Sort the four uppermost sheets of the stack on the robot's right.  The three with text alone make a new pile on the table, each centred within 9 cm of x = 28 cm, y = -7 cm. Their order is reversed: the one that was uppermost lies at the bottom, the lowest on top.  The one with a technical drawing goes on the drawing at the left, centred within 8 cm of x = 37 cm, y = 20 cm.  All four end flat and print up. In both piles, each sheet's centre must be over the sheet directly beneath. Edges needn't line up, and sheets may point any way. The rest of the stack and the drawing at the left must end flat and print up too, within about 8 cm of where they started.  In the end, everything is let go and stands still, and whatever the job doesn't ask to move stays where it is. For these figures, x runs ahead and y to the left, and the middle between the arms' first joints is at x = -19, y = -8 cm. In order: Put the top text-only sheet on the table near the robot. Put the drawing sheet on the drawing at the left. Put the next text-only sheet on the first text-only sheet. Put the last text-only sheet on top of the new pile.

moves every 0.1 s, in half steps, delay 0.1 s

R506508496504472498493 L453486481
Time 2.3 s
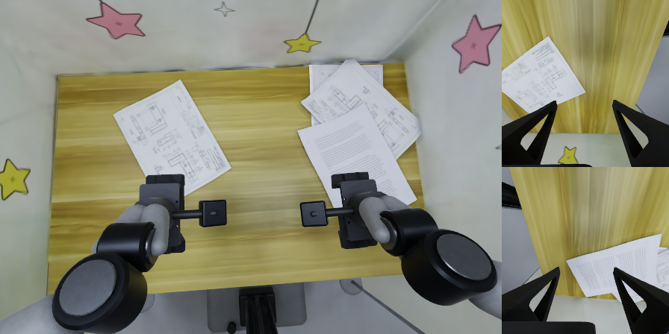C582 R551628245497600497492503600089e612539198 L465624244500600504504504400089e412537184

R516514493508446497493 L410470460
R527518486506440492490 L379464446
R534514498511442491494 L383462445
R528516496510440493490e496462476 L392464435
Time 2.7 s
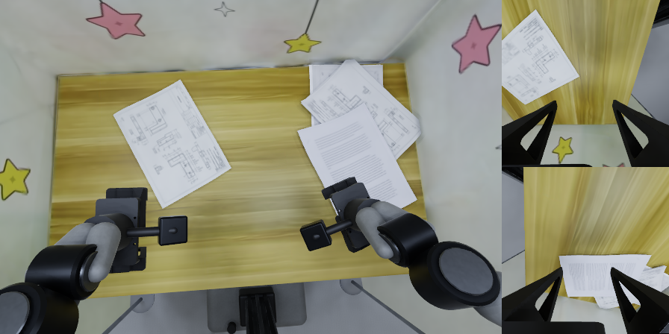C582 R551630243498600502455498589078e613536195 L448619237500600503502503400089e412525168

R531516492510440495493e493464478 L392468431
R528508508514438495490 L396472427
R522506507514438495493 L396472429e546476405
R526516496512440495490 L408474432e541490414
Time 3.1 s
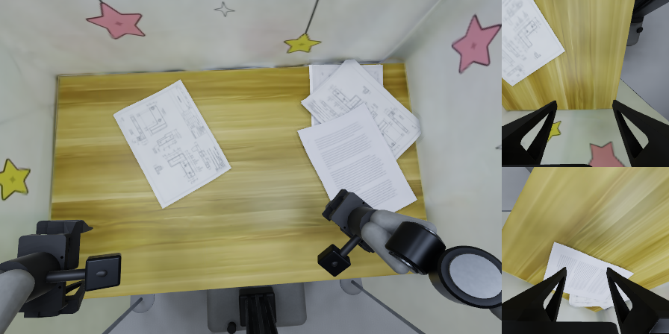C582 R554634242500600509419494559065e612531191 L427613223501600503502503400089e420512148

R527520492510440495494 L411468444
R524516496510438495490 L434470462
R522516495510438495493 L450484463
R520518493510440495490 L475492480
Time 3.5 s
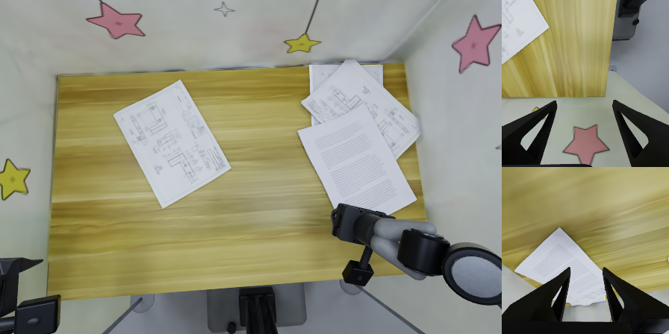C582 R558638240497599517401494516052e612530190 L411609211501600504504504400089e427510136

R523522491510442495493 L494496494
R523532489508446497493 L504498500
R523540489506452496500 L504498500
R523550489504464496500 L506498500
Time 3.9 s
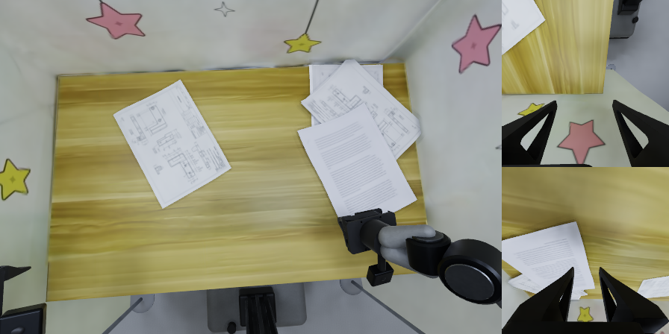C582 R562642239492597523403499474041e612531190 L408609210501600503504503400089e428510134

R519556483500474498500 L506498500
R511536485498488500500 L504498500
R504512494
hold
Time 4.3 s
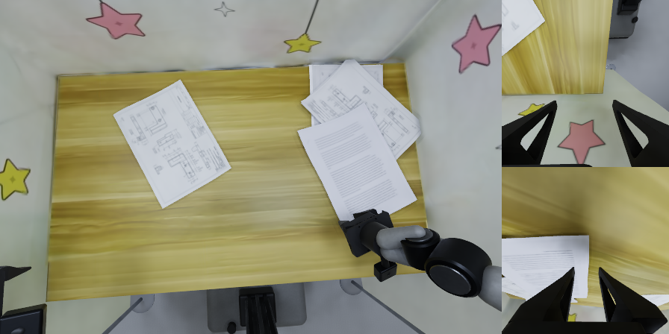C582 R565651237490597523409500459040e612534193 L408609210501600503504503400089e428510134

hold
hold
hold
hold
hold
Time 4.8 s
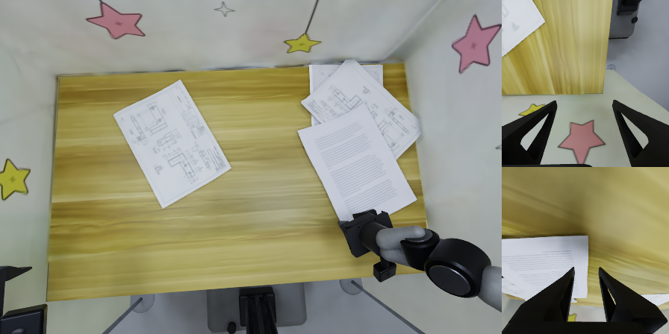C582 R565651237490597522409500459040e612534193 L409608210501600503504503400089e428510134

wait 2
R502504498
R504506496
R506508494
R506508494
R508508495
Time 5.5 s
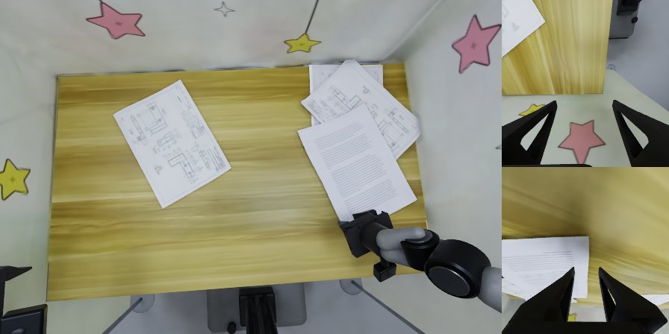C582 R565651237490597523409500459040e612535193 L409608210501600503504503400089e428510134

R506512494
R502514496
R502512498
R498510500
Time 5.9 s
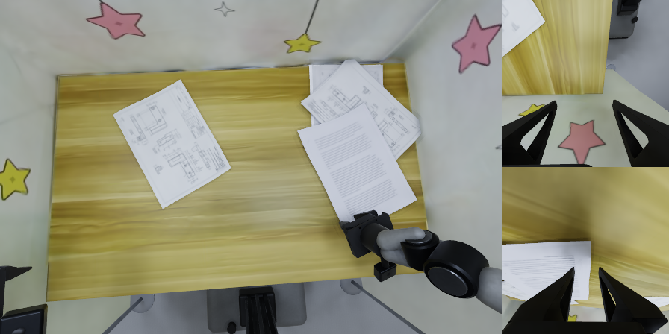C582 R567653236490597523409500459040e612535193 L409608210501600503504503400089e428510134

R498512500
R500512500
R500512500
R500510502
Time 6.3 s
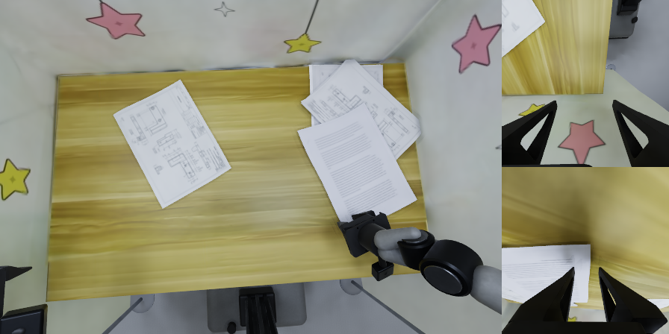C582 R566655236490597523409500459040e612537194 L409608210501600503504503400089e428510134

R500512500
R500512500
R500512500
R500510502
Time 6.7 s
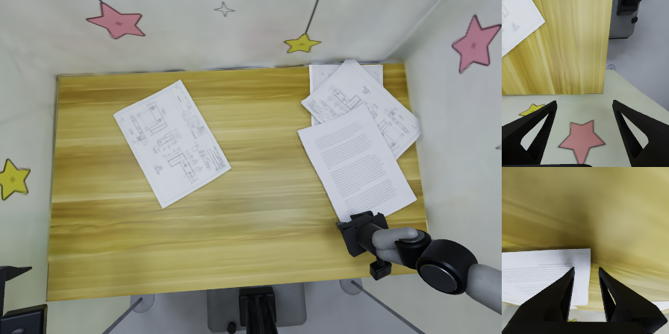C582 R566657236490597523409500459040e612538195 L409608210501600503504503400089e428510134

R502512502
R502512502
R500512500
R500510500
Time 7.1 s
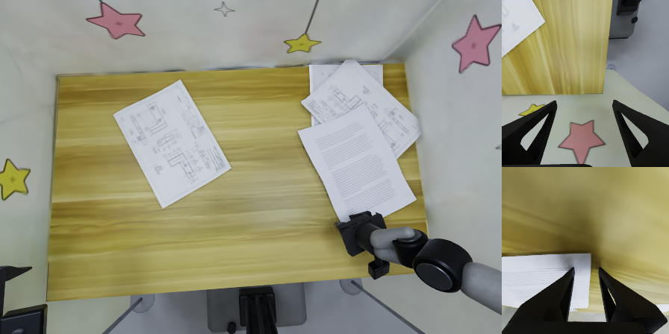C582 R566659236490597523409500459040e611539196 L409608210501600503504503400089e428510134

R500500500
R500500500
R500498500
R500496500
R500496498
R500494498
R498496500
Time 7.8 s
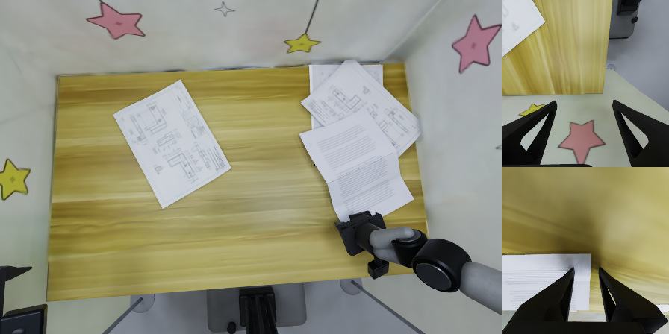C582 R566659236490597523409500459040e611540196 L409608210501600503504503400089e428510134

R496496500
hold
hold
hold
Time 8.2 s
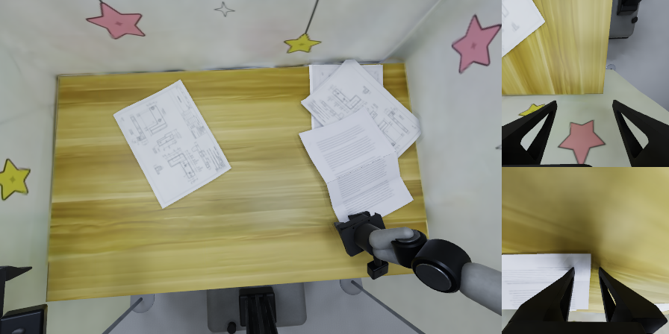C582 R566659236489597523409500459040e611540196 L409608210501600503504503400089e428510134

hold
R498502500500502500484
R498504504500502500484
R500502504500502500468
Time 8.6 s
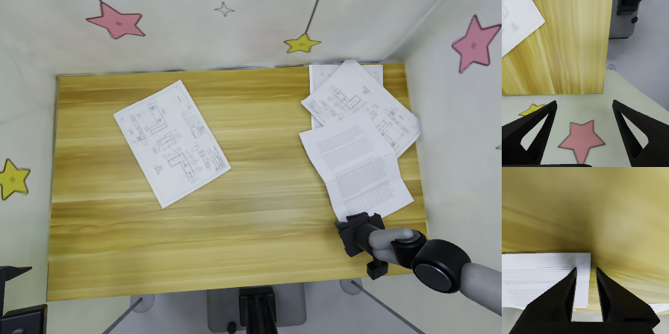C582 R566659235489597523409500459027e611540196 L409608210501600503504503400089e428510134

R500500504500502500477
R500500504500500500490
R500500504500500500492
R502500504500500500492
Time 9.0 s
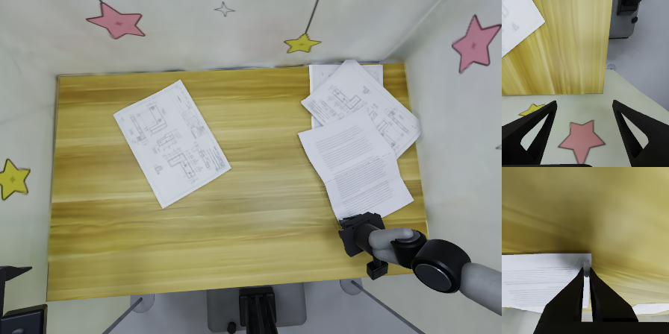C582 R566659235489597523409499459008e611540196 L409608210501600503504503400089e428510134

R502500504500502500492
hold
hold
hold
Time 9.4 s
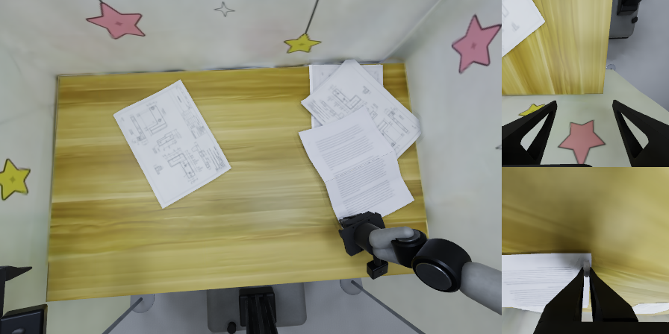C582 R566659236489597523408499460008e611539196 L409608210501600503504503400089e428510134

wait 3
R496472502
R490444501
R473422510
R471418516
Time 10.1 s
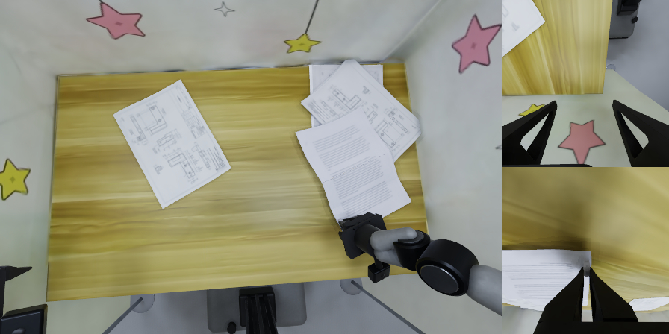C582 R563653235488597521409498459008e612536194 L409608210501600503504503400089e428510134

R457434517
R451450521
R471478508
R484492501
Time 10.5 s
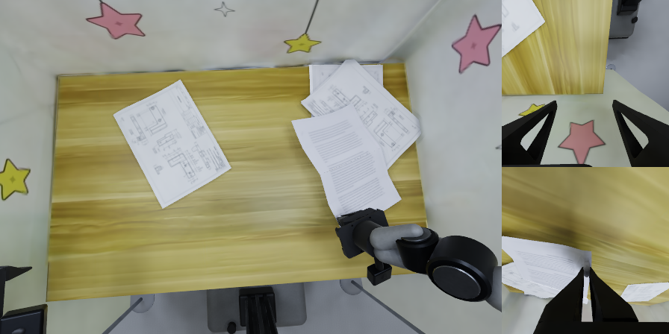C582 R556641239490597522408499461008e611531193 L409608210501600503504503400089e428510134

hold
hold
hold
R453502511
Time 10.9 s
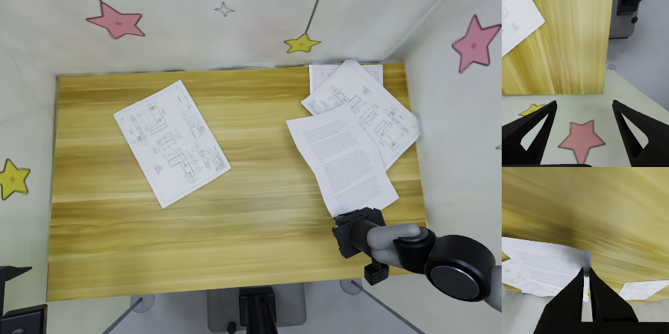C582 R555641239489597522408499460008e610532194 L409608210501600503504503400089e428510134

R408502524500502498492
R376500534
R376506526500502502492
R382510527
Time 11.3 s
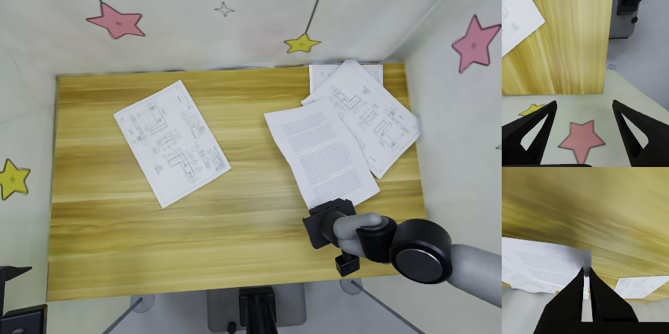C582 R538640244491597523408501462008e606538205 L409608210501600503504503400089e428510134

R384510527500502502492
R392518525
R398526524500502502492
R409538516
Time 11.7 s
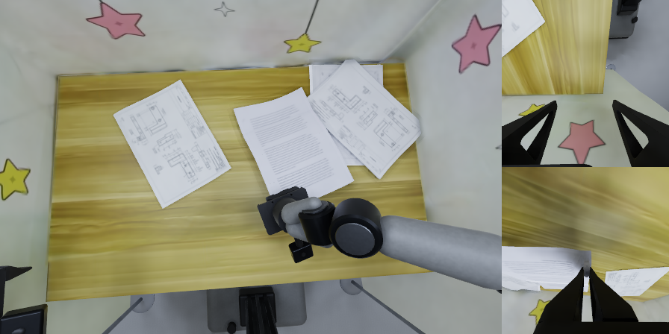C582 R517643251492597524407501464008e595549219 L409608210501600503504503400089e428510134

R415542515
R427544511498502502492
R435542512
R449536509
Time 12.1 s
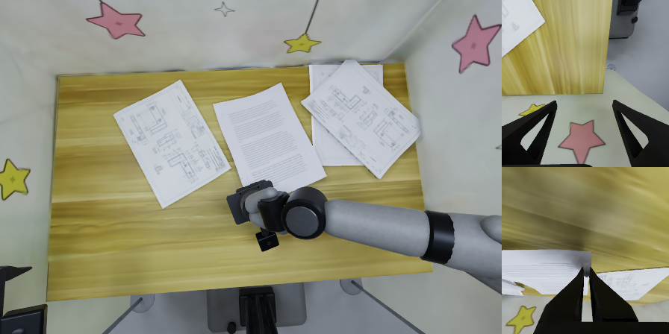C582 R502651255491597523406500465008e583560227 L409608210501600503504503400089e428510134

R461530508
R480516505502500500516
R492506501502500500516
R498500502502500500513
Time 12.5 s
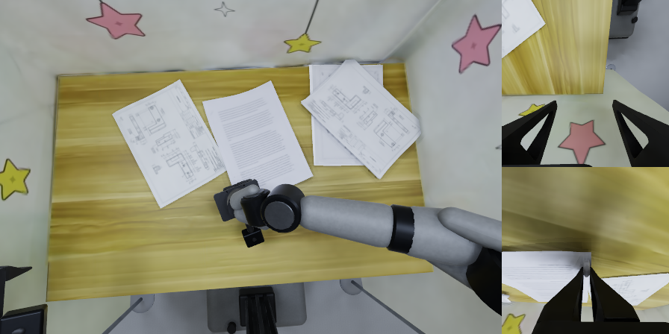C582 R495656255491597523406500465016e577565228 L409608210501600503504503400089e428510134

hold
hold
hold
hold
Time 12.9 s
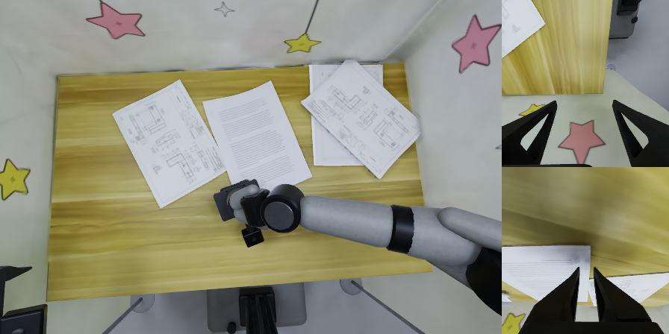C582 R495656256491597523406500465023e578565228 L409608210501600503504503400089e428510134

hold
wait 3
R534470506500496500500
R565442512500490500500
R599444522500488498500
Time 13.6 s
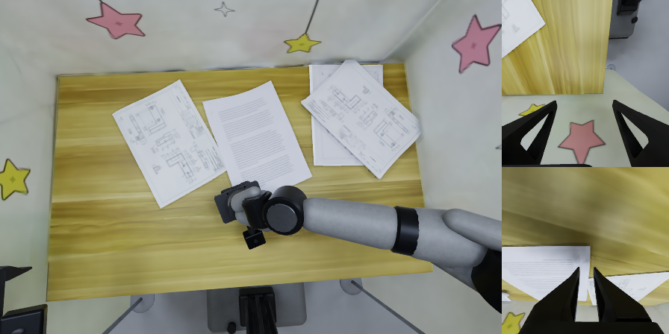C582 R498653255490597523407499462023e580563227 L409608210501600503504503400089e428510134

R612460531500488498500
R621480524500486500500
R623490524500486500500
R629498522500486498500
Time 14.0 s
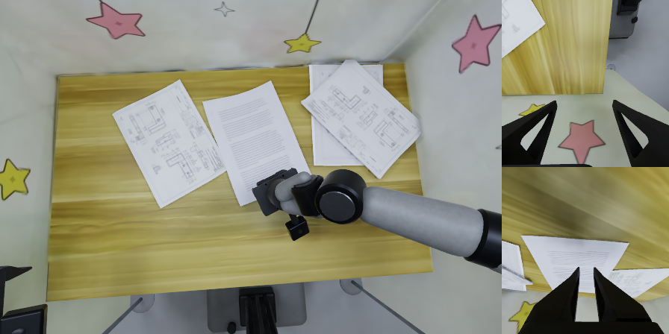C582 R519646260487597522412499453023e592550222 L409608210501600503504503400089e428510134

R627498520498486498500
R633498522498486498500
R631498522500486498500
R631498518498486498500
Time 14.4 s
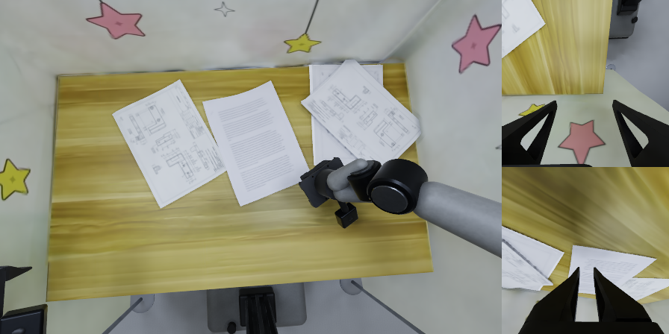C582 R543646265485597521418500442023e600543215 L409608210501600503504503400089e428510134

R627498516498486498500
R623502518498488498500
R617506517498490500500
R603516514498492500500
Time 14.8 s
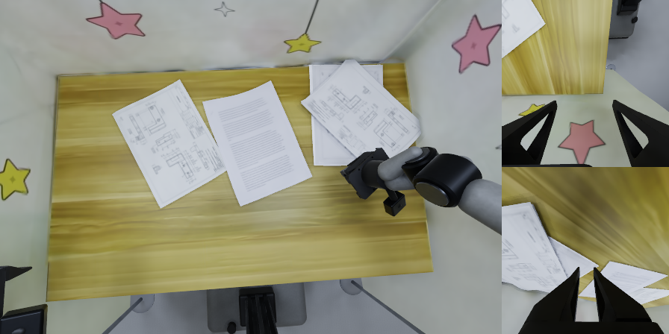C582 R567647269484597519425501434023e604541210 L409608210501600503504503400089e428510134

R592522510500494500500
R568530502
R554532501496498502500e487512515
R526520500e487504515
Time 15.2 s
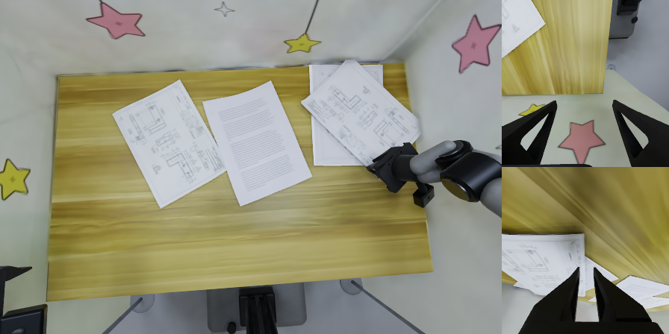C582 R585652272484597519428501431023e605542209 L409608210501600503504503400089e428510134

hold
R483490509
R490492503
R494494500
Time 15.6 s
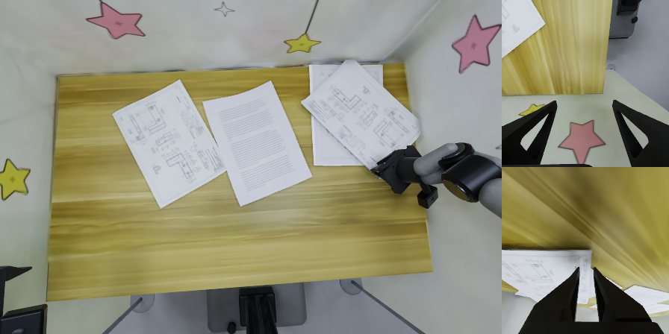C582 R588655271484597517428501430023e603543210 L409608210501600503504503400089e428510134

R496494502
hold
hold
hold
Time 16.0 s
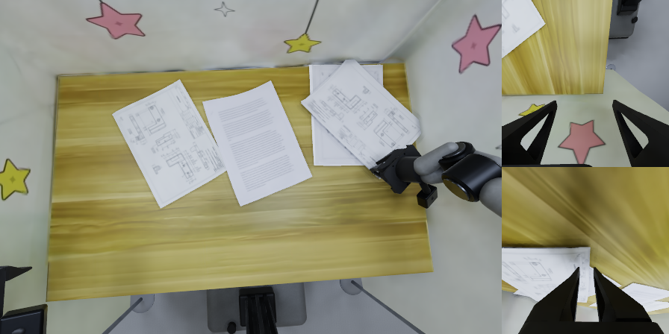C582 R588654271483597517428500430023e603543211 L409608210501600503504503400089e428510134

hold
R498504506
R493510514
R495518510
R500524502
R504526492e481502515
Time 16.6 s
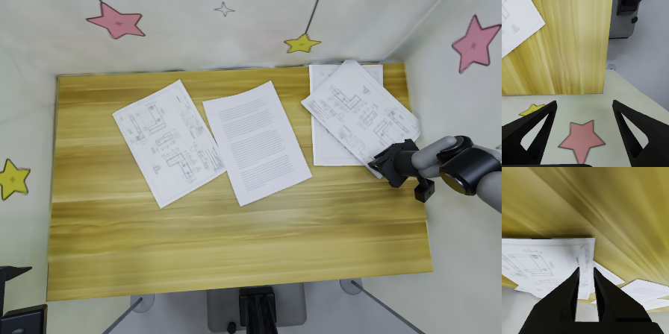C582 R586654275483597519428500430023e602544212 L409608210501600503504503400089e428510134

R502520494e481498515
R492506494
R484500493
R479500481
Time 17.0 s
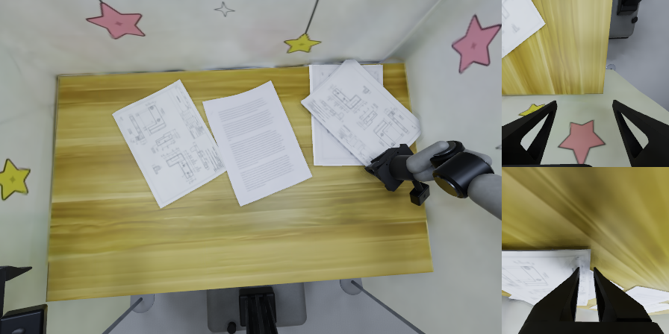C582 R585657273482597517428499430023e600544214 L409608210501600503504503400089e428510134

R480502471
R484500469e498478494
R484498471e498478494
R477494479
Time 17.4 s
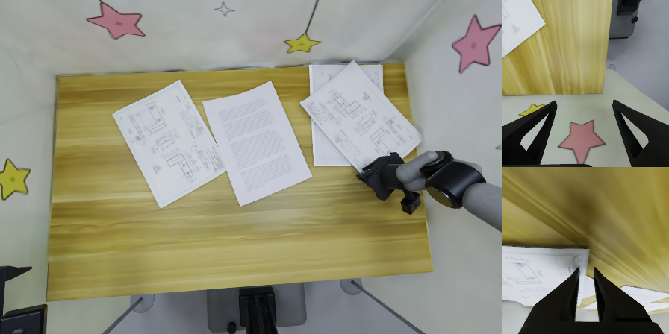C582 R580658266482597516428498430023e600542213 L409608210501600503504503400089e428510134

R471496478
R476498474
R484502467
R484500469
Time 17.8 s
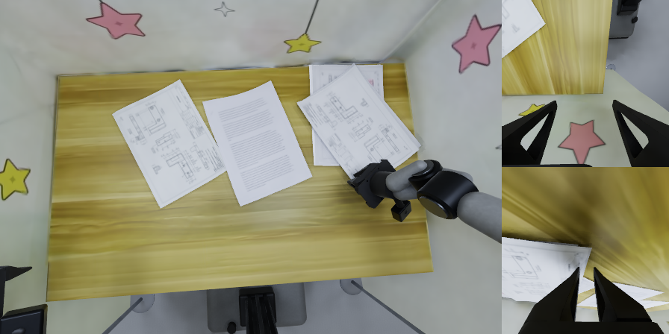C582 R572656262481597517429498430023e601539211 L409608210501600503504503400089e428510134

R482498473
R508488500500514496500
R538478528500526496500
R550488537502524496500
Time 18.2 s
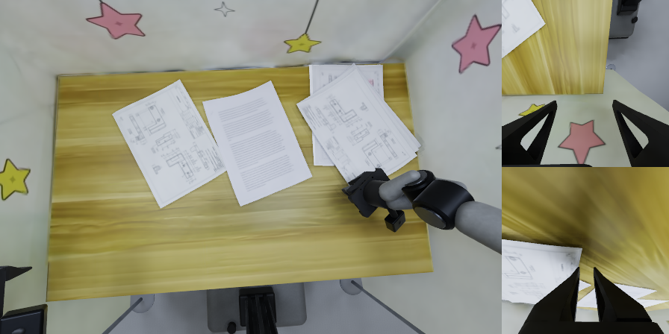C582 R571654260482597517423497436023e602538210 L409608210501600503504503400089e428510134

R542504533504518496500
R521512511500510498500
R510512499
R506508496
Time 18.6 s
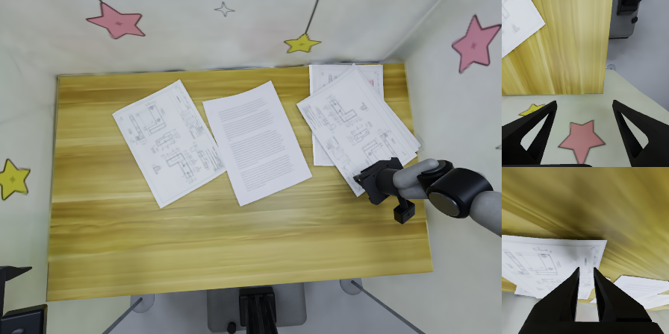C582 R576653265485597521419500442023e602537210 L409608210501600503504503400089e428510134

R508506499
R508504499
R506504498
R504504498
R504504500
R504502500
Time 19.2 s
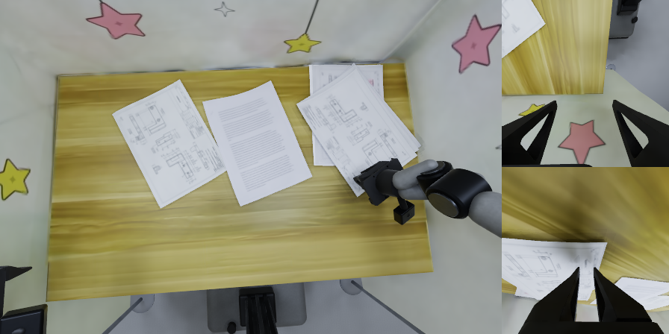C582 R576654265485597520418500442023e602538210 L409608210501600503504503400089e428510134

hold
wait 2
R485502487500506498500
R472502474500514498500
R471504476498508502500
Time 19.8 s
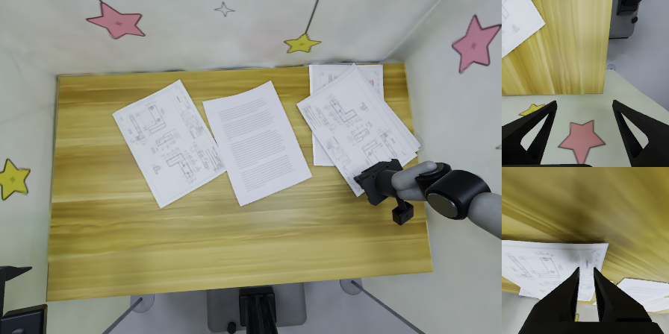C582 R575654264487597522416501446023e602538209 L409608210501600503504503400089e428510134

R493508490
R506510498
R502512496
R491506489
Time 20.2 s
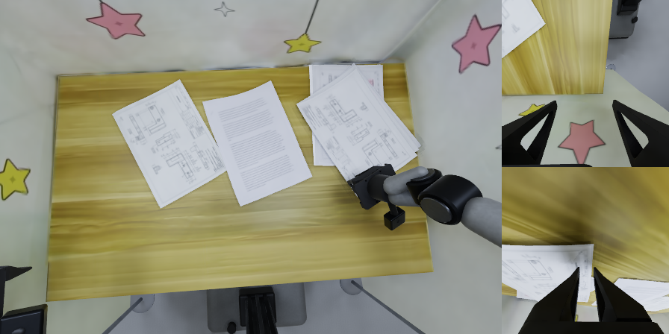C582 R573655262488597522415501448023e603538209 L409608210501600503504503400089e428510134

R481502485
R465498480
R459498475
R458496473
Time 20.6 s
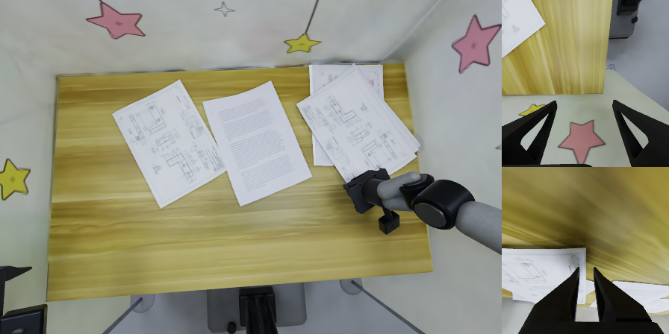C582 R569656259488597521415501448023e603538209 L409608210501600503504503400089e428510134

R458496473
R457494475
R457494477
R492484498500508502500
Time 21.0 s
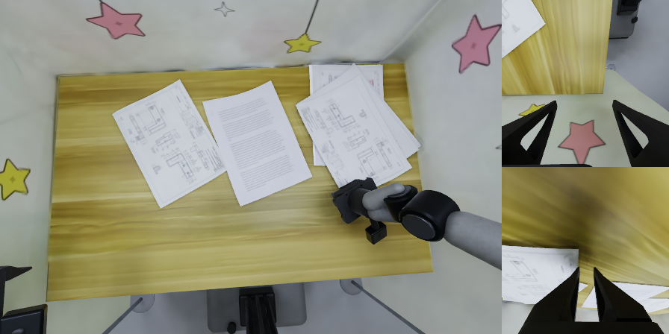C582 R561656254488597521415500448023e603538209 L409608210501600503504503400089e428510134

R527476518500516502500
R537488524502514500500
R533502522502510500500
R512506507
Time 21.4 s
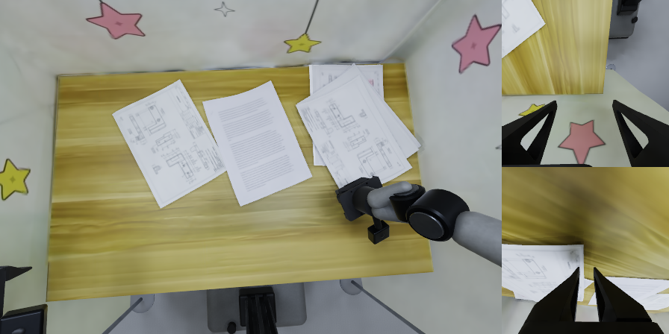C582 R564654256490597522411501455023e603537208 L409608210501600503504503400089e428510134

hold
R494500496
R494500498
hold
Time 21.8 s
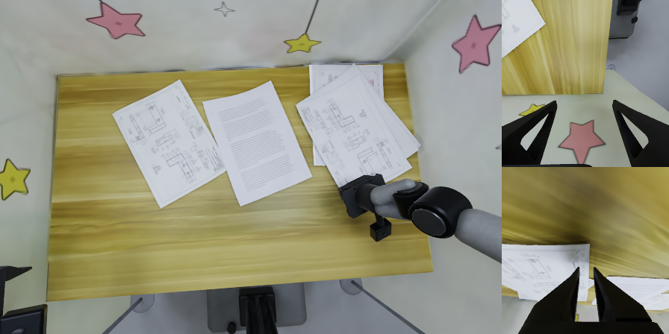C582 R566654257490597523410501456023e603537208 L409608210501600503504503400089e428510134

hold
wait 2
R504512498
R506524496
R508524497
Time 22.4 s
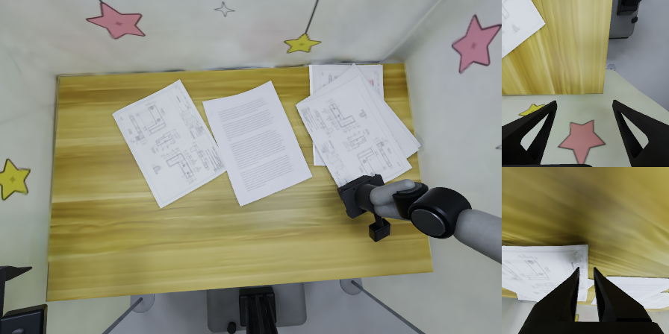C582 R566655257489597523410500457023e603537208 L409608210501600503504503400089e428510134

R504516498
R498506502
R502504502
R502502504500498498477
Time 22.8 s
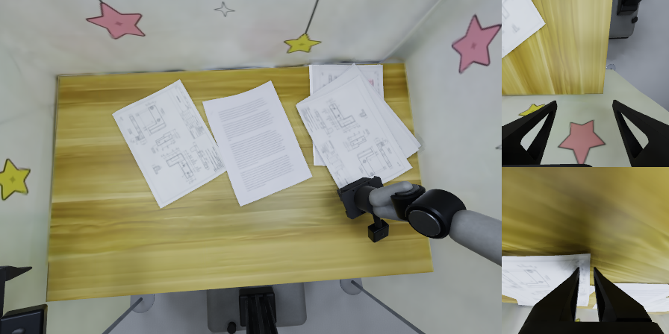C582 R566658256489597522410500457023e603539208 L409608210501600503504503400089e428510134

R502502504500498498477
R500500502500498498490
R502500502500498498492
R502500500500498498492
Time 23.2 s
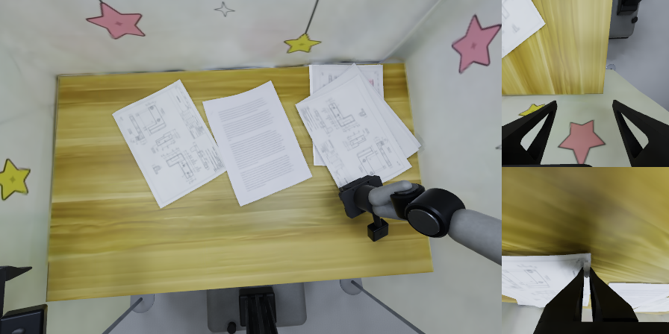C582 R566658257489597522410500457008e603539209 L409608210501600503504503400089e428510134

R502500500500498500492
hold
hold
hold
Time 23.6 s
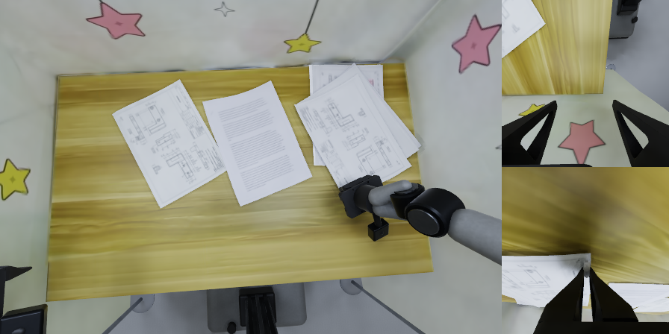C582 R566658257489597522410500456008e603539209 L409608210501600503504503400089e428510134

hold
R496472500
R492444500
R472422504
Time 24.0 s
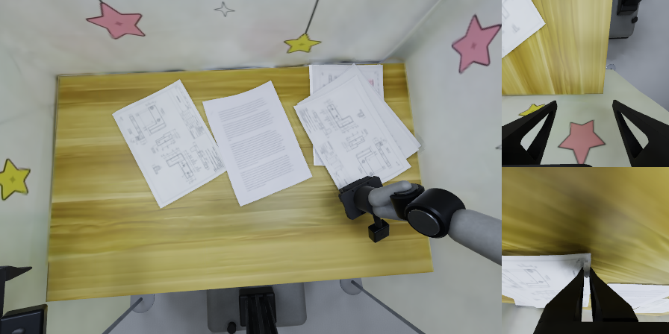C582 R565656256489597521411499455008e603538208 L409608210501600503504503400089e428510134

R465416508
R452434505
R445450507
R466476502
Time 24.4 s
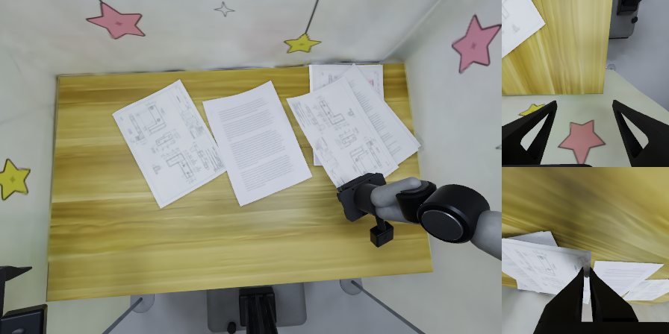C582 R558642256489597521410499456008e603530205 L409608210501600503504503400089e428510134

R484492499
R496498500
hold
hold
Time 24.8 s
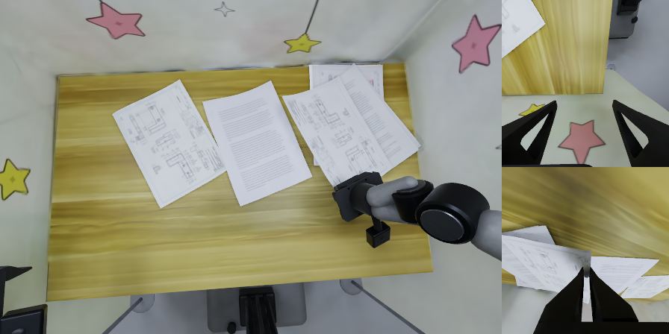C582 R556640257489597522410499456008e603529206 L409608210501600503504503400089e428510134

R446500499
R396500498498500502492
R358500495498498508492
R364504494498498508492
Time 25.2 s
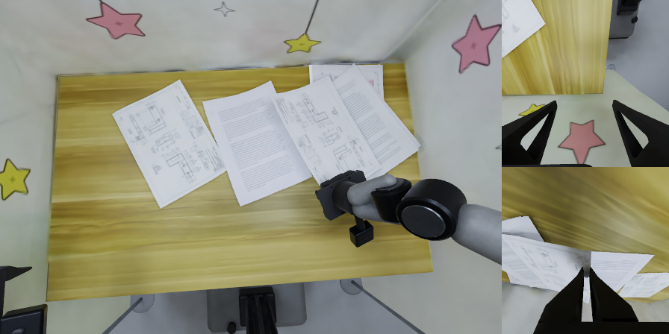C582 R544639258489597522410500457008e599531210 L409608210501600503504503400089e428510134

R371508488496498506492
R368506494498500506492
R370504496498500506492
R374506494
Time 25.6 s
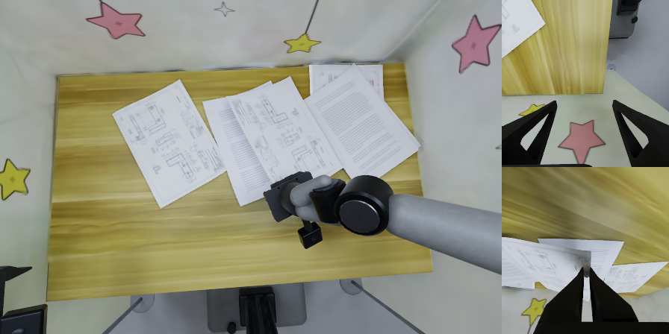C582 R517639257485597520410496456008e589538221 L409608210501600503504503400089e428510134

R372506494498500506492
R368504494498500508492
R372506492496500506492
R370506492498500506492
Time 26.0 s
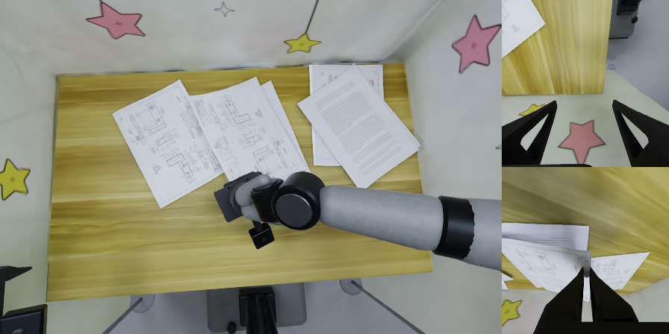C582 R493640256483597519410492457008e576547230 L409608210501600503504503400089e428510134

R368504492498500506492
R368504490496500506492
R368504490496500506492
R371504488496500506492
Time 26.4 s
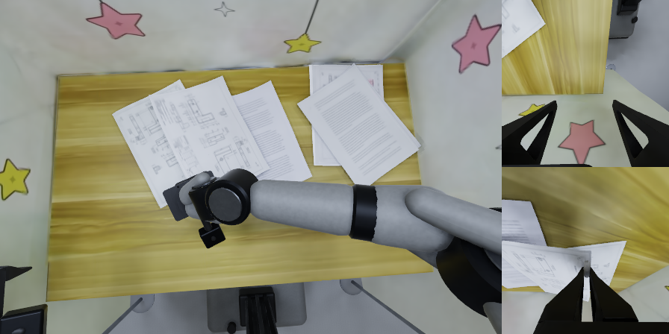C582 R467641257480596519410489458008e557555235 L409608210501600503504503400089e428510134

R379512484496498506492
R385518487
R397530488498498504492
R401534486498498506492
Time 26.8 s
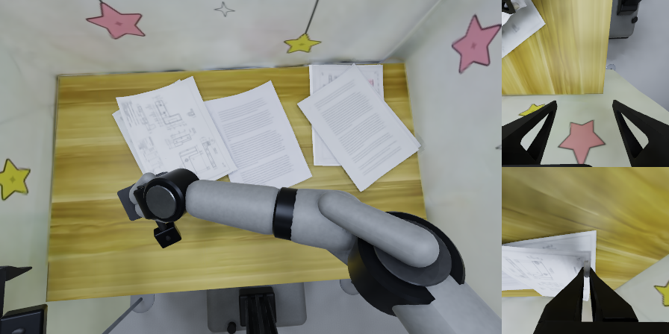C582 R445644257478596517410487458008e537562233 L409608210501600503504503400089e428510134

R415538485498498506492
R425536485498500506492
R439530486496500506492
R449526485
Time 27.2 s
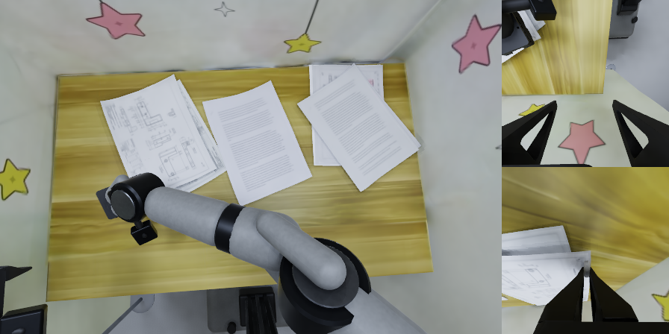C582 R431653257476596517410485459008e519566225 L409608210501600503504503400089e428510134

R469512486498498504516
R481500479498498504516e494508496
R489494489498498504513e508512504
R504504502
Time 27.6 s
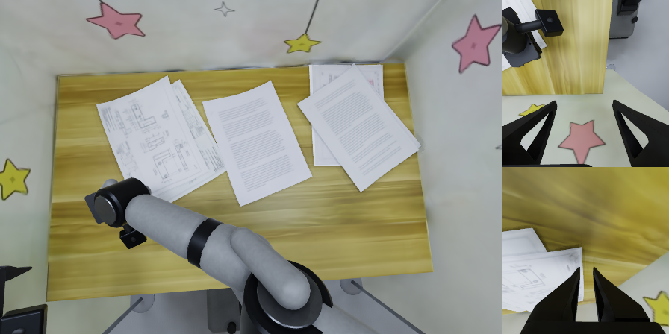C582 R424653254473595515411481458022e510565220 L409608210501600503504503400089e428510134

R510510507
R506508500
hold
hold
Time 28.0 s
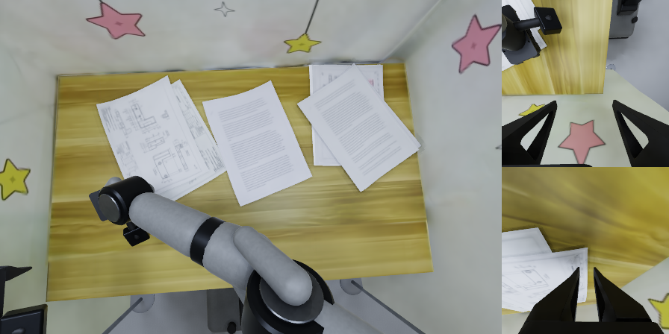C582 R426655255474595515411483458023e511566221 L409608210501600503504503400089e428510134

R496498498
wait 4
R538472502502498498500
R576446505502496496500
R625456524505498490500e644476569
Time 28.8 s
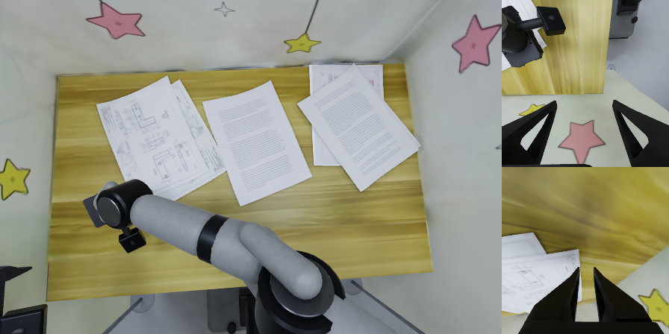C582 R425650250471595512413479456023e517567224 L409608210501600503504503400089e428510134

R651484546509502489500
R654504538507502488500
R645506523502500492500
R639502523504500494500
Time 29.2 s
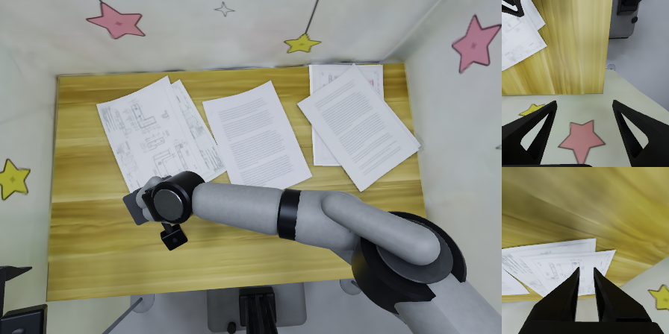C582 R452646254476596515413485453023e543562234 L409608210501600503504503400089e428510134

R633500522504500496500
R637502521502500494500
R637500523504500494500
R635498520504500494500
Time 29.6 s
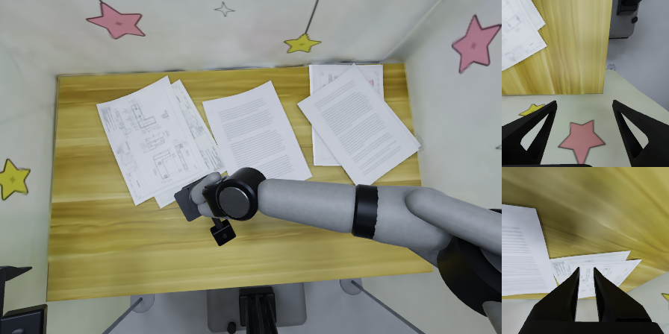C582 R477646256478596516413488451023e563554234 L409608210501600503504503400089e428510134

R635500516502498494500
R635500516502498496500
R635498516504498496500
R635498514504498494500
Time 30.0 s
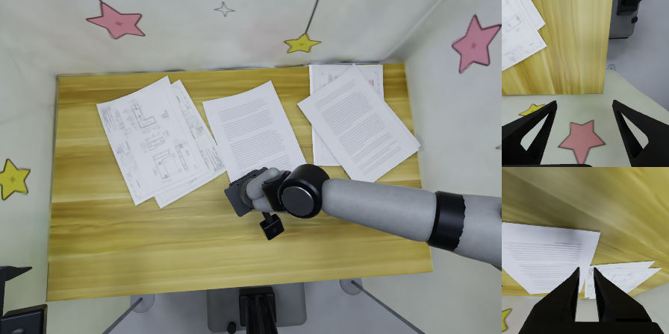C582 R503647259480596517414491449023e579546229 L409608210501600503504503400089e428510134

R633496514502498494500
R631496514502498496500
R631496512504498496500
R632498508502498494500
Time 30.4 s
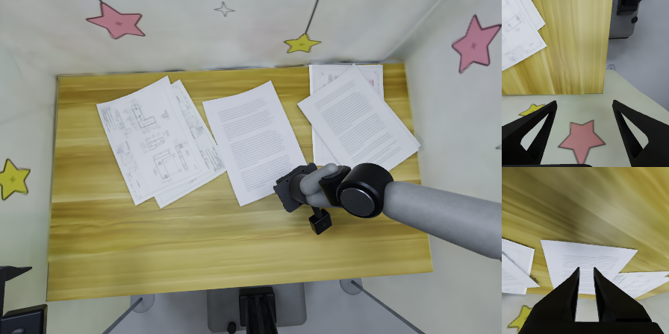C582 R529647261482597518416494446023e590539221 L409608210501600503504503400089e428510134

R632496510
R627500514502500496500
R631506514504500494500
R614516509
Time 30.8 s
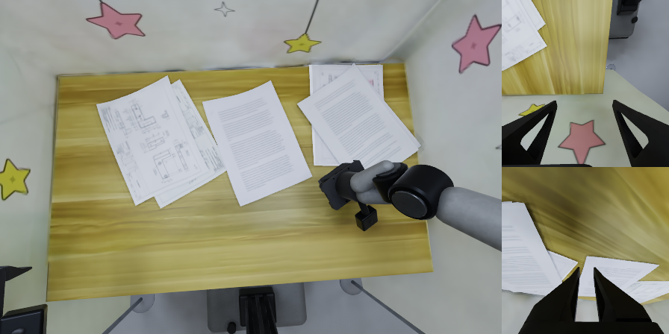C582 R553647262484597519417497444023e597534213 L409608210501600503504503400089e428510134

R600520510502500498500
R576526507502498498500
R560536496
R530524494
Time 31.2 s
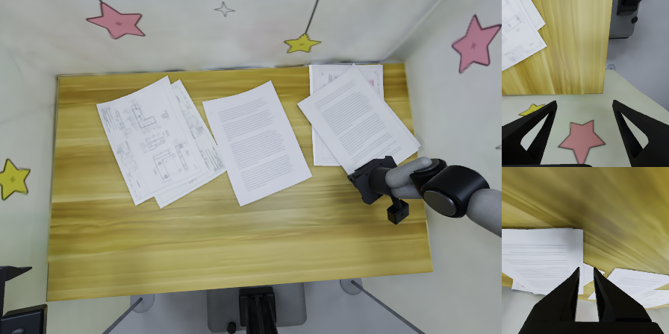C582 R571650265486597521418500443023e600535210 L409608210501600503504503400089e428510134

R514508499
hold
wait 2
R502504496502502500500
R502510492502506500500
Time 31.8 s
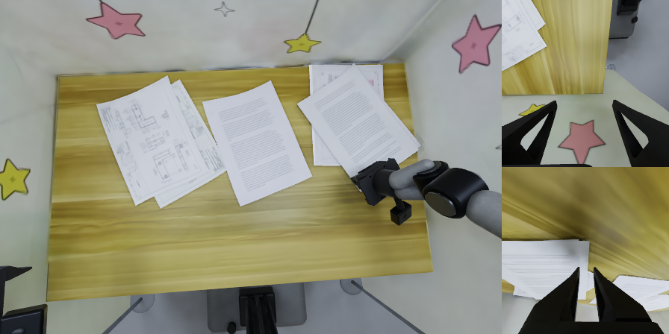C582 R574653265486597520418500443023e601536211 L409608210501600503504503400089e428510134

R507520490
R502528492
R502524494
R506516500
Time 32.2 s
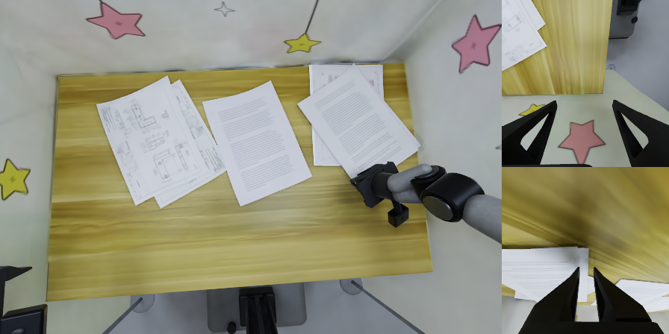C582 R575656263486597521416500445023e601538210 L409608210501600503504503400089e428510134

R500508502
R502506500
R502504502500500498477
R502502502500500498477
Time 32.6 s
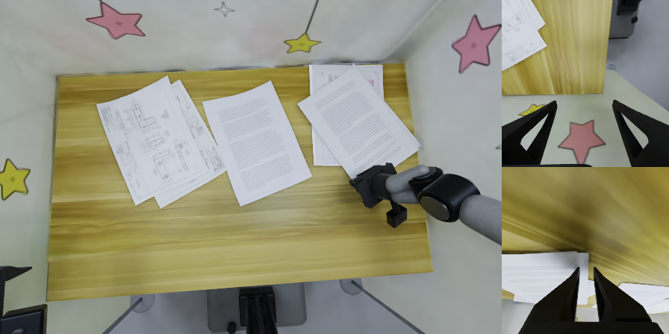C582 R575657263486597521416500445016e601539211 L409608210501600503504503400089e428510134

R502502502500500498490
R504502502500502498492
R504502500500502498492
R502502498500500500492
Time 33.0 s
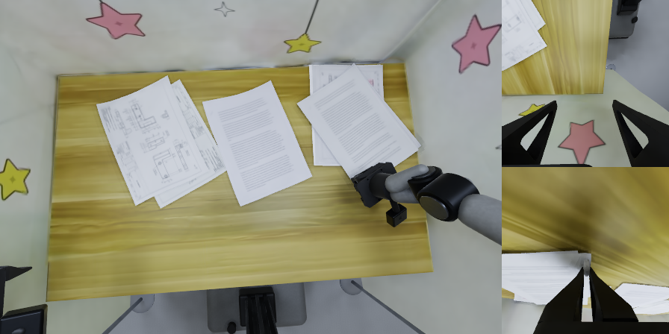C582 R575658264487597521416500445008e601539211 L409608210501600503504503400089e428510134

hold
hold
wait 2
R496472500
R490444499
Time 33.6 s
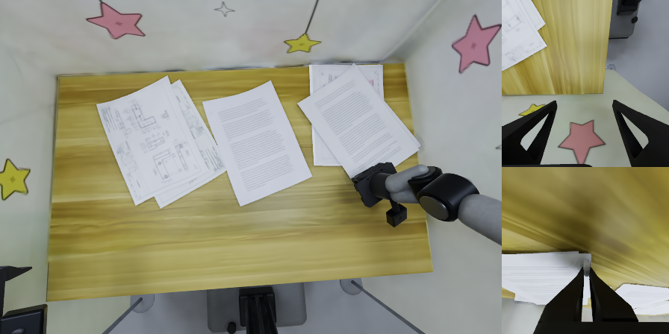C582 R575658263487597521416500445008e601538211 L409608210501600503504503400089e428510134

R472422498
R466412506
R452430503
R448450499
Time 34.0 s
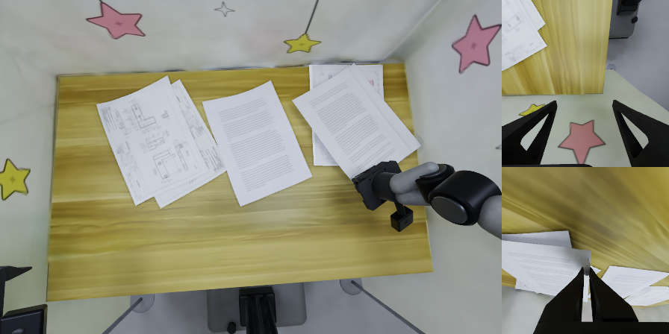C582 R569644262486597520417499445008e601531208 L409608210501600503504503400089e428510134

R468474498
R488490499
hold
hold
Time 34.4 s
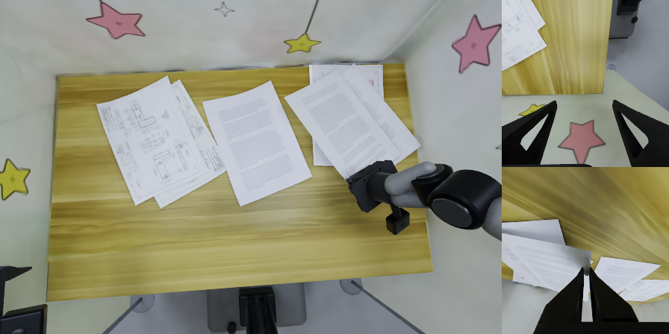C582 R564640261486597520417500445008e601528207 L409608210501600503504503400089e428510134

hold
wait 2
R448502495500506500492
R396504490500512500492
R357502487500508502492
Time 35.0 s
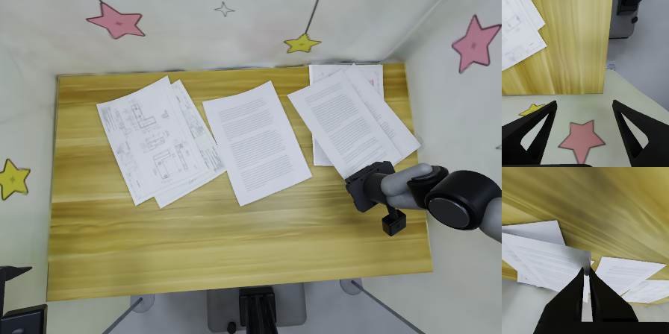C582 R560640261489597522414502450008e600528208 L409608210501600503504503400089e428510134

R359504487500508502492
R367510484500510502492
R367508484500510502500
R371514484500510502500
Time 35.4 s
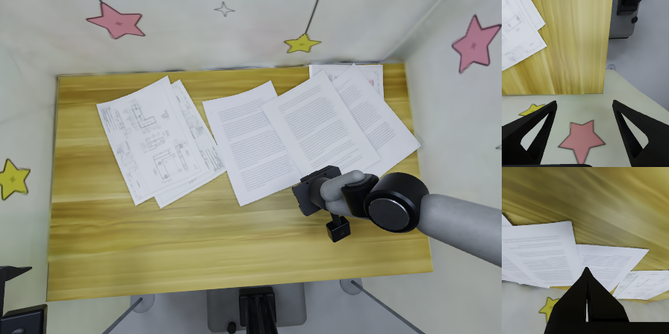C582 R533640259491597523410502457000e593533217 L409608210501600503504503400089e428510134

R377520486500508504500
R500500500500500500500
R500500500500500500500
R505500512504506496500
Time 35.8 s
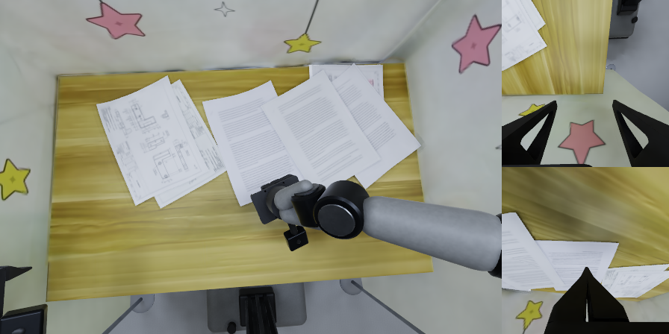C582 R518642256491597522408500460000e586539224 L409608210501600503504503400089e428510134

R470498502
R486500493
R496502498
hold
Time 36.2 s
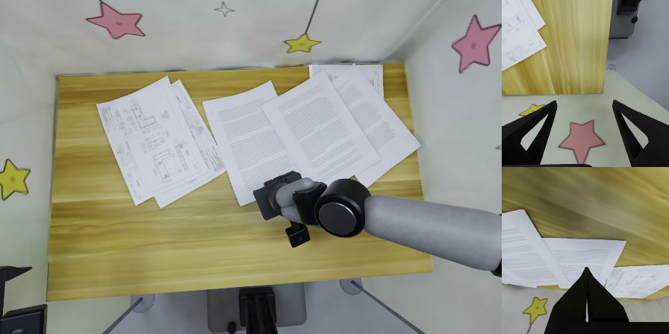C582 R517642258492597524408502460000e586538224 L409608210501600503504503400089e428510134

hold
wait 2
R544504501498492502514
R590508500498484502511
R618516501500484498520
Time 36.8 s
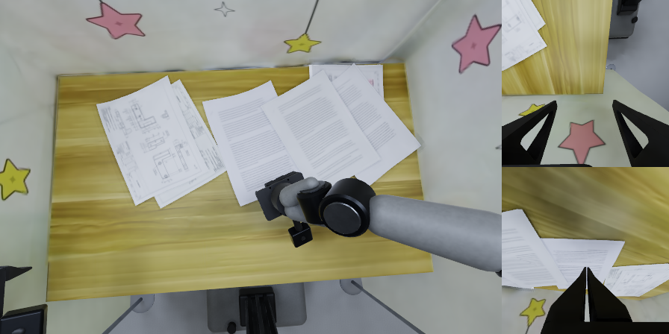C582 R520643257488597522410499457006e588537222 L409608210501600503504503400089e428510134

R610518507500486498512
R590526508500488500508
R580534505500492500500
R556540501
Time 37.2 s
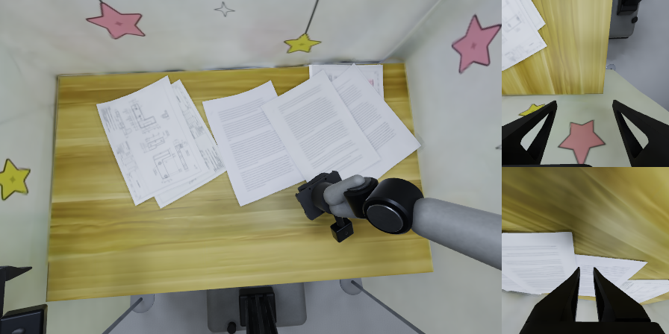C582 R540647258486597521415499448022e595535216 L409608210501600503504503400089e428510134

R536546498500498498500
R516530495
R506510498
hold
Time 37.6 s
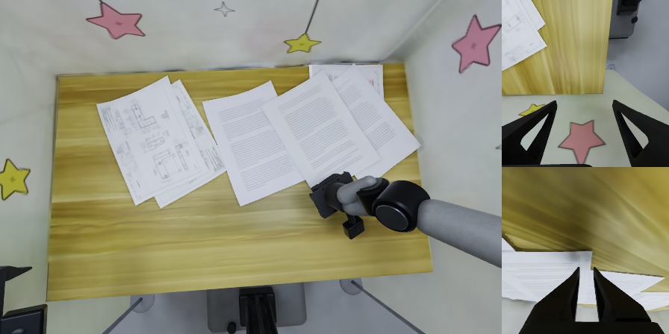C582 R548654258487597521415500448022e596538216 L409608210501600503504503400089e428510134

R496498502
R496500502
R498500502
hold
hold
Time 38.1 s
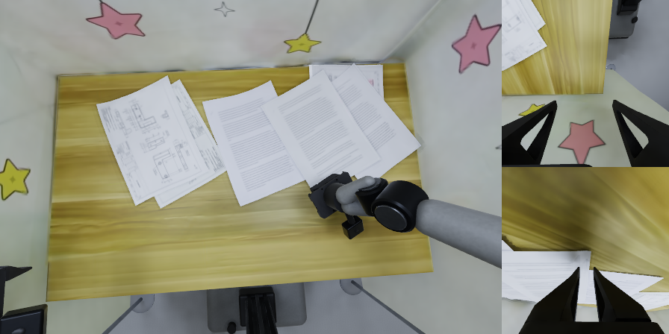C582 R547654258487597521415500447022e596539216 L409608210501600503504503400089e428510134

hold
R498514502
R494528504
R496528502
R498518496
R500506500
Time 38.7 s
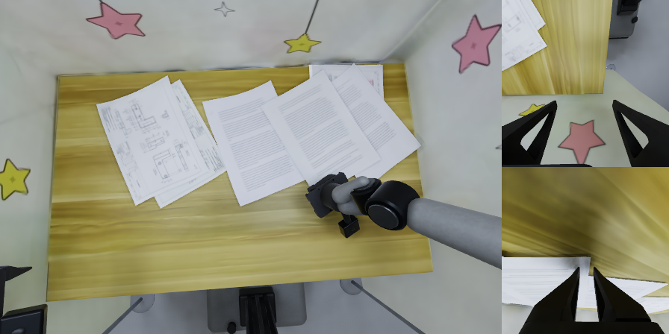C582 R547658258487597520415500447022e595541217 L409608210501600503504503400089e428510134

R502504502
R502504502500498500477
R502502502500498500477
R502500502500500500491
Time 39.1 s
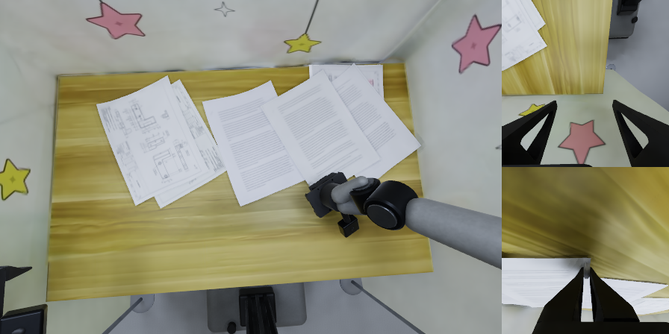C582 R547659258486597521416500446009e595542218 L409608210501600503504503400089e428510134

R502502500500502500492
R502502500500502500492
R502500500500500500492
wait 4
R496472500
R490444499
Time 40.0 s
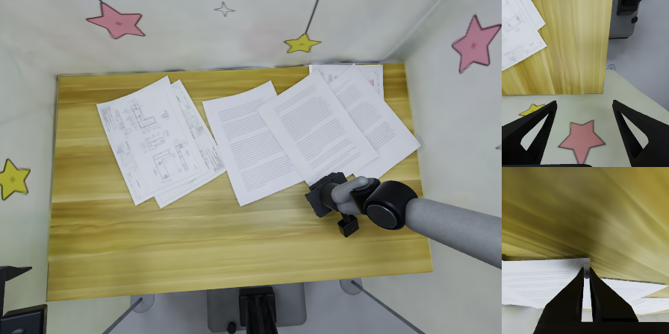C582 R546659257486597520416499446008e595541217 L409608210501600503504503400089e428510134

R472422498
R468416504
R452434499
R446450499
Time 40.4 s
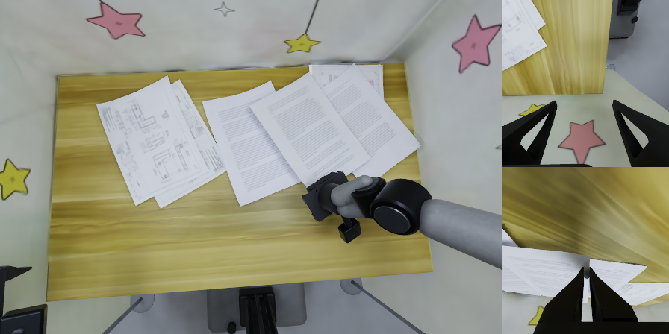C582 R541645257486597520416499446008e595534215 L409608210501600503504503400089e428510134

R466476496
R482492493
hold
hold
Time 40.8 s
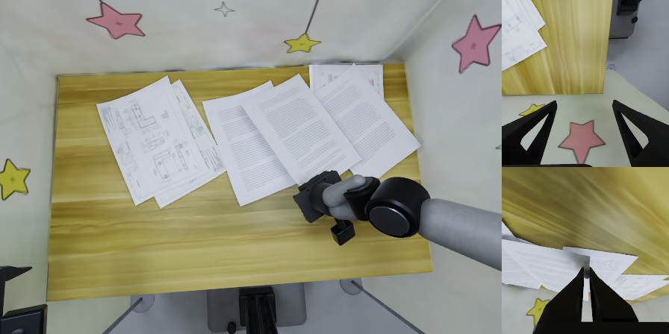C582 R536641256486597520416499446008e594531215 L409608210501600503504503400089e428510134

hold
hold
hold
hold
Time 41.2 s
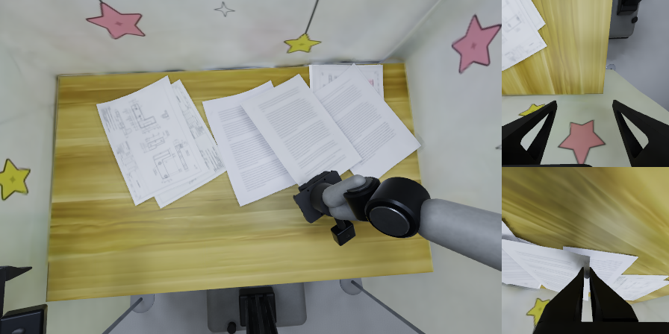C582 R536641256486597520416499446008e594531215 L409608210501600503504503400089e428510134

hold
hold
hold
hold
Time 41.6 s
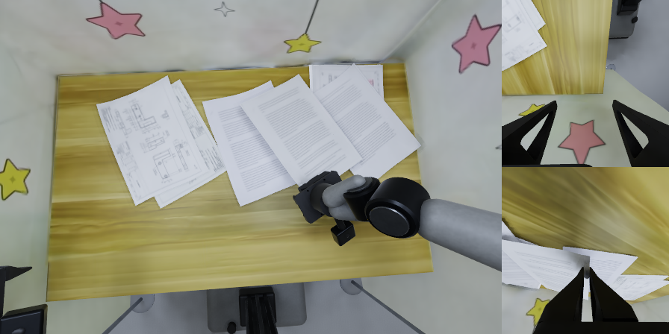C582 R536641256486597520416499446008e594531216 L409608210501600503504503400089e428510134

hold
R452504495500512500492
R404508490500524500492
R375514486500520504492
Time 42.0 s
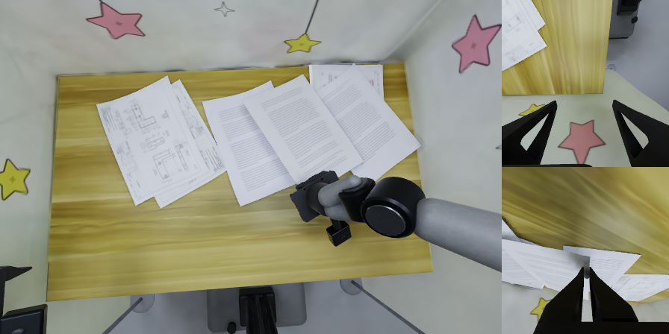C582 R531640257489597522412501452008e592532217 L409608210501600503504503400089e428510134

R389530475496516502492
R407542482498512500492
R413546489500508500492
R425546489
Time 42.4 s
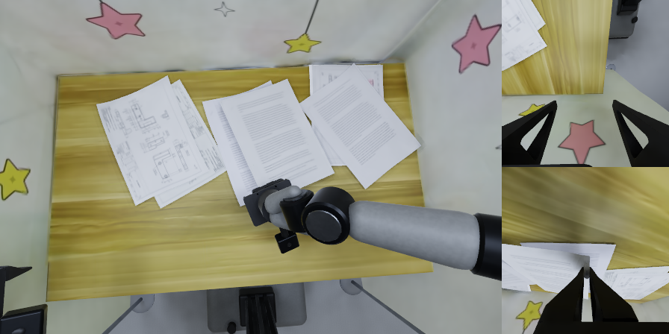C582 R510645254491597523408501462008e583542226 L409608210501600503504503400089e428510134

R433546488498504502492
R450542493
R462536496
R480520499500502502516
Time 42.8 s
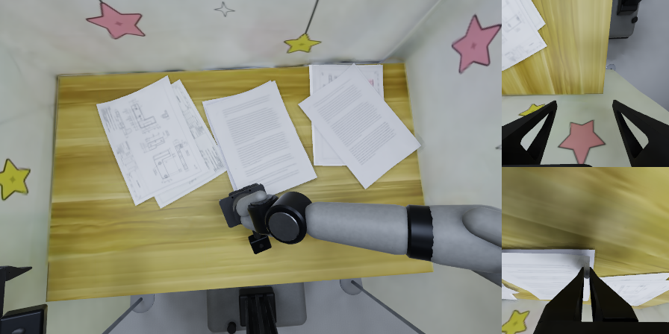C582 R498654252491597522407500464008e575552230 L409608210501600503504503400089e428510134

R492508501502502502516
R498502506502500500513
R500502504
R500502504
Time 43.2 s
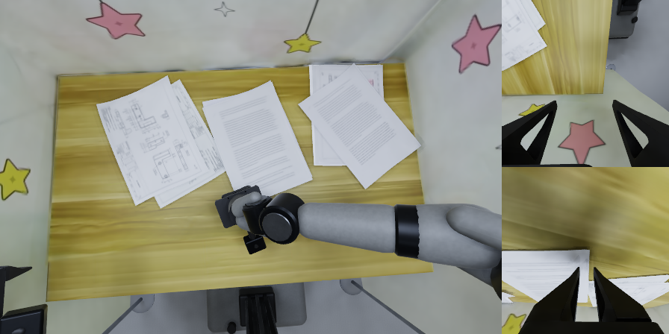C582 R496655252491597522407499464023e573554231 L409608210501600503504503400089e428510134

R502502504
R502502504
hold
hold
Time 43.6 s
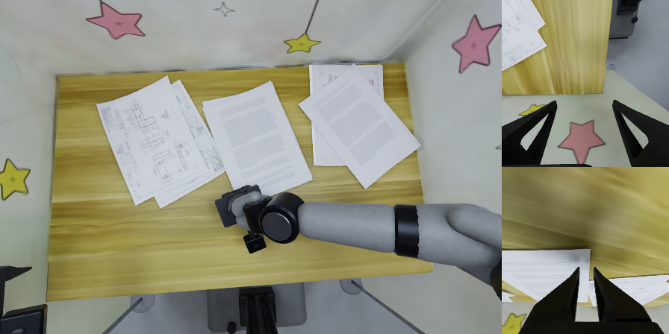C582 R496655252491597523407500464023e573553231 L409608210501600503504503400089e428510134

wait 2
R536474506500496500500
R571450512500494500500
R607450523502492500500
R618468529504492500500
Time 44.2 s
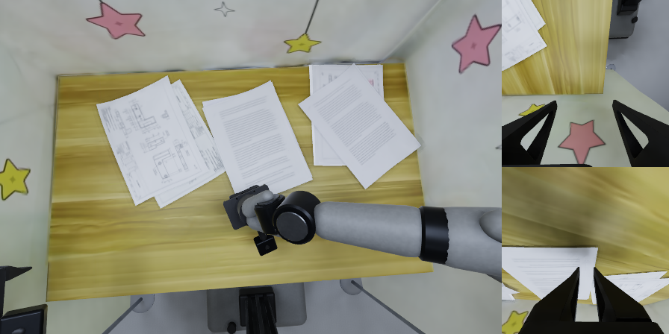C582 R503650253489597521408498460023e579548228 L409608210501600503504503400089e428510134

R629488520500490498500
R625494518500490498500
R627498520500490498500
R629496526500492500500
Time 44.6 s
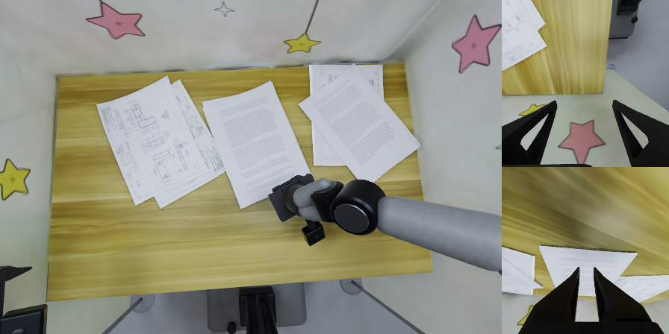C582 R527648257487597521412499452023e590538221 L409608210501600503504503400089e428510134

R631496524500492500500
R629498520500490498500
R623502518500490498500
R617506519500492500500
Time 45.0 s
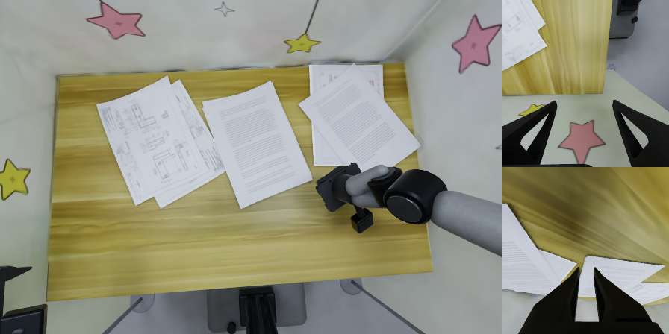C582 R552648262486597520416499445023e596534214 L409608210501600503504503400089e428510134

R603514516
R593522514500496500500
R568530502
R554536497
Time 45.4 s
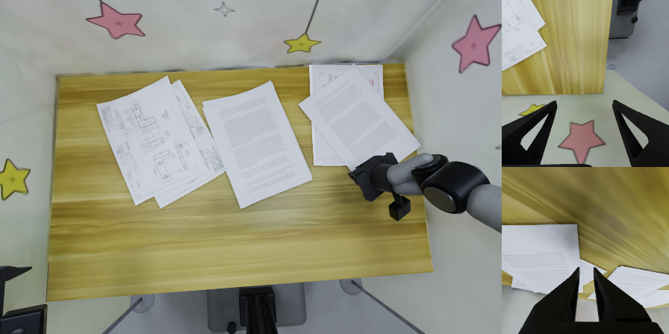C582 R573650267486597521419501441023e599534212 L409608210501600503504503400089e428510134

R524522496
R506508496
R494500498
R496498498
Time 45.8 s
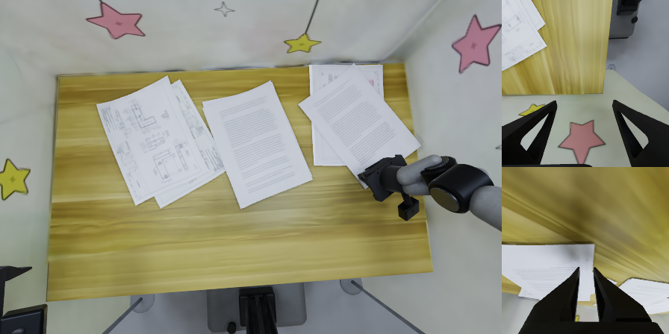C582 R579654267487597520418501442023e599537212 L409608210501600503504503400089e428510134

R496498498
R494498498
R496498498
hold
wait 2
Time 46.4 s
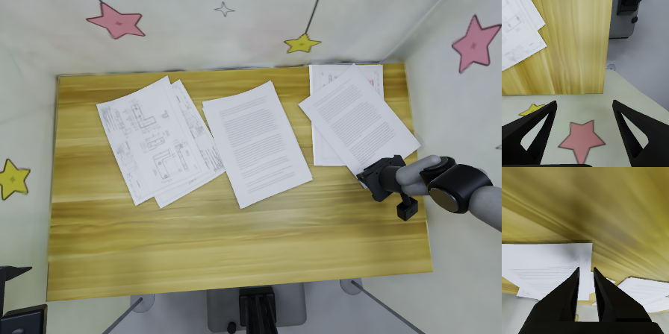C582 R578654267486597520419500442023e599537212 L409608210501600503504503400089e428510134

R498516498
R496532496
R498530496
R500520498
R506508504
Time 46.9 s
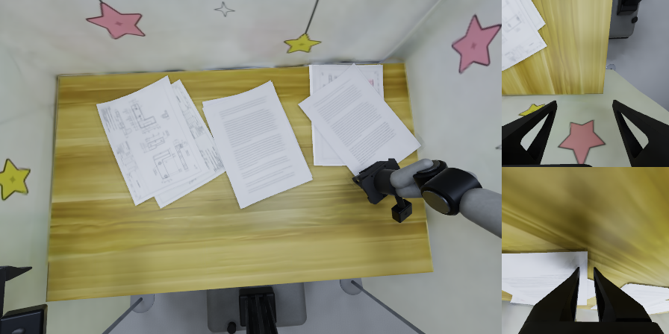C582 R577658265484597519419498442023e599540213 L409608210501600503504503400089e428510134

R508502506
R506502506502500498477
R506502506502500498477
R506502504502500498490
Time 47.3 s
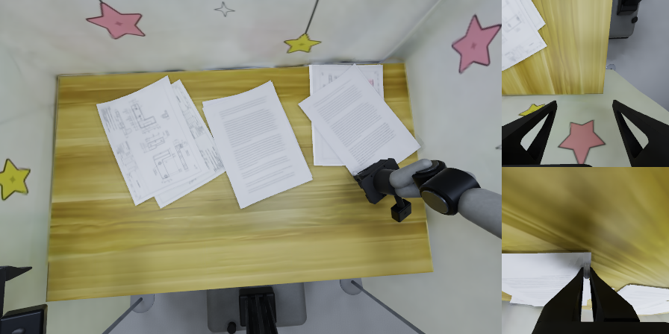C582 R577659265484597519419499441009e599540213 L409608210501600503504503400089e428510134

R504502502500500498492
R504502504500500498492
R504502502500500498492
hold
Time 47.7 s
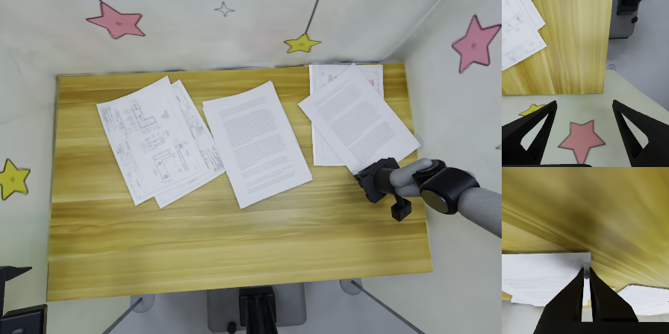C582 R578659266485597520419499441008e599540213 L409608210501600503504503400089e428510134

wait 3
R496472500
R490444497
R470420498
R468412504
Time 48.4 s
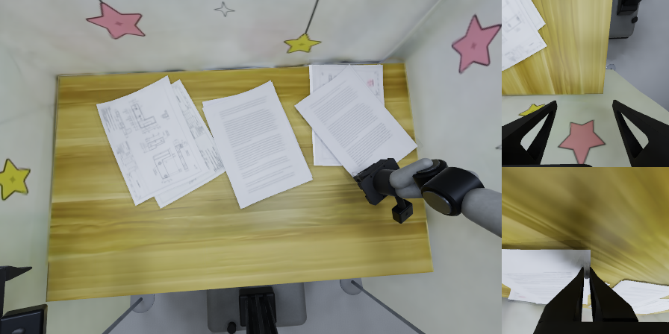C582 R575653265485597518420499440008e599536212 L409608210501600503504503400089e428510134

R454430499
R446448495
R466472494
R488488497
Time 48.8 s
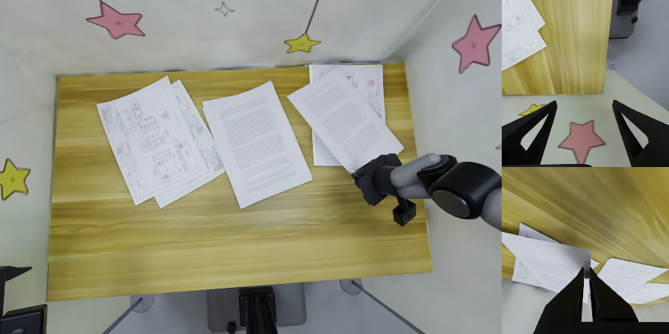C582 R567641264485597520420500440008e599528209 L409608210501600503504503400089e428510134

hold
R500496502
hold
hold
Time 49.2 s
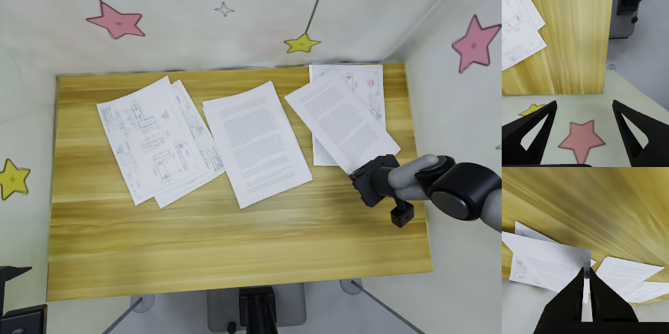C582 R566641264485597519420499440008e599528209 L409608210501600503504503400089e428510134

hold
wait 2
R448502493500508500492
R395502485500514500492
R355502479500510502492
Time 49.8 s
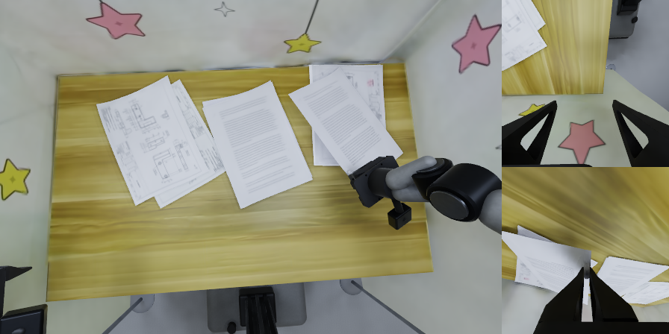C582 R563641263488597520416501446008e598528210 L409608210501600503504503400089e428510134

R351502481500508504492
R363506479500510502492
R361510473500512502492
R363514475500510502492
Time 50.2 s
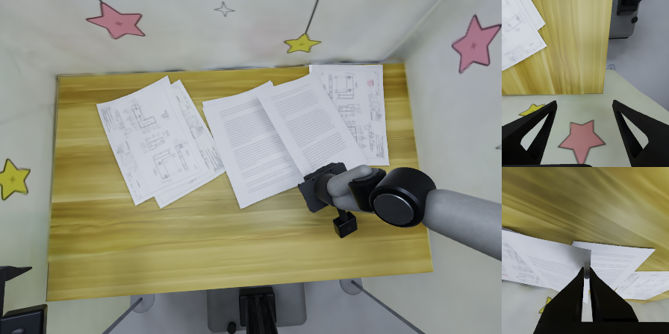C582 R536640261490597523411502455008e592531217 L409608210501600503504503400089e428510134

R371518476498508502492
R385532477498506502492
R393540479500506502492
R411546482
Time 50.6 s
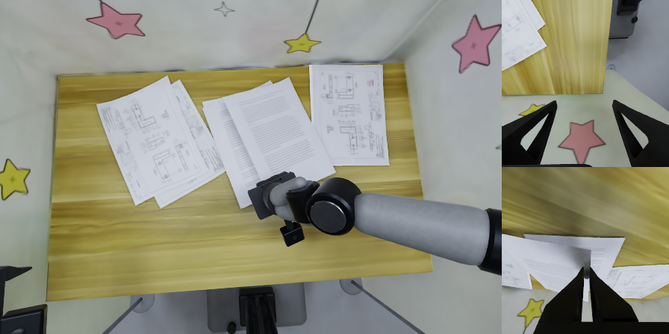C582 R512645258491597523408501461008e582540226 L409608210501600503504503400089e428510134

R419546483498502502492
R437540488
R449536489
R470520492500500502516
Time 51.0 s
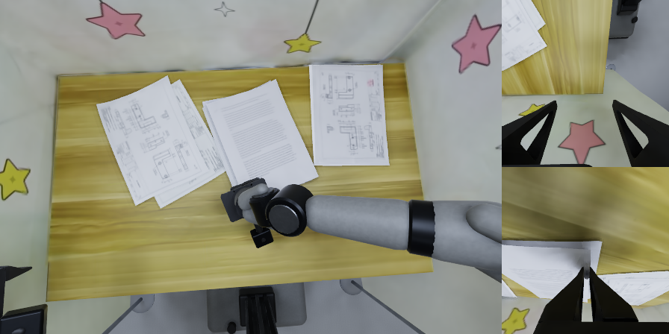C582 R499653255492597523407501462008e573550231 L409608210501600503504503400089e428510134

R484506497500502502516
R492498500502500502513
R494498502
R496500500
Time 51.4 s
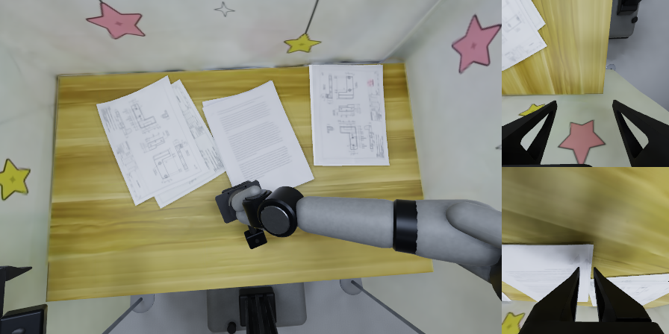C582 R497655255491597522407500463023e571552231 L409608210501600503504503400089e428510134

R496500500
R496500500
R496500498
hold
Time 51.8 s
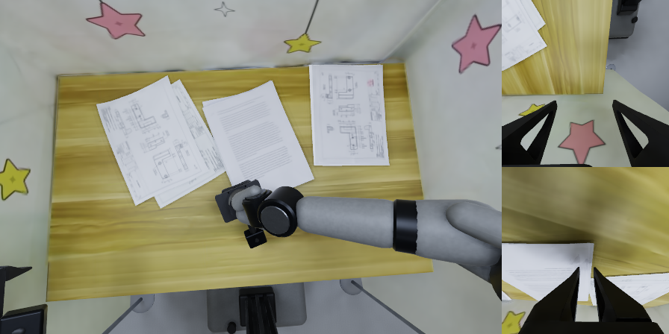C582 R496655255491597523407500463023e572552231 L409608210501600503504503400089e428510134

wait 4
R519454481496508500522
R538408462492516500522
R565392458486528495530
R584402465484540493520
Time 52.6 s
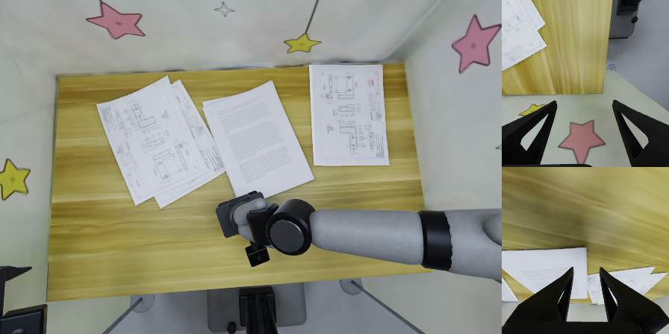C582 R499644246491598517405497469048e578545228 L409608210501600503504503400089e428510134

R593414454480544495529
R591418448478544495520
R583428457482538495519
R572436462488532495510
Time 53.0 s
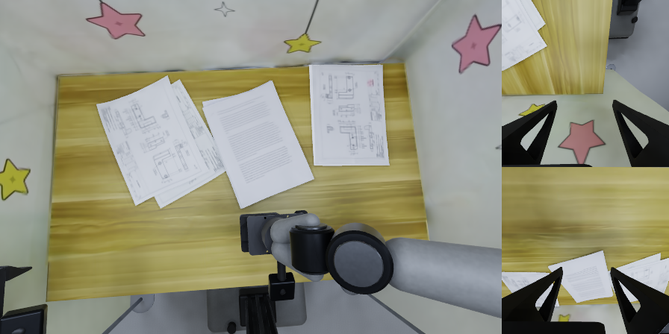C582 R516627236497600504400497497082e592531217 L409608210501600503504503400089e428510134

R543464481494518498505
R520488497498506498500
R506498504
hold
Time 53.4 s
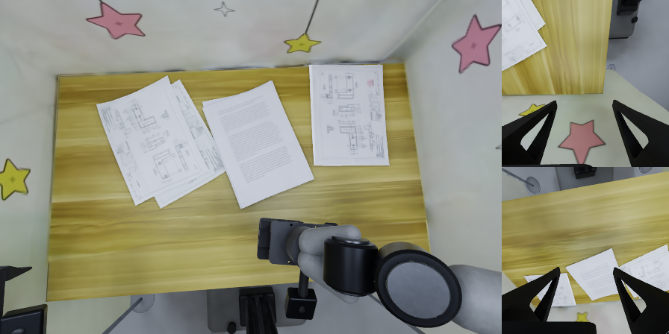C582 R523620233499600502400499508089e598525208 L409608210501600503504503400089e428510134

hold
hold
hold
hold
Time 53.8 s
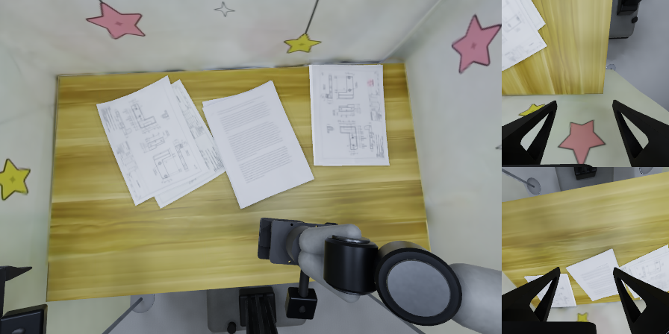C582 R523620233499600501400499508089e598525208 L409608210501600503504503400089e428510134

hold
hold
hold
hold
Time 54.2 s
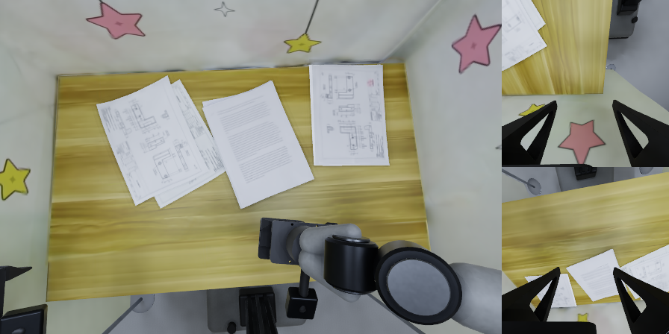C582 R523620233499600501400499508089e598525208 L409608210501600503504503400089e428510134

hold
hold
hold
hold
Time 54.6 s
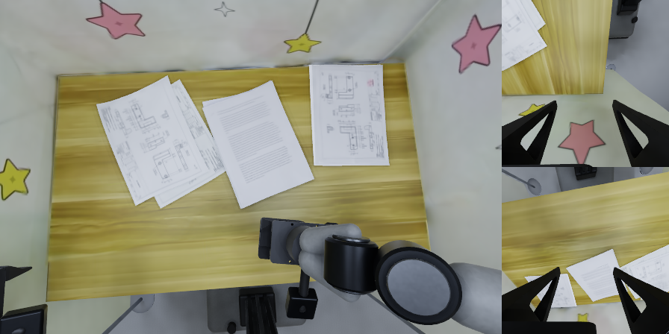C582 R523620233499600501400499508089e598525208 L409608210501600503504503400089e428510134

hold
hold
hold
hold
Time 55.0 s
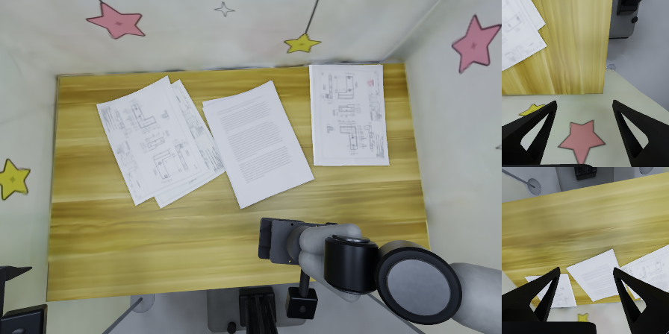C582 R523620233499600501400499508089e598525208 L409608210501600503504503400089e428510134

done
